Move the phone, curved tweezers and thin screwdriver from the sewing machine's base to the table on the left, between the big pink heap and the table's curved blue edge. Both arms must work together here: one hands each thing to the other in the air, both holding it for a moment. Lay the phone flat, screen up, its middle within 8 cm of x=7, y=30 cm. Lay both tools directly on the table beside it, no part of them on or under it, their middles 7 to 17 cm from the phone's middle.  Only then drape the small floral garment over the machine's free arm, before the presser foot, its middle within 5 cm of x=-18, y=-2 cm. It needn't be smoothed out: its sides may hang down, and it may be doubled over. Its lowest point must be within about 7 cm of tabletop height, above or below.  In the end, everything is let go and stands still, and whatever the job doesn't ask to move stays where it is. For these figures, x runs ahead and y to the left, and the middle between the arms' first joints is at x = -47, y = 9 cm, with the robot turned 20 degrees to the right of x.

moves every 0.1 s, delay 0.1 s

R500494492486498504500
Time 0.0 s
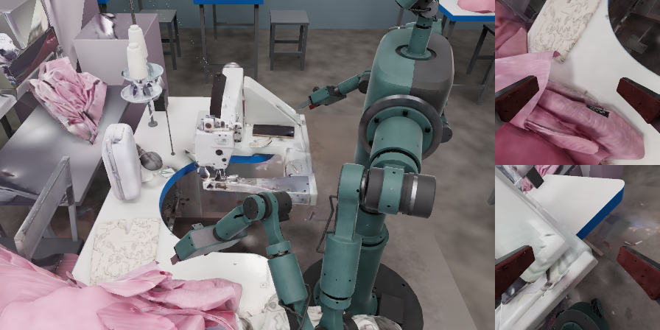C540 R556708594428563529562540567086e665693538 L460703404445581520574536557086e530691341

R502489484472496508500
R503487484469497506494
R502487483469498504494
R501487484470500500495
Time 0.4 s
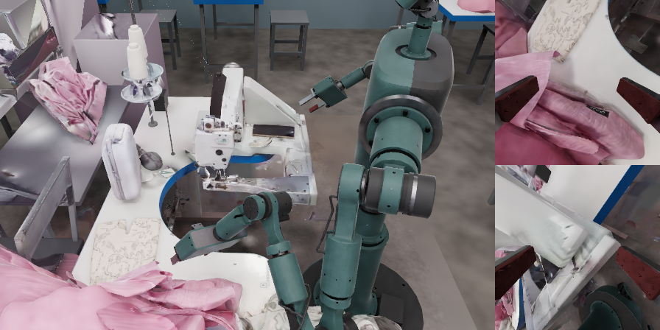C540 R556704588421561502555569547082e665695549 L460703404445581520574536557086e530691341

R500488483471501496500
R499489484474503492495
R499491484475505488500
R496491483477507485500
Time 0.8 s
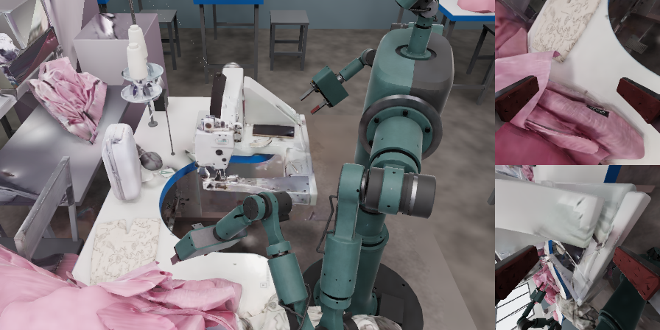C540 R556699581425562478562578510077e656699562 L460703404445581520574536557086e530691341

R495492484479510482500
R494494485483513481494
R493494486485515479494
R491495485487517479495
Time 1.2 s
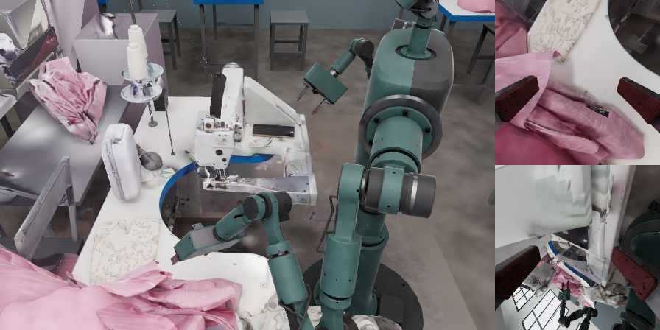C540 R553696573438572469579556473073e638701573 L460703404445581520574536557086e530691341

R489496486490519479500
R488498486492521480500
R487499486494522482500
R486499485495524483494
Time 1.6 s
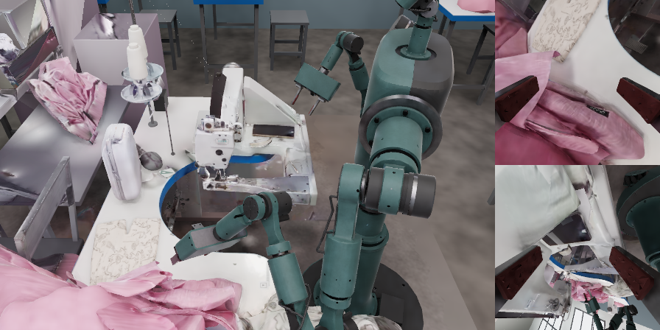C540 R548695567454584473577523441069e614699576 L460703404445581520574536557086e530691341

R485500485496525485494
R484502485497525488495
R484502485498525489500
R484503486499526491500e479492481
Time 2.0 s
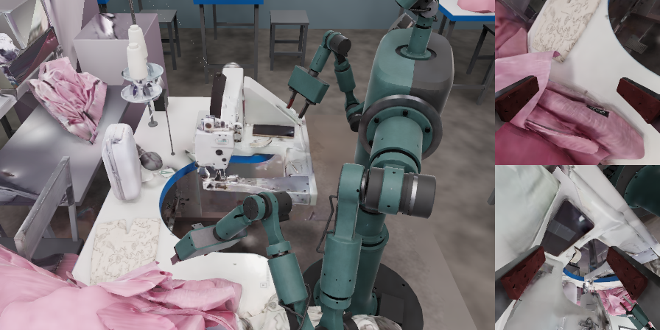C540 R541695561464592483550504413063e598695567 L460703404445581520574536557086e530691341

R482502485500527493500e483493481
R491502492500514496500
R499501498
R502502501
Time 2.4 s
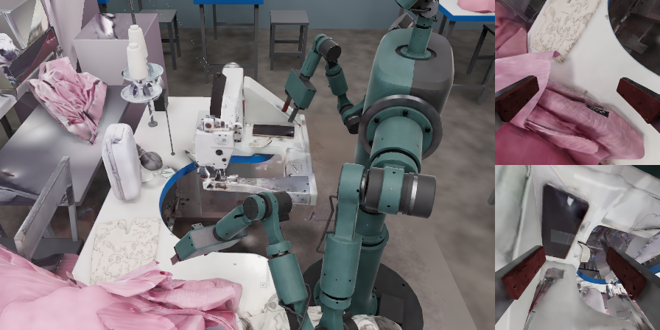C540 R534695556467594492524500403062e591693561 L460703404445581520574536557086e530691341

R502502500
R502501500
R502501501
hold
R493503496e499499500
R475508487500499501500e497498501
R458516477499498503500e496497503
R451522473499498503500e495497504
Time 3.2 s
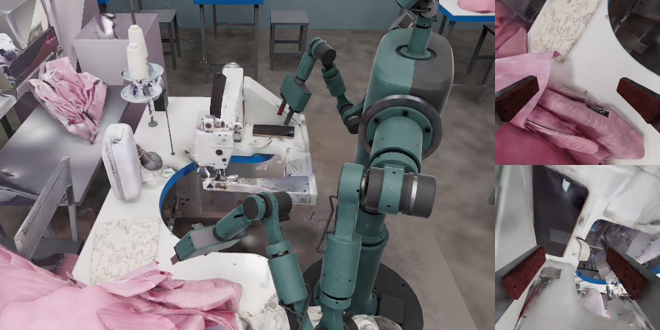C540 R527698552466594492525500403062e591692561 L460703404445581520574536557086e530691341

R457523476499499502500e495496503
R473517485e497498502
R491507495e499499501
hold
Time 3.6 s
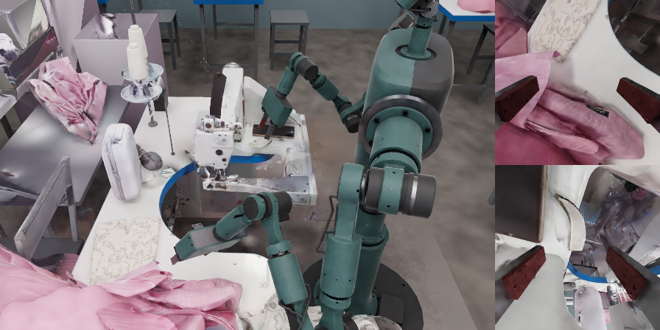C540 R512706544464593490526500404062e589691562 L460703404445581520574536557086e530691341

hold
hold
hold
R500512501500496501490
R501523501500492501490
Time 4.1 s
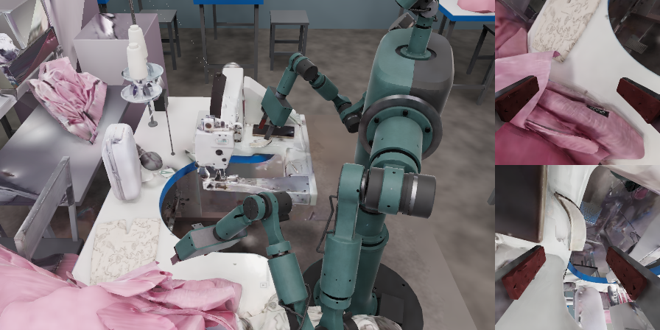C540 R512706544463592490527500404060e590691563 L460703404445581520574536557086e530691341

R502523501500495500495
R501519501
R500514500
R500511500
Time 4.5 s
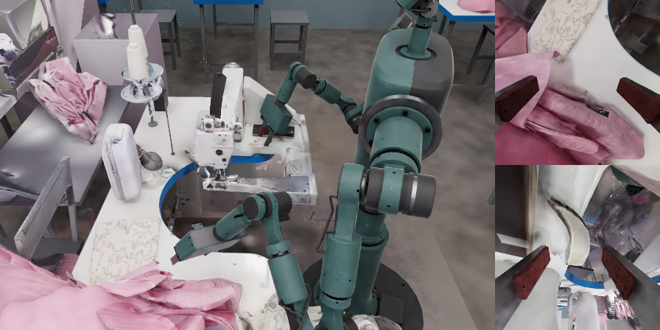C540 R512715545464592487533500406053e595694565 L460703404445581520574536557086e530691341

R500506500500500500460
R501501500500500500460
R501500500500500500462
R500500501500500500469
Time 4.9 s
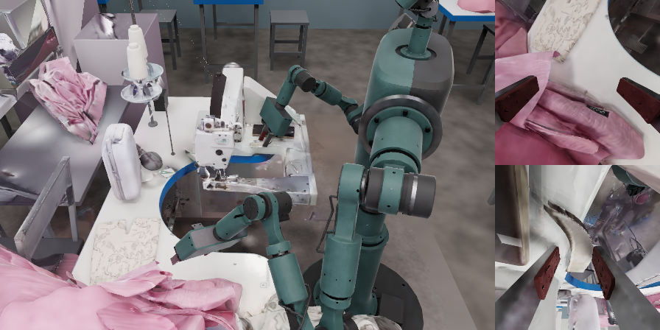C540 R512717545463592488533500406032e596694565 L460703404445581520574536557086e530691341

R500500501500500500469
R500500500500500500469
R506487492501497500490 L516484513508500493482
R513474484500495500490 L532469526517500487482
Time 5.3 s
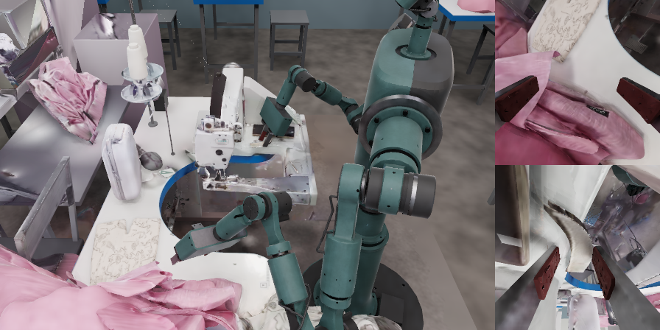C540 R513716544464592488534501406032e596694564 L462702405447582522575533558081e530691343

R521469472500492500490 L536467532516504487480
R527469463500489500490 L538470534514509488485
R522474451500484500490 L539477537509517491488
R515479444500480500490 L539483540505523494492
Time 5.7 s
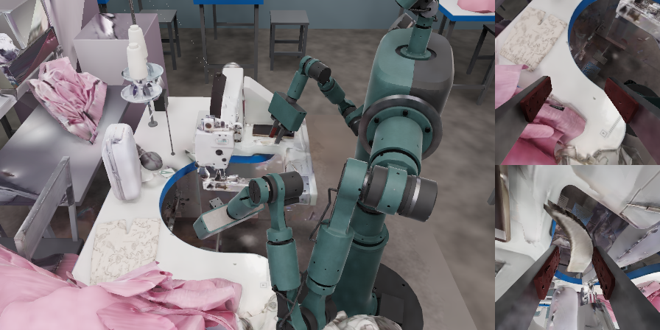C540 R522704531467593483547501412032e592693558 L478690419466583544584506554055e522692353

R505487439500476500490 L539487541502527497500
R496493435500474500490 L540492541500531499500
R494496434500475500490 L540494541499533499500
R493496434500475500490 L539494540499533500500
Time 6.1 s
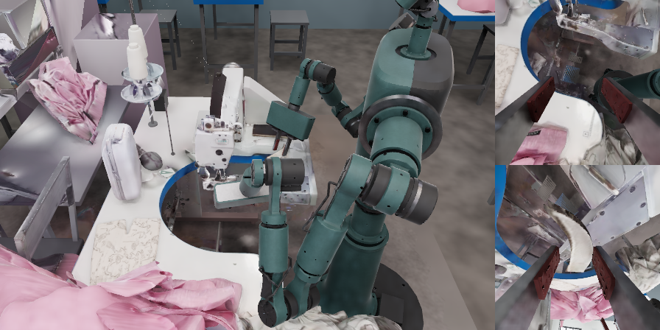C540 R524699504475593472575501434032e584687548 L495685436492584554599500514051e513689362

R489497437500478500490 L536497539499530500500
R485497440499481500490 L534500537499527500500
R484498448499485500490 L521511528499516500500
R485499455500489500490 L508519518500504500500
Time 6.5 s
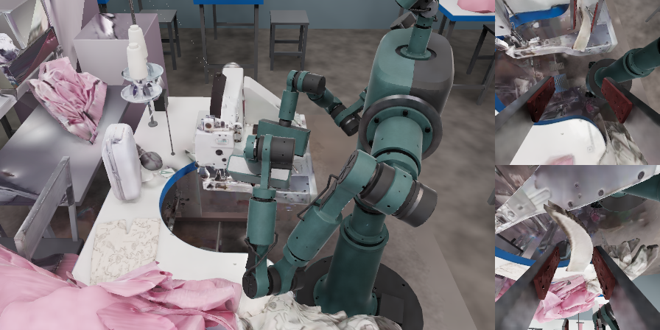C540 R518699477485593466592500462032e575678538 L510685452515584552596500472051e506685373

R492499476500495500490 L504512508
R498500495 L502503502
hold
hold
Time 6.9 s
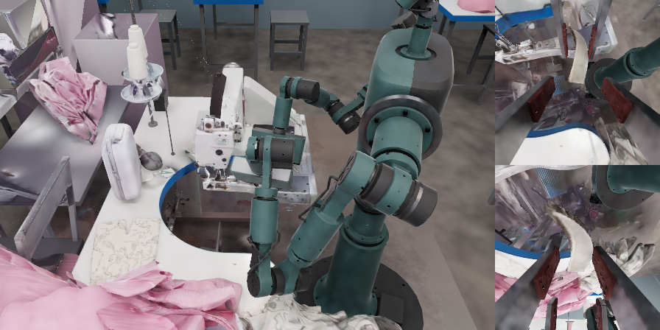C540 R515698468487593464595501469032e571672533 L512690455516584551596500470051e509687375

hold
L502509508
L504519516499500500500
L504520515
L504518513
L503514509
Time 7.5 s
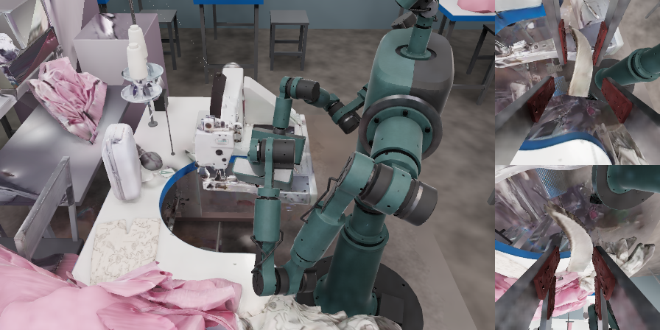C540 R515698468487593464595501469032e571672533 L513696461516585551596500471051e511690377

L503511506
L501506503500500500460
L500501501500500500460
L500500500500500500465
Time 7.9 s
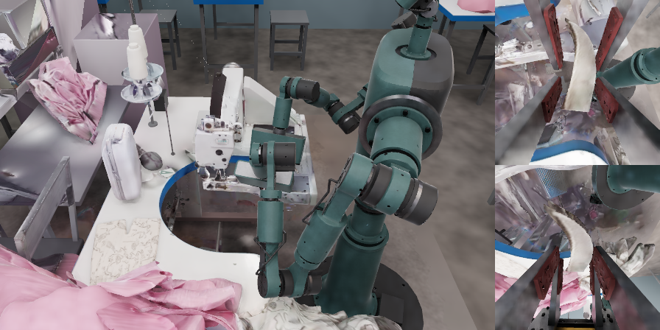C540 R515698468487593464595501469032e571672533 L514700463516585551596500471034e514691377

L500500500500500500467
L500500500500500500467
L500500500500500500467
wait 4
R500500500500500500519
R500500500500500500519
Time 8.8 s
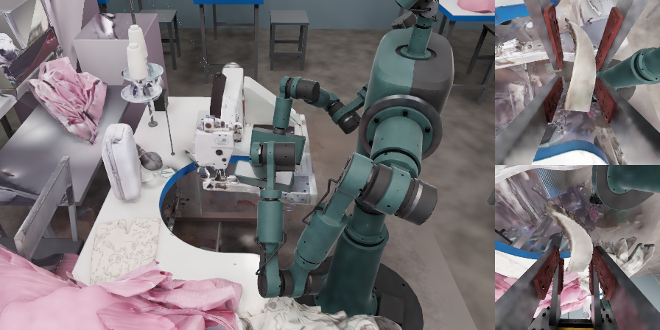C540 R515698468487593464595501469035e571672533 L514700463516585551596500470033e514691377

R500500500500500500514
hold
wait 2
R507494519500498500500 L494501481
R513488537500497500500 L487502462
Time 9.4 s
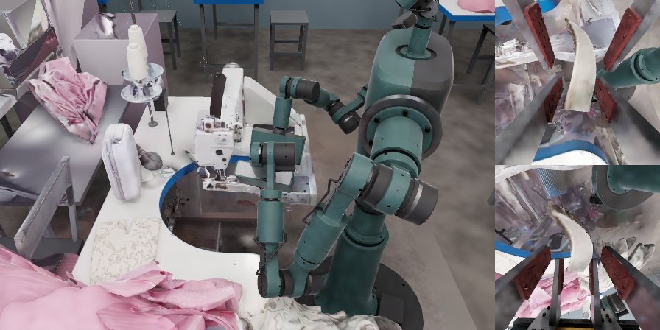C540 R516697469487593464595501469051e571673535 L513700462516585551596500470033e514691374

R520495548500486500491 L480510451499495500490
R525504554501475500491 L474515447499491500490
R527508557501472500487 L473521444499490499490
R528509557500470500489 L471522445500488499490
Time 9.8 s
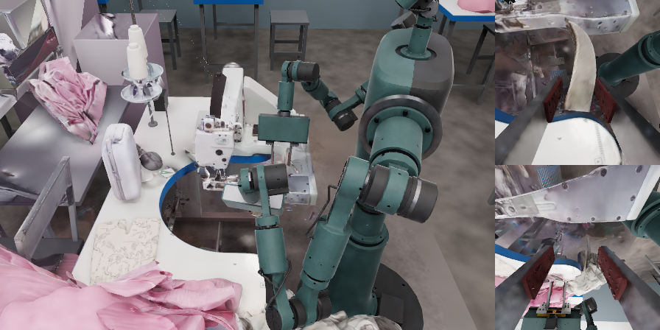C540 R525696490497593463600502496041e573678548 L503704441511585552598500479033e520691355

R525512554500474499489 L471522444499488500490
R522514551500479499492 L472522444499489500490
R517517542500489500500 L476526450500490499490
R513520534 L480529456500491499490
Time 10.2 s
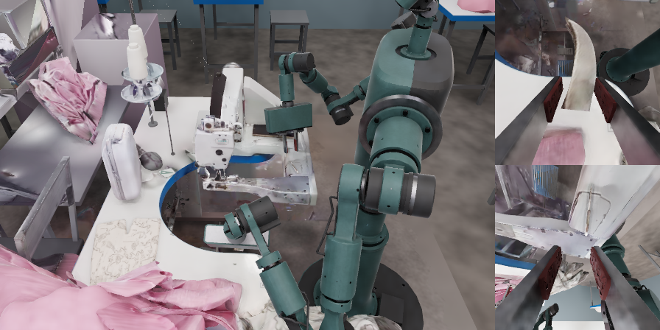C540 R535702512510593465595501531028e577682564 L491713419502585553600500495033e533688335

R507512519 L489530473499495500490
R501503505 L498532488
L501523496
L501515499
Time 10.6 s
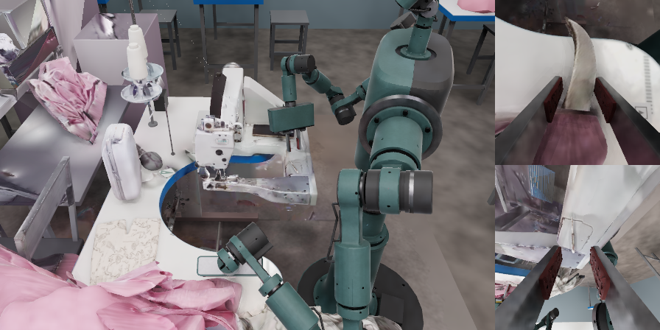C540 R538706519511593465595501532028e582685569 L487725409500585553600500500033e543688330

L500507500
hold
hold
hold
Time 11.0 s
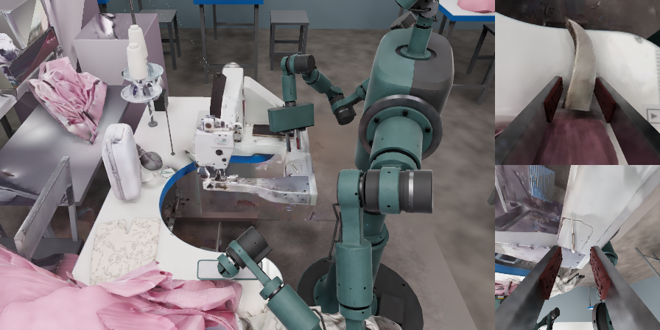C540 R538706519511593465595501532028e582685569 L486728409499585553600501500033e544689331

R500510495 L501500500500500499515
R500520490 L500500500500500499515
R500520489 L500500500500500500510
R500518490500501500500
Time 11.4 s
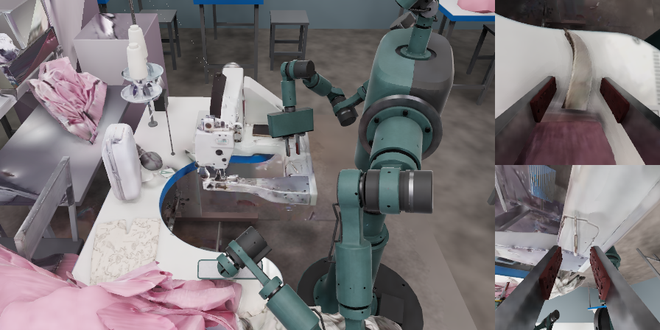C540 R538711517511593465595501532028e583686568 L487728409500585553600500500048e544689331

R501515493 L500491500
R502513496 L500482500
R501507498 L500471502
L499462504
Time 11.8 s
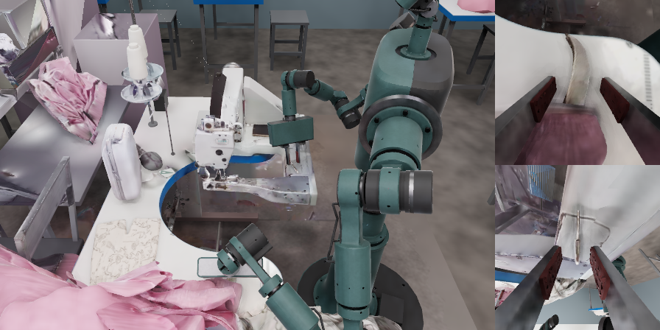C540 R538717514510593465595501531028e586688567 L487723409501585553600499501048e542688330

L499476502
L499494501
hold
hold
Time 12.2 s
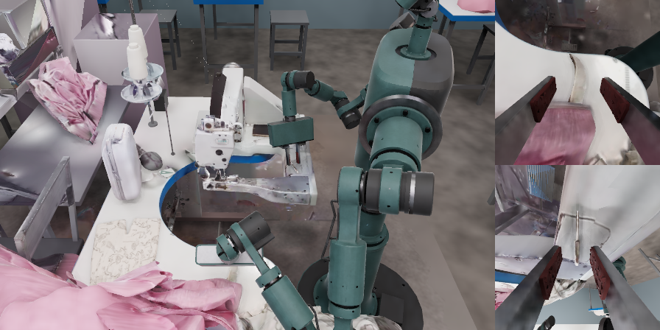C540 R538717514510593465595501531028e586688567 L487715410500585553600500500048e537686330

R500503499
R501506498
R502506498
R501505498
R500502499500500500473
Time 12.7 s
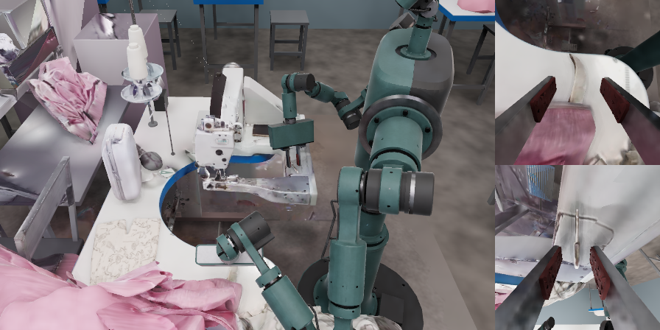C540 R538719513510593465595501531028e587689567 L487715410500585553600500500048e537686330

R500501500500500500473
R500500500500500500488
R500500500500500500495
R500500500500500500495
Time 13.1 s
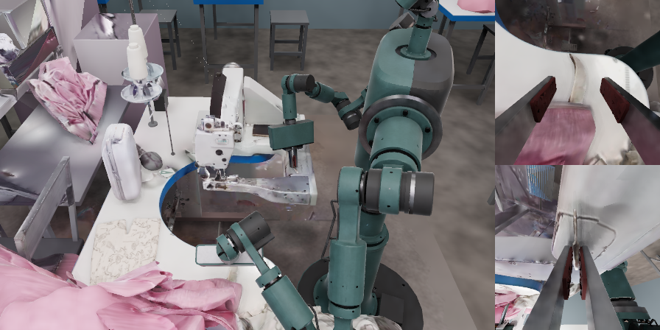C540 R538719513510593465595502531006e587689566 L487715410500585553600500500048e536686331

R501500500500500500495
R500489499 L510486517500503500495
R499477498500501500495 L520473535500507500495
R492470484500507500495 L521469541500509500493
R486467471500513500495 L520468542501510500495
R482470464500515500495 L520468541501510501493
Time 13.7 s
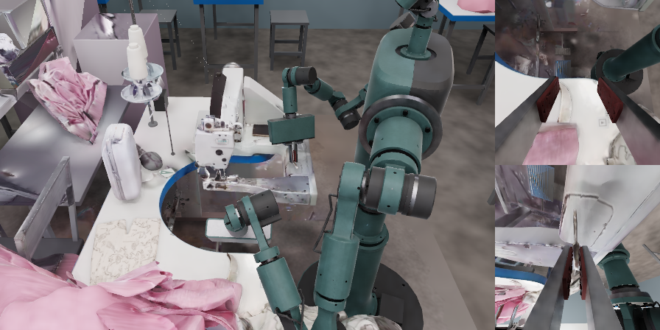C540 R536710508508593464597500523006e583686562 L495705423507585552599498490040e525686338

R480475459500517500495 L522469541500509501494
R477483454500519501495 L521467542500509501493
R475489452500519501495 L521468542501509500495
R474491452499519500495 L519471541501508501494
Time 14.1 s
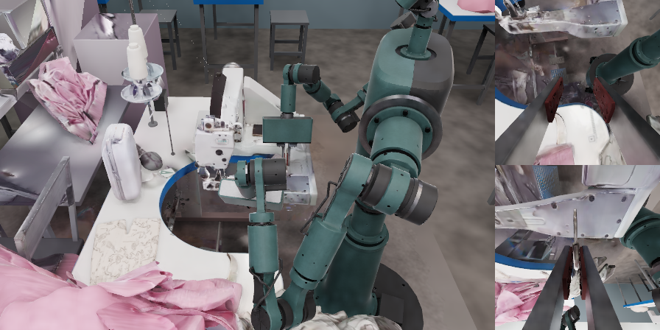C540 R527701490498593463600500495006e576681548 L505692441514585551597498477031e509684355

R474493451499520500495 L520477540501508501495
R479496458500514501495 L514497529501505500500
R484498465500508501495 L506514519
R492498480500504500495 L503512509
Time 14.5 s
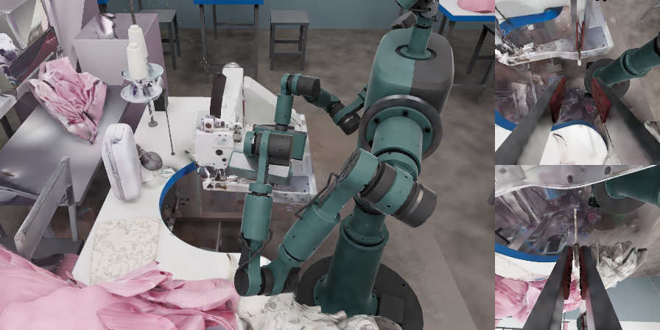C540 R517699471488593464596501471006e572674535 L511687455518584551595499469027e502682371

R498499496 L501503501
hold
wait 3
L501509507
L502519514500500501500
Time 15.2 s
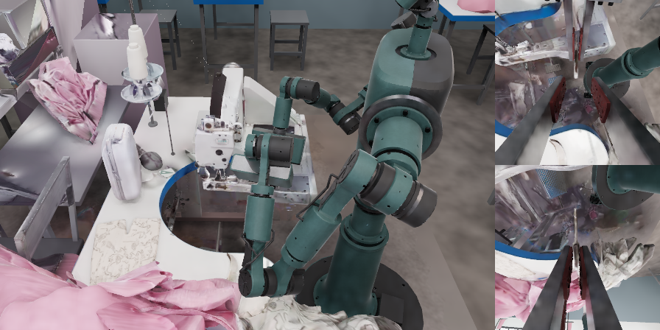C540 R515698468487593465595501469006e572672532 L512690457518585550595498469027e504684372

L503519513
L504517510
L503513507
L502510506e511508507
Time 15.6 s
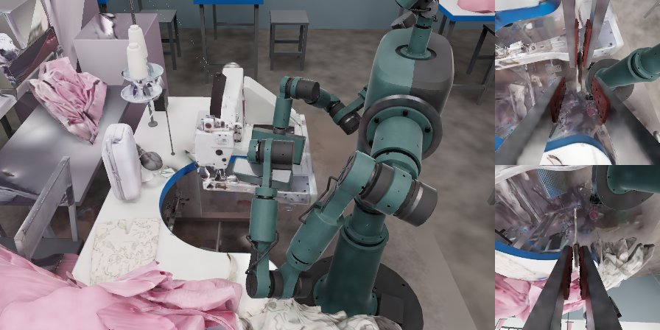C540 R515698468487593465595501469006e572672532 L513697462517585551595499469027e508687373

L501505503500500500473e508506507
L501501501500500500473
L500500500500500500488
L500500500500500500495
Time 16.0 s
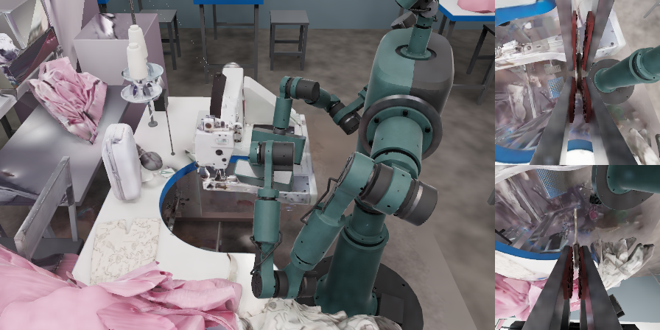C540 R515698468488593465595501469006e572672532 L514699463517585550595499469006e511689375

L500500500500500500495
L500500500500500500495
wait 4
R500500499500500500525
R500500500500500500525
R500500500500500500514
hold
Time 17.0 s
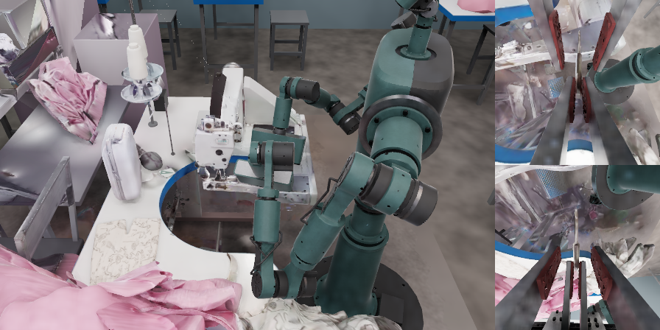C540 R515698468488593465595501469030e572672533 L514699463517585550595499469006e511689374

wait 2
R506494518 L494501481
R511488536500502500500 L488502462
R514492548500511500500 L484510451499495500495
R516498556500519500500 L483517447499491500495
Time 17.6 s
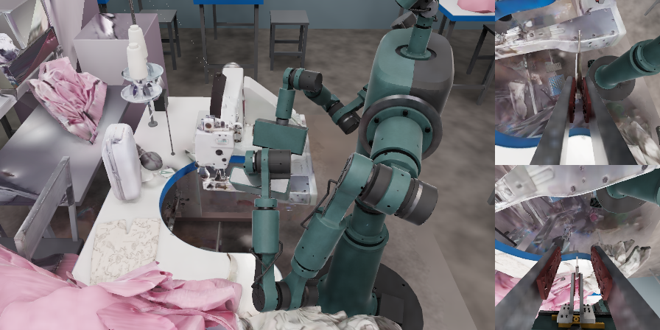C540 R518695478486593465594502465030e573676537 L510700453516585551596500470006e513689364

R515503560500524500500 L482522444499490500495
R515503561500526500500 L484525442499489499495
R513505562500528500500 L482524441499488500495
R510505562500531500500 L483524442499489499495
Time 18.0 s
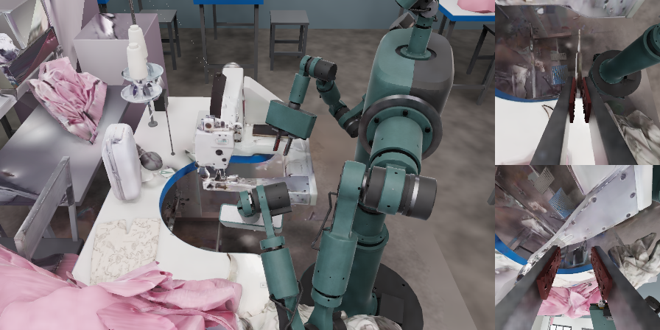C540 R525695504474593472574501433030e583686547 L502708429508585553599500485006e527688339

R508505563500533500500 L487528450499491499495
R507505563500533500500 L491531458500492499495
R508505563500533500500 L495531475500495499495
R508505563500533500500 L499531489
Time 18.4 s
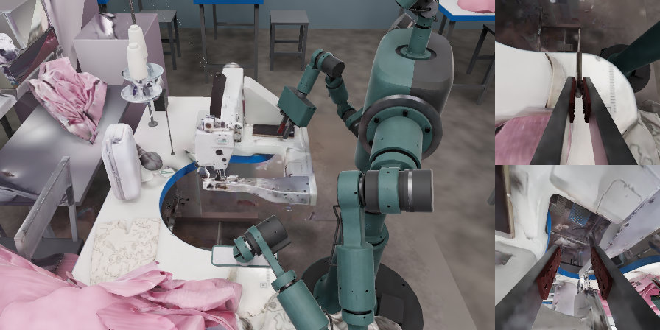C540 R528697532464592488533500406030e592692554 L496720410502585553600500497006e544685325

R506508557500528500500 L501522496
R504511550500522500500 L501513499
R502514542500515500500 L501506500
R501515536500510500500
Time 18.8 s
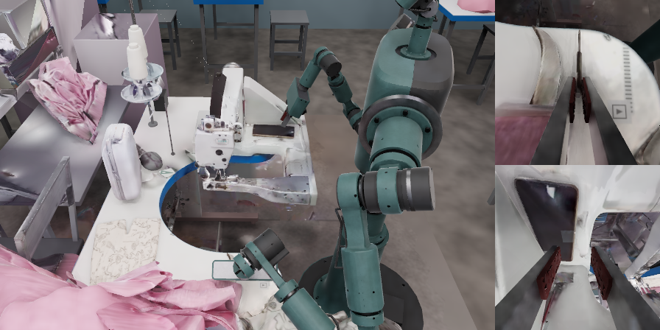C540 R531701555462592502495500400030e598696560 L496728408502585553600500498006e550686325

R501509519500505500500
R501503504
hold
hold
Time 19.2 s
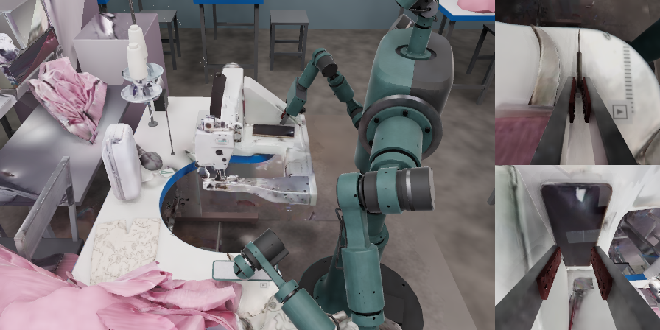C540 R531704563462592505487500401030e602697563 L496728408502585553600500498006e550686325

hold
R497511499 L500500500500500500514
R494523498 L500500500500500500514
R496523498 L500500500500500500507
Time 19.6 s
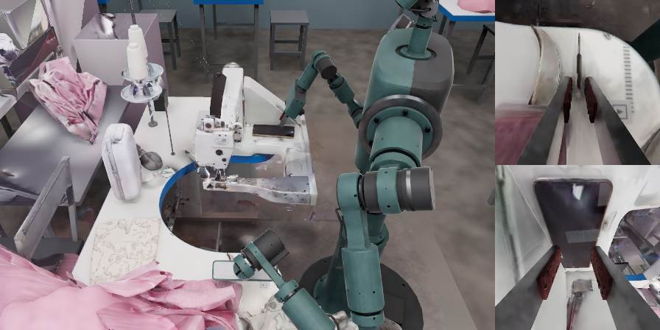C540 R530707562461592504487499401030e604698563 L496728408502585553600500498016e550686325

R497518499
R499512500 L500491500
R500508501 L499482500
R500504501 L499471502
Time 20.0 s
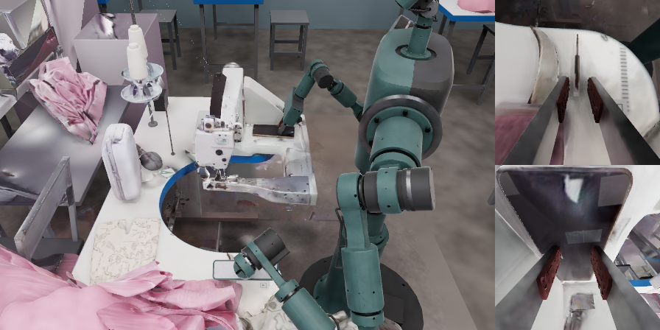C540 R529714562462592504487499401030e609699563 L497726408502585553600499498019e549685325

L500462504
L500476503
L499494501
hold
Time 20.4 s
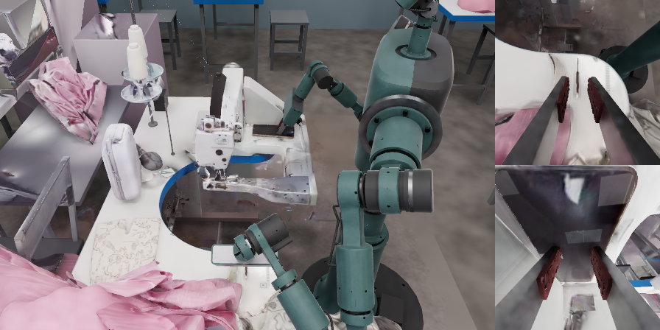C540 R529715562461592504487499401030e610699563 L496714409502585553600500498019e543684324

hold
R500502500
R500503500
R503501495
R506501491
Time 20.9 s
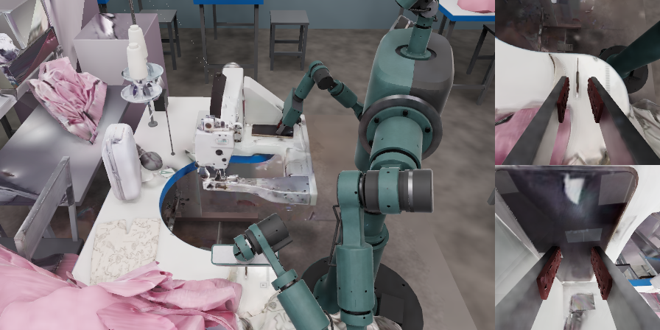C540 R528715562460592505488500401030e610699563 L496714409502585553600499498019e543684324

R508501488
R510501486
R510501485
R509501486
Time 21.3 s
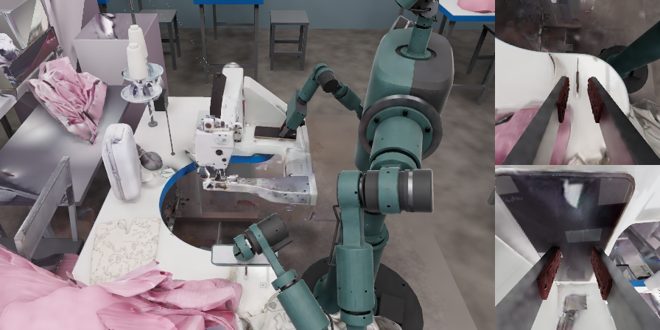C540 R531715557460592505488500401030e612700560 L496714409502585553600499498019e543684324

R505496492
R500500500500500500500
R500500500
R500497499
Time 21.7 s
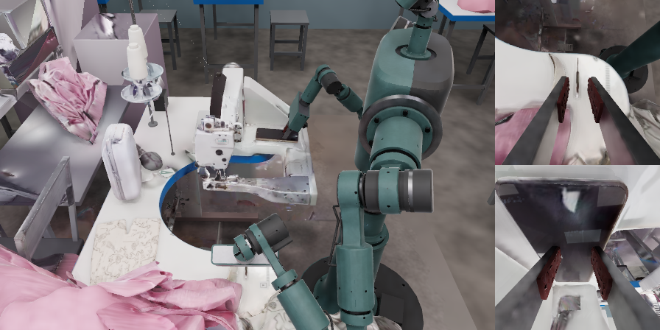C540 R533715554461592505488500401030e613700558 L496714409502585553600499498019e543684324

hold
hold
hold
R500496500
R500491500
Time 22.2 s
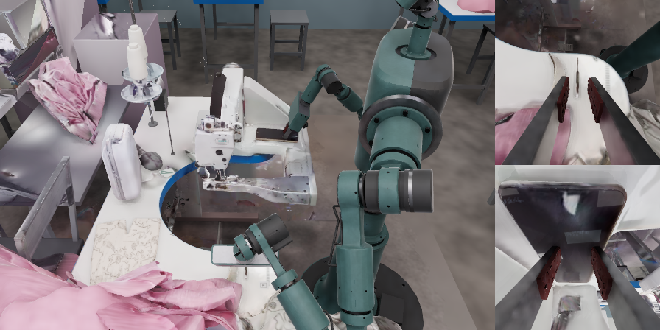C540 R533714554461592505488500401030e613700558 L496714409502585553600499498019e543684324

R495491503500501499540
R491494505500501498540
R492497505500500499540
R493499504500500500523
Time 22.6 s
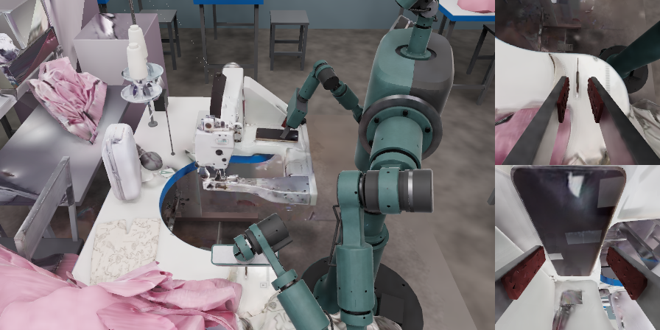C540 R531711555463593505487500401072e608699558 L496714409502585553600499498019e543684324

R496500502500500500506
hold
hold
hold
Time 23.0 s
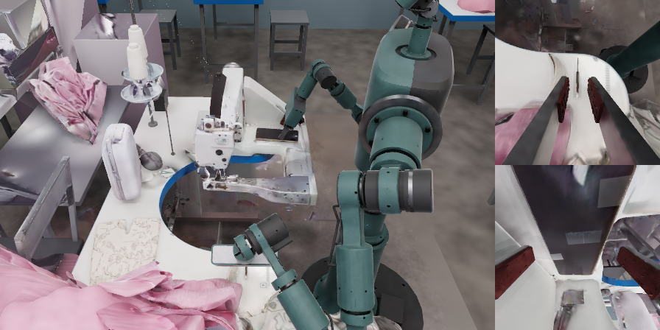C540 R530711556463593505487500401086e607699559 L496714409502585553600499498019e543684324

R500507501
R499514502
R500514502
R501511501
R500506500500501500460
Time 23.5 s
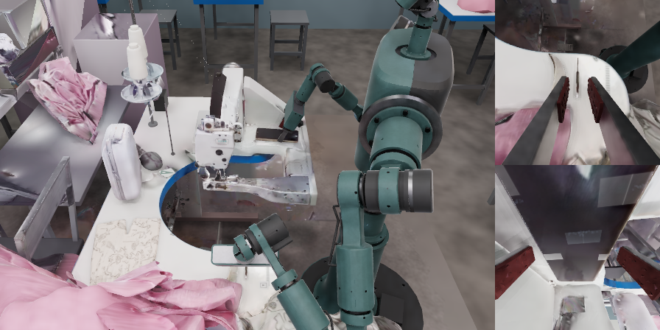C540 R529716557462593505487500401086e609699560 L496714409502585553600499498019e543684324

R500502500500501500460
R500500500500500500460
R500500500500500500460
R500500500500500500460
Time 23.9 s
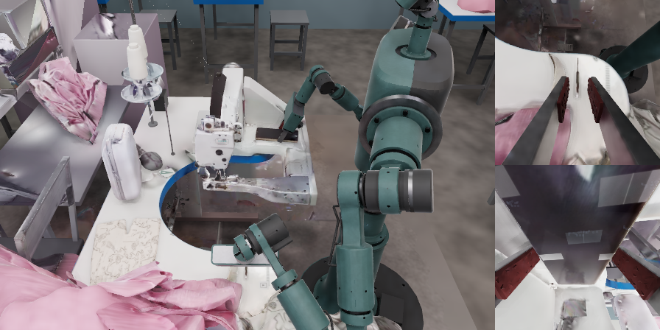C540 R529717557462592505486500401076e610700559 L496714409502585553600499498019e542684324

hold
R499488492500496499490 L504490514500503500511
R497475484500493500490 L509480529500507500511
R494470470499487501490 L509476533500508501513
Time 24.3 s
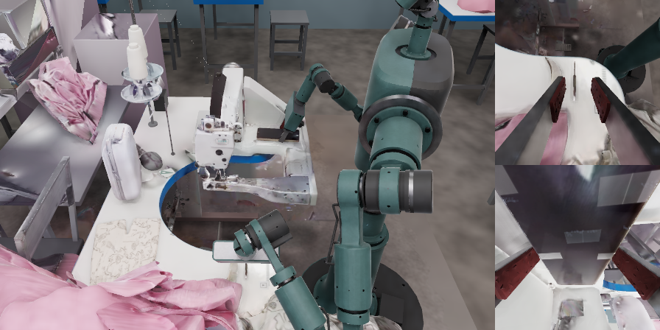C540 R530714555464593504489500401076e607699559 L498713413504585553600498495028e538684326

R493470460500482500490 L510476533500508501510
R492475452500479500490 L509475534501508501513
R492479448500477500490 L509476534501508501510
R493487444500474500490 L510476534500508501513
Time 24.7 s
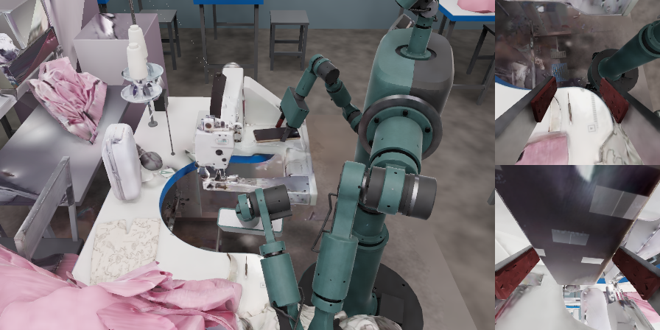C540 R527702537464593494518500402076e596694553 L503702427510585552599499483048e522684337

R494493441499472501490 L510476534500508500510
R495495440499472500490 L508475534501508501514
R495496439500472500490 L508475534501508501511
R494497440500473500490 L510475534501508501513
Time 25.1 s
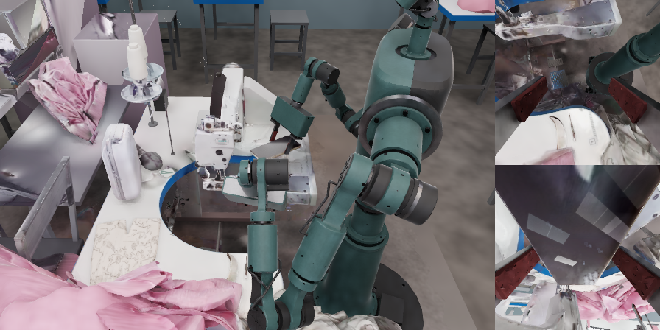C540 R524699511470593479557500418076e587689547 L507692442516585551596499472069e507682353

R494497441500473500490 L510475534501508501510
R493498443500475500490 L509486530500507500509
R493498445499478500490 L508496526500505500506
R491499453499483500490 L506506518
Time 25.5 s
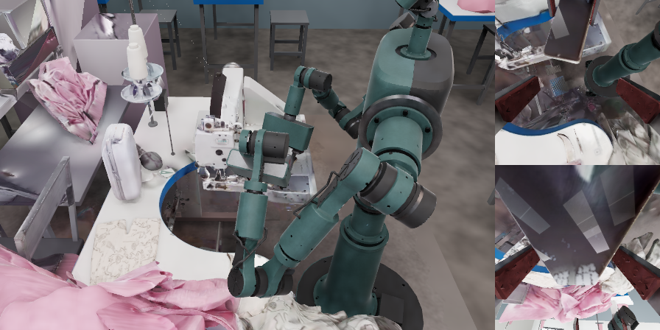C540 R521699486480593469584500446076e579682539 L511685455521585549592500462085e498678369

R489499461500487500490 L505513512
R494499479500493500490 L503509506
R499500496 L501502501
hold
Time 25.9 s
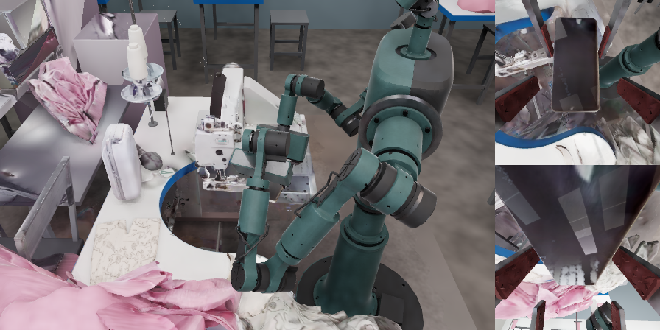C540 R518698472485593465592500461076e574676534 L513689459522585548592499461086e500680373

hold
hold
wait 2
L500510506
L501520511
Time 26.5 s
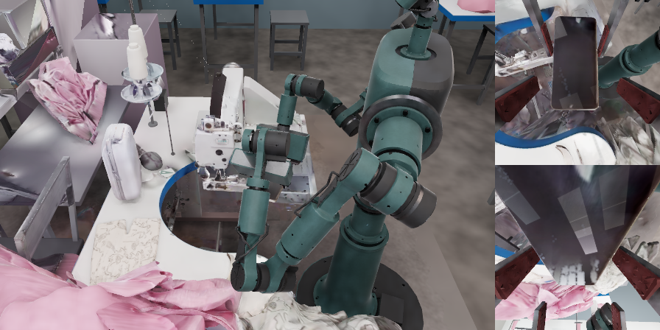C540 R518698473485593466592500461076e574676534 L513689460521585549592500461086e500680373

L503520510
L504517509
L503513508e513512508
L503510506e513511509
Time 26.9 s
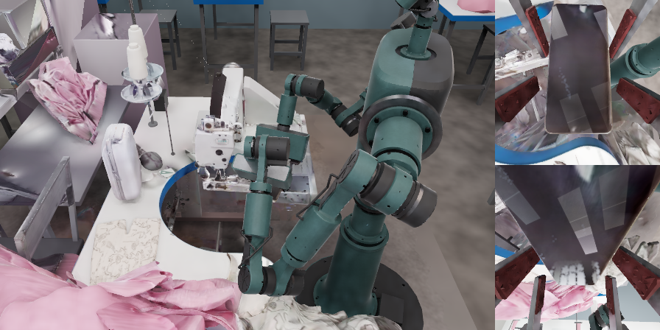C540 R518698473485593466592500461076e574676534 L514697464521585549592500461086e504684373

L502505503500499500460
L501501500500499500460
L500500500500500500460
L500500500500500500460
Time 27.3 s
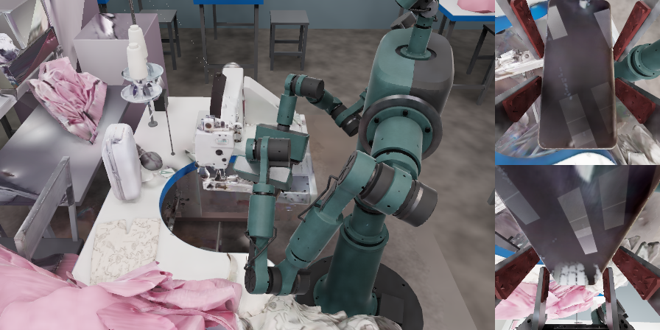C540 R517698473485593466592500461076e574676534 L514699465521585549592500461076e507686375

L500500500500500500460
hold
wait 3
R500500499500500500514
R500500500500500500509
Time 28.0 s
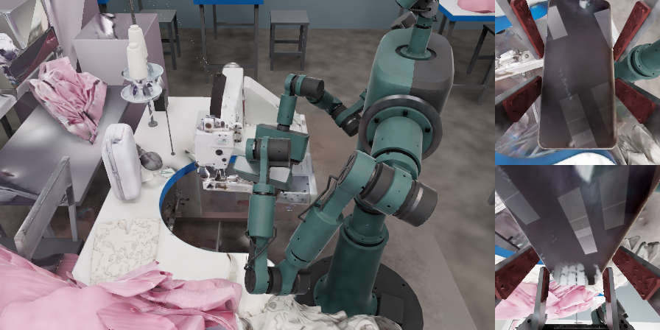C540 R518698473485593466592500461077e574676534 L515699465521585549592500461076e507686375

R500500500500500500506
hold
hold
hold
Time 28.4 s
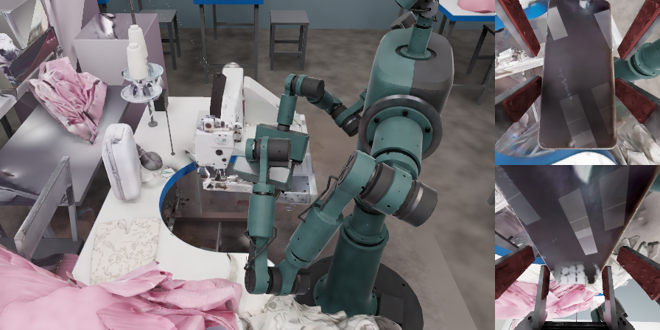C540 R518698473485593466592500461086e574676535 L514699465521585549592500461076e507686374

hold
R507494516 L491501481500498500490
R513488532500501500500 L482501462500497500490
R517490542500506500500 L474507462499483500490
R521494548500509500500 L469511468499469500490
R522496551500511500500 L469513472499465500490
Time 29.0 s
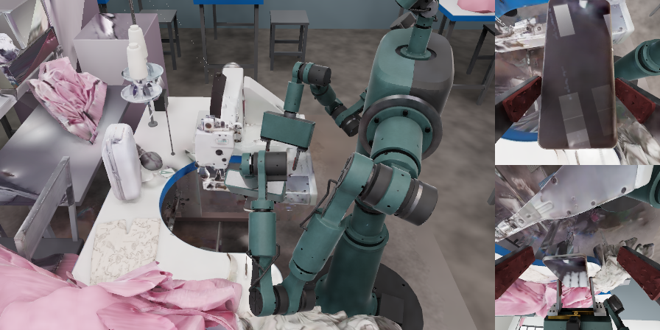C540 R524694486483593466590500456086e577680540 L505700452511585552598500479076e511688362

R523498552500512500500 L470514475500465500490
R523499553501513500500 L470513475500465500490
R523499553501513500500 L470513475500464499490
R523498553500513500500 L470512476500464500490
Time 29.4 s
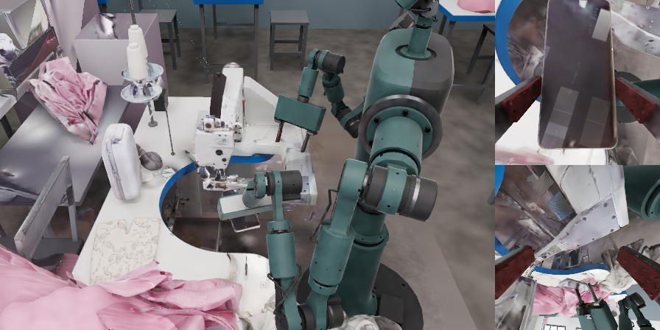C540 R534693509477593470580501440086e585688549 L492706441483585550594500533076e524694356

R523498553500513500500 L471512475499465500490
R523498552500513500500 L470512475500465500490
R523499552500513500500 L470511476500465500490
R523498552500512500500 L471512475500464500490
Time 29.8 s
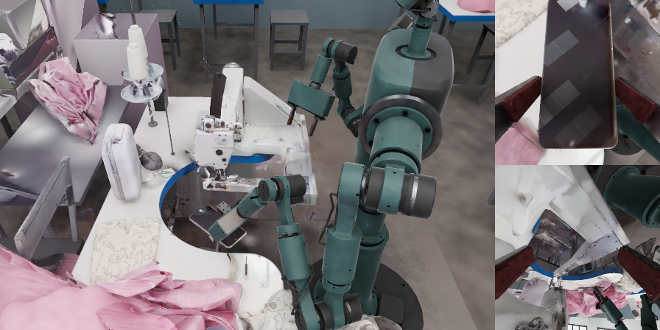C540 R544692532472593475566500425086e592693557 L478711431459585533563500578076e535699361

R523498553500513500500e514505533 L470511475500464500490
R512499530500508500500e509502529 L473516476499467500490
R503500507 L475520478500470500490
L486527485500484500490
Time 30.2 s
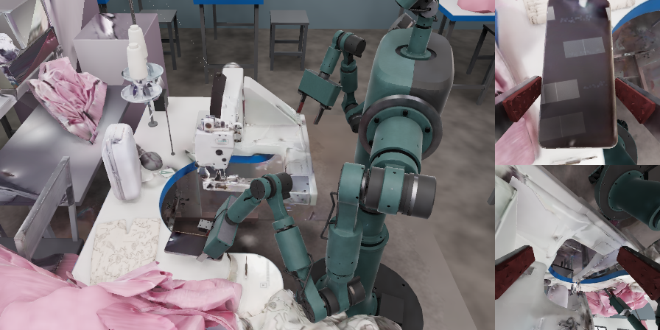C540 R551692549469593479555500416086e597694567 L466717420448585508515500599076e540702370

L496531491500496500490
Re503498515 L501525494
Re503498519 L501515498
L500506500
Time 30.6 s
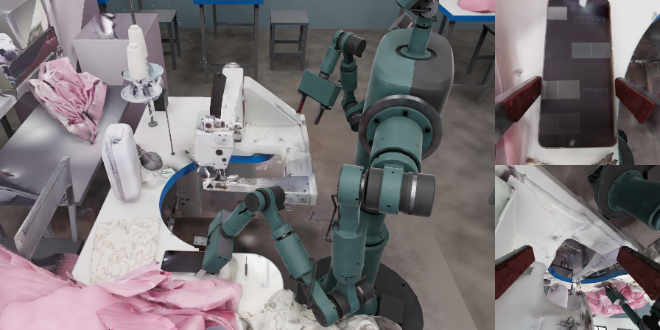C540 R551692548469593479555499416086e597694569 L463728417448585503505500600076e545703369

L500502499
hold
hold
hold
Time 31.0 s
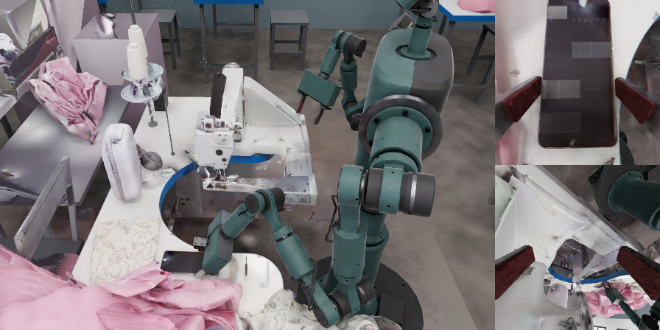C540 R551692548469593479555500417086e597694571 L463728417447585504505499600076e545703368

hold
hold
hold
hold
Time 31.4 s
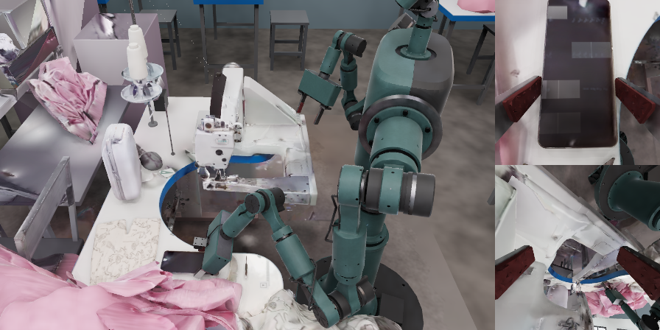C540 R551692548469593479555500417086e597694571 L463728417447585504505499600076e545703368

hold
L500500500500500500514
L501500500500500500509
L500491500499500500507
L500482501
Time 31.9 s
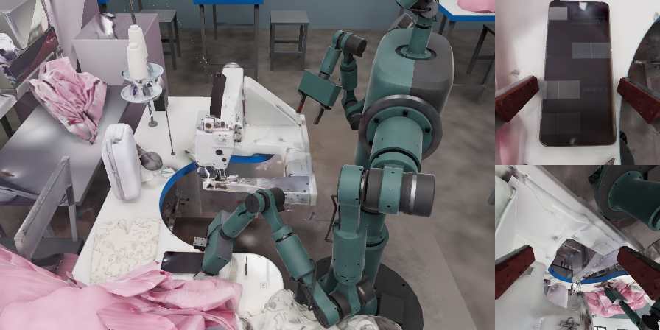C540 R551692548469593479555500417086e597694572 L463728417448585503505500600087e544703369

L496471506
L491463510
L475472523501498499490
L461484533501497498490
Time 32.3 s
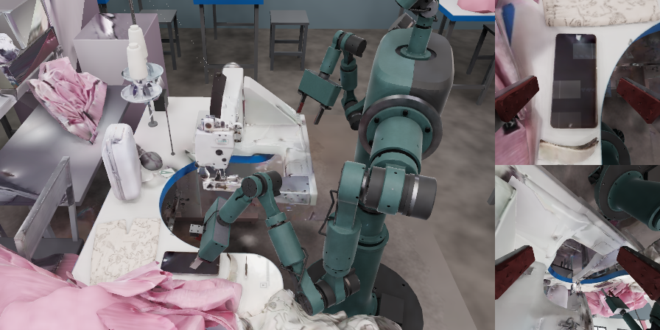C540 R551692548469593479555500417086e597694572 L460716420448585502504501600083e536700377

L456487537500497498487
L455490537500497498490
L455490537501497498488
L455489537500497499490
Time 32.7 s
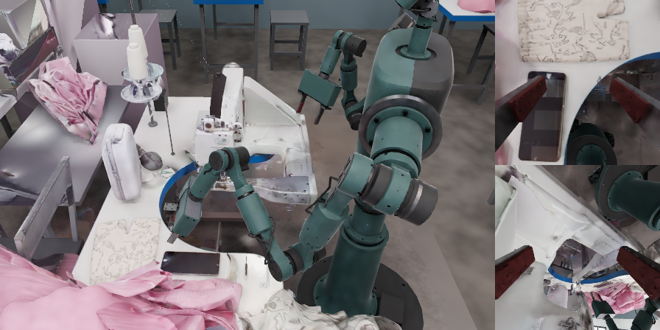C540 R551692548469593479555500417086e597694572 L442712435451587499500500600067e519691393

L456490537500497499487
L455487537501497499490
L457492535500498498488
L460495533500498498491
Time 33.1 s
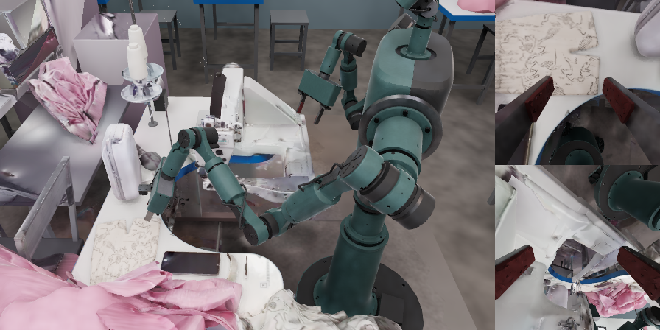C540 R551692548469593479555500417086e597694572 L423709451454589497495500600050e505676406

L476509520
L491521507
L499516501
L500503500
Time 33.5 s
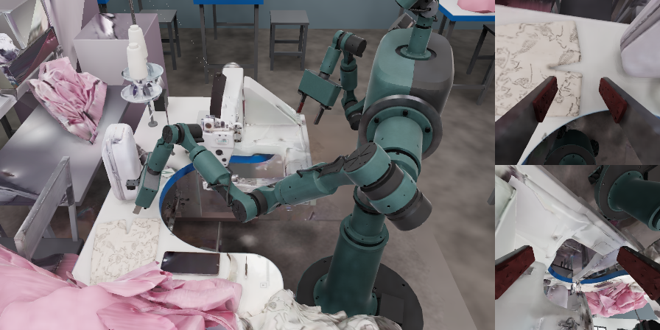C540 R551692548469593479555500417086e597694572 L414714458455589497493500600045e500666412

hold
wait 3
L498514500
L496528500
L498527500
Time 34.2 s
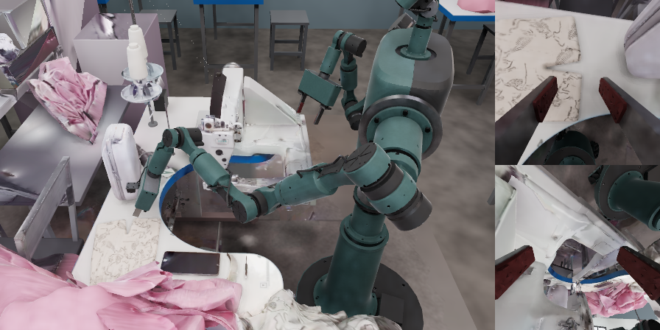C540 R551692548469593479555500417086e597694572 L413718459455589497493499600045e500666412

L499522500500501500500
L499516500
L500512500
L500506500500500500460
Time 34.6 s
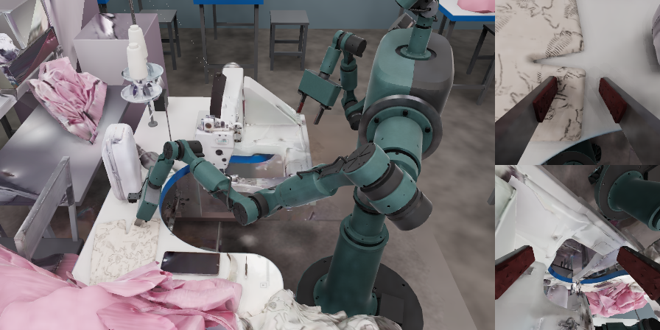C540 R551692548469593479555500417086e597694572 L412726459454589498494500600045e500667411

L501502500500500500460
L501501500500500500471
L503503500500500499487
L502502500500500499492
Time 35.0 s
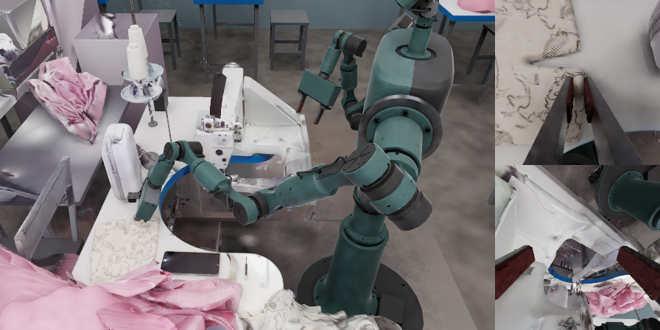C540 R551692548469593479555500417086e597694572 L412727459453588498495500600009e500667412

L501501499500500499492
L501501499500499500492
hold
hold
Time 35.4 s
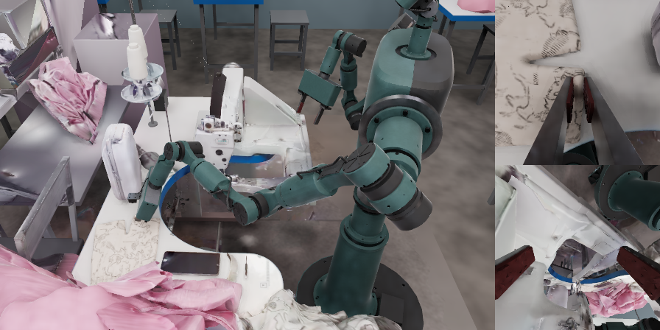C540 R551692548469593479555500417086e597694572 L412727459454589498495500600009e500667411

hold
hold
L500487499
L500474498
L499458495
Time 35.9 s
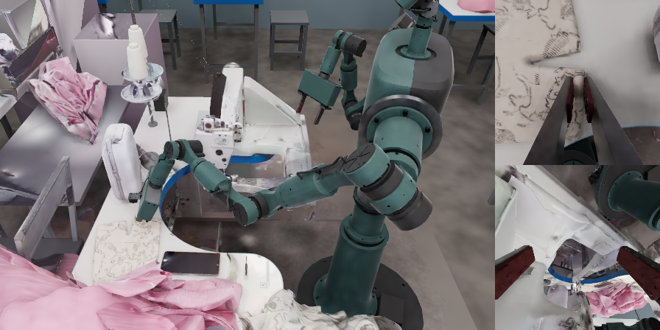C540 R551692548469593479555500417086e597694572 L413725458455589497493500600009e500667411

L499446491
L500443491500501499492
L499443493501502498492
L499440498503504496492
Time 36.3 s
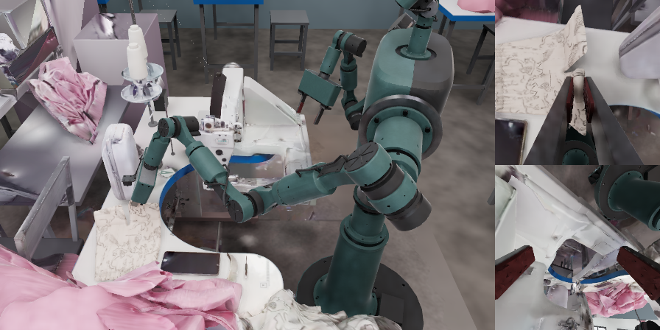C540 R551692548469593479555500417086e597694572 L414703455457590498495500600009e496662411

L499439502503505494492
L505438506505508491492
L512439510507511489492
L534457511507512491492
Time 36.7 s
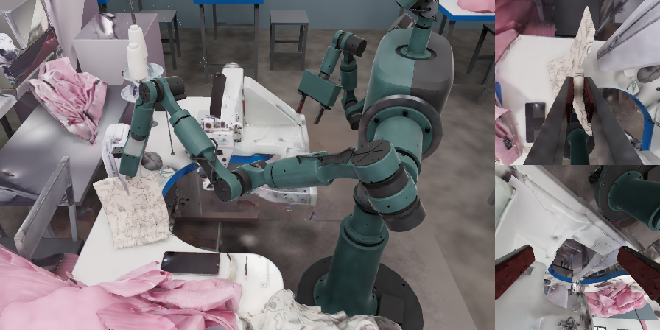C540 R551692548469593479555500417086e597694572 L416678456469595508505494600009e490649412

L553478509508513493492
L560495507507513494492
L563505504506511495492e524537512
L564508504506511495492e528536515
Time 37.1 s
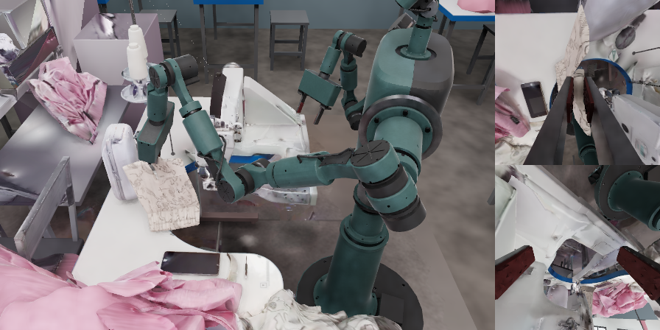C540 R551692548469593479555500417086e597694572 L438669459482596522522482596009e493652414

L564506505506511495492
L563506505506511496492
L564506505506511495492
L563507505506509495492
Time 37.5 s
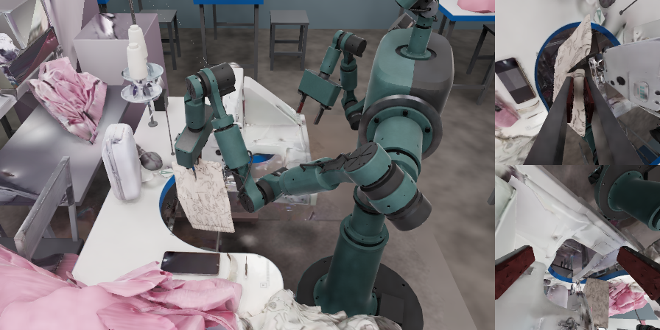C540 R551692548469593479555500417086e597694572 L466671461493594533536472589009e506665420

L561509505505508495492
L559511505505506495492
L559512505506504496492
L557514505506503496492e536524501
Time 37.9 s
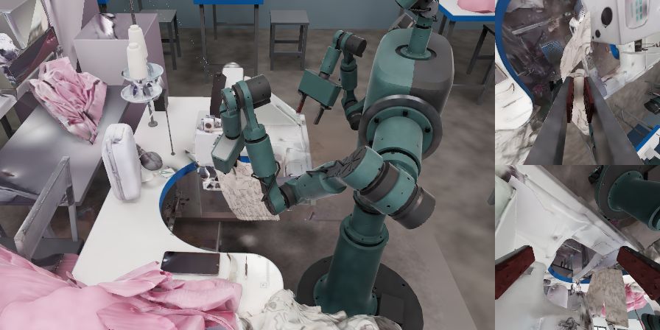C540 R551692548469593479555500417086e597694572 L492674463503591541544462581009e521675426

L556516504505502495492e535525495
L554515508504501495492
L552517511504500495492
L544515522503498497492
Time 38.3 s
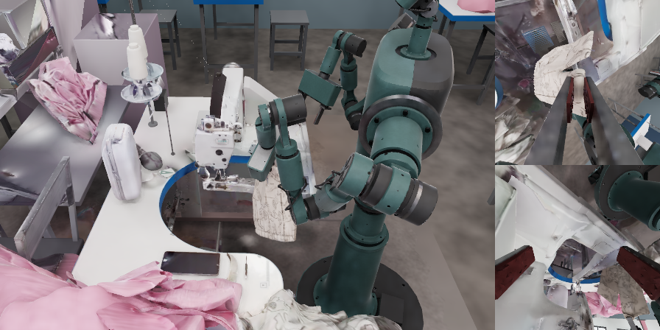C540 R551692548469593479555500417086e597694572 L516681465510588547543454578009e537684425

L536514531501496498492
L524513538499495499492e515507495
L512511543498493500492e508500502
L505512544496493502492
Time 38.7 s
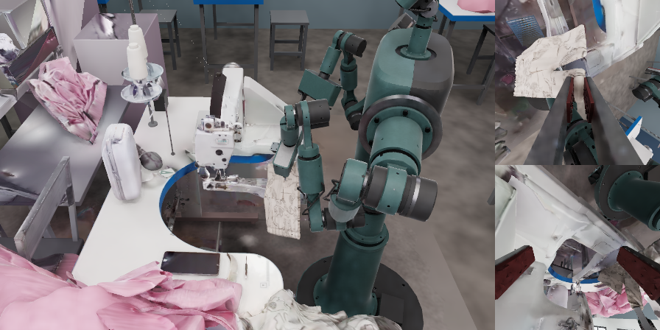C540 R551692548469593479555500417086e597694572 L530686480510587548536452580009e547689423

L504515542495494502492
L502518539494494503492
L501521537492493504492
L500522535491494503492e510486518
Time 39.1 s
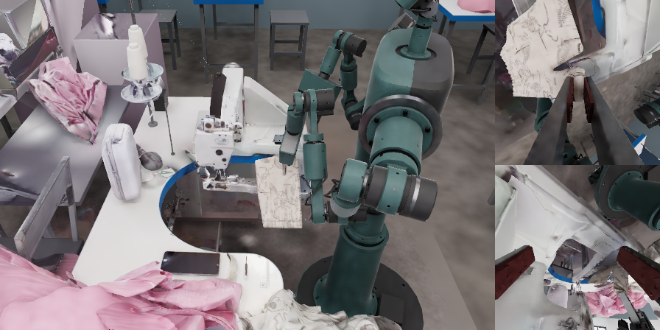C540 R551692548469593479555500417086e597694572 L532694497502592540529461587009e549686428

L499523534491495503492e511484520
L500523530494496502492
L500523526497497502492
L499522522
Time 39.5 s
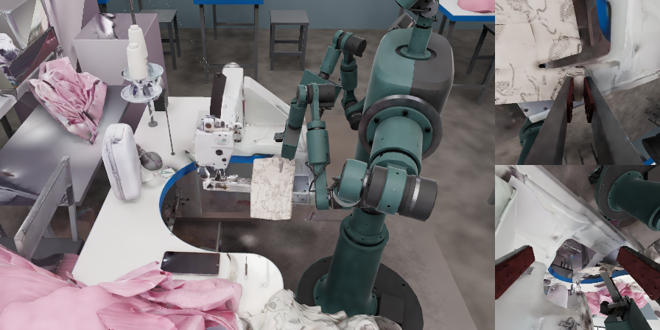C540 R551692548469593479555500417086e597694572 L532705511496595530524472593009e552681434

L499522520
L499519513e507498503
L499516507e510500501
L500509504
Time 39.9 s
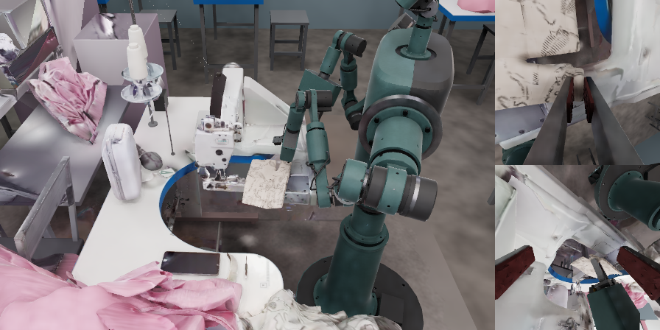C540 R551692548469593479555500417086e597694572 L532713518495595530523472593009e553680435

L500502501
hold
hold
hold
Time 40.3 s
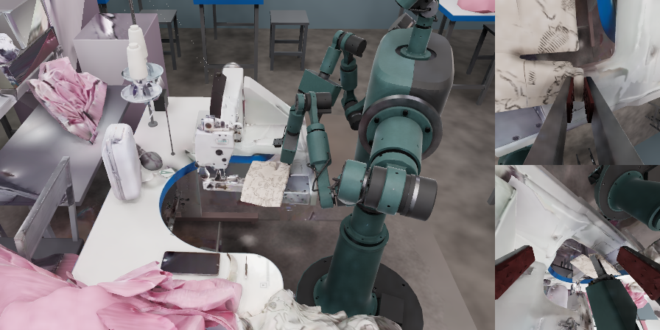C540 R551692548469593479555500417086e597694572 L532715519495596529523473593009e554680435

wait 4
Re501500501 Le494499500
L505497500
L511494500
L513496500
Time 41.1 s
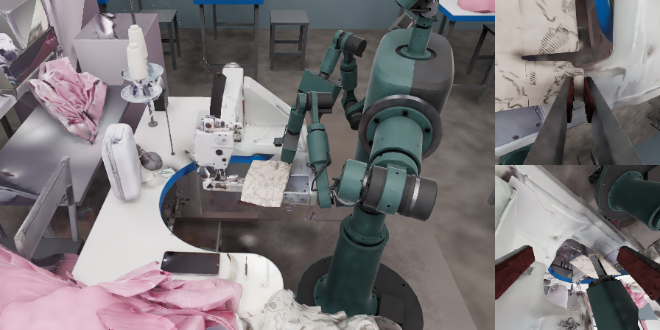C540 R551692548469593479555500417086e597694572 L533714519495595530524472593009e554680435

L512500500
L511504500
L511506500
L506504499
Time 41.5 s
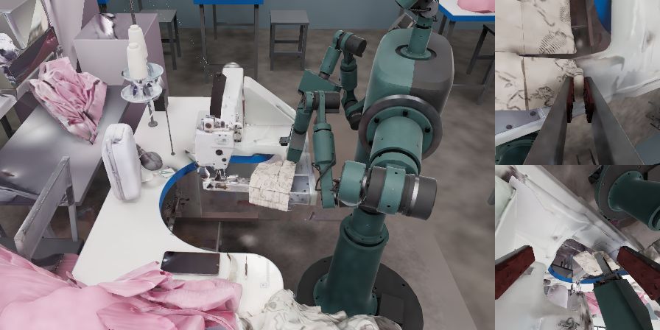C540 R551692548469593479555500417086e597694572 L538714519494595530523472593009e556681435

L502501499
hold
hold
hold
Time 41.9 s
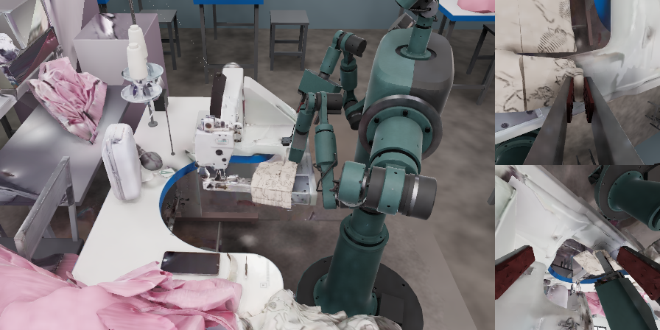C540 R551692548469593479555500417086e597694572 L539714519494595530524472593009e557681434

hold
hold
hold
L500500500499500500531
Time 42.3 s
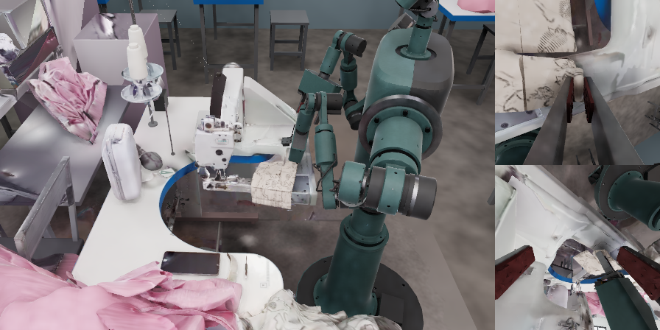C540 R551692548469593479555500417086e597694572 L539714519495595530523472593009e557681434

L500500500500500500531
Re501500501 L499500500500500500519e497500499
L499498500
L500497500
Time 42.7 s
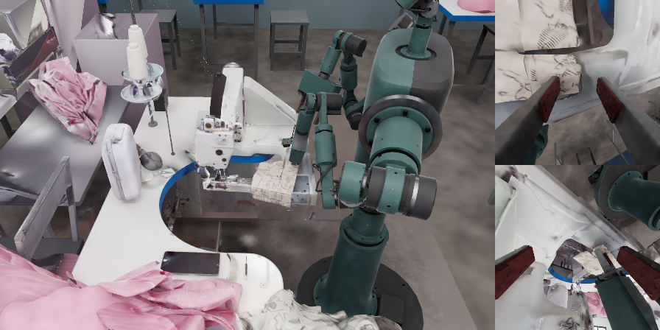C540 R551692548469593479555499416086e597694572 L539715519495595529523472593039e557681434

L498488493
L497480486
L496478484e506500501
L496477483e507499501
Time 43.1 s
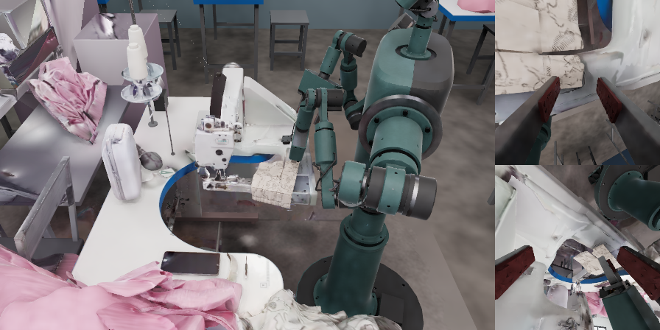C540 R551692548469593479555499416086e597694572 L538709515495596529523473593039e556681434

Re501500500 L498487490e497500500
L498488491
L496481485
L497487491
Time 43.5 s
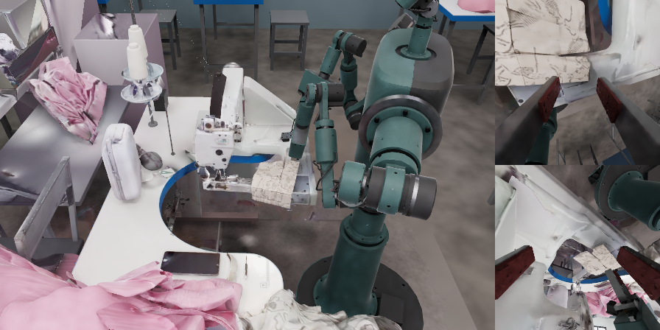C540 R551692548469593479555500417086e597694572 L537702509495596529523473594039e557681435

L500497498
hold
hold
hold
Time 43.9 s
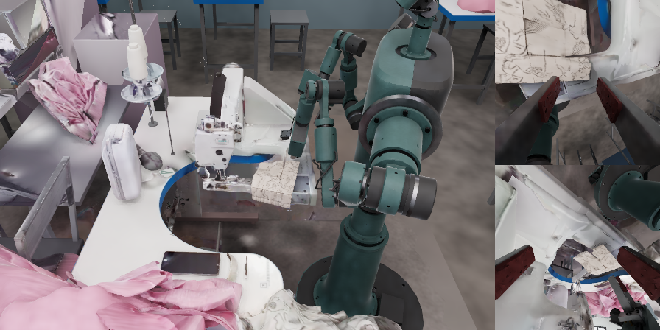C540 R551692548469593479555500417086e597694572 L537699507495596529523473593039e556680435

hold
hold
hold
hold
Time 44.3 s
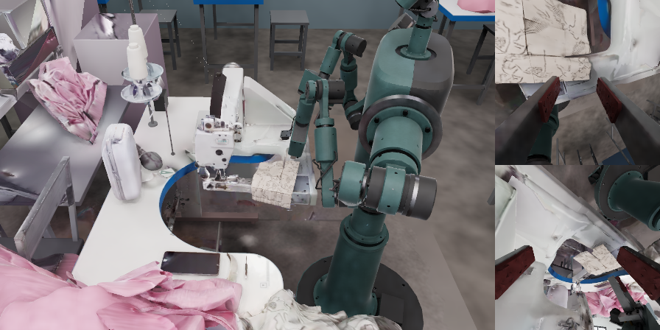C540 R551692548469593479555500417086e597694572 L537699507495596529523473593039e556680435

hold
hold
hold
hold
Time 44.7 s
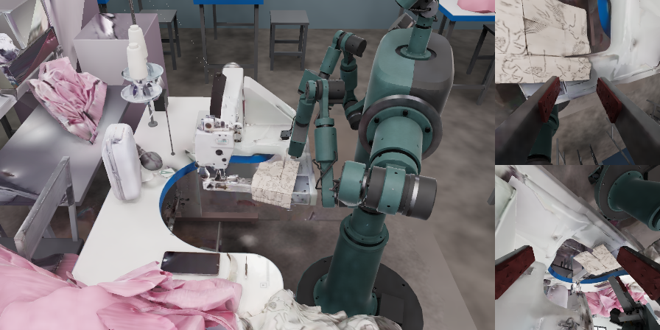C540 R551692548469593479555500417086e597694572 L537699507495596529523473593039e556680435

hold
hold
hold
hold
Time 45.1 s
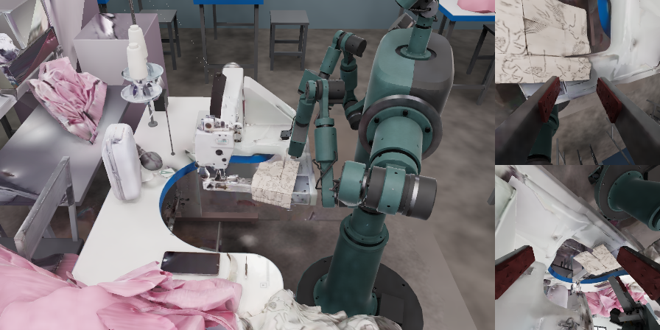C540 R551692548469593479555500417086e597694572 L537699507495596529523473593039e556680435

done
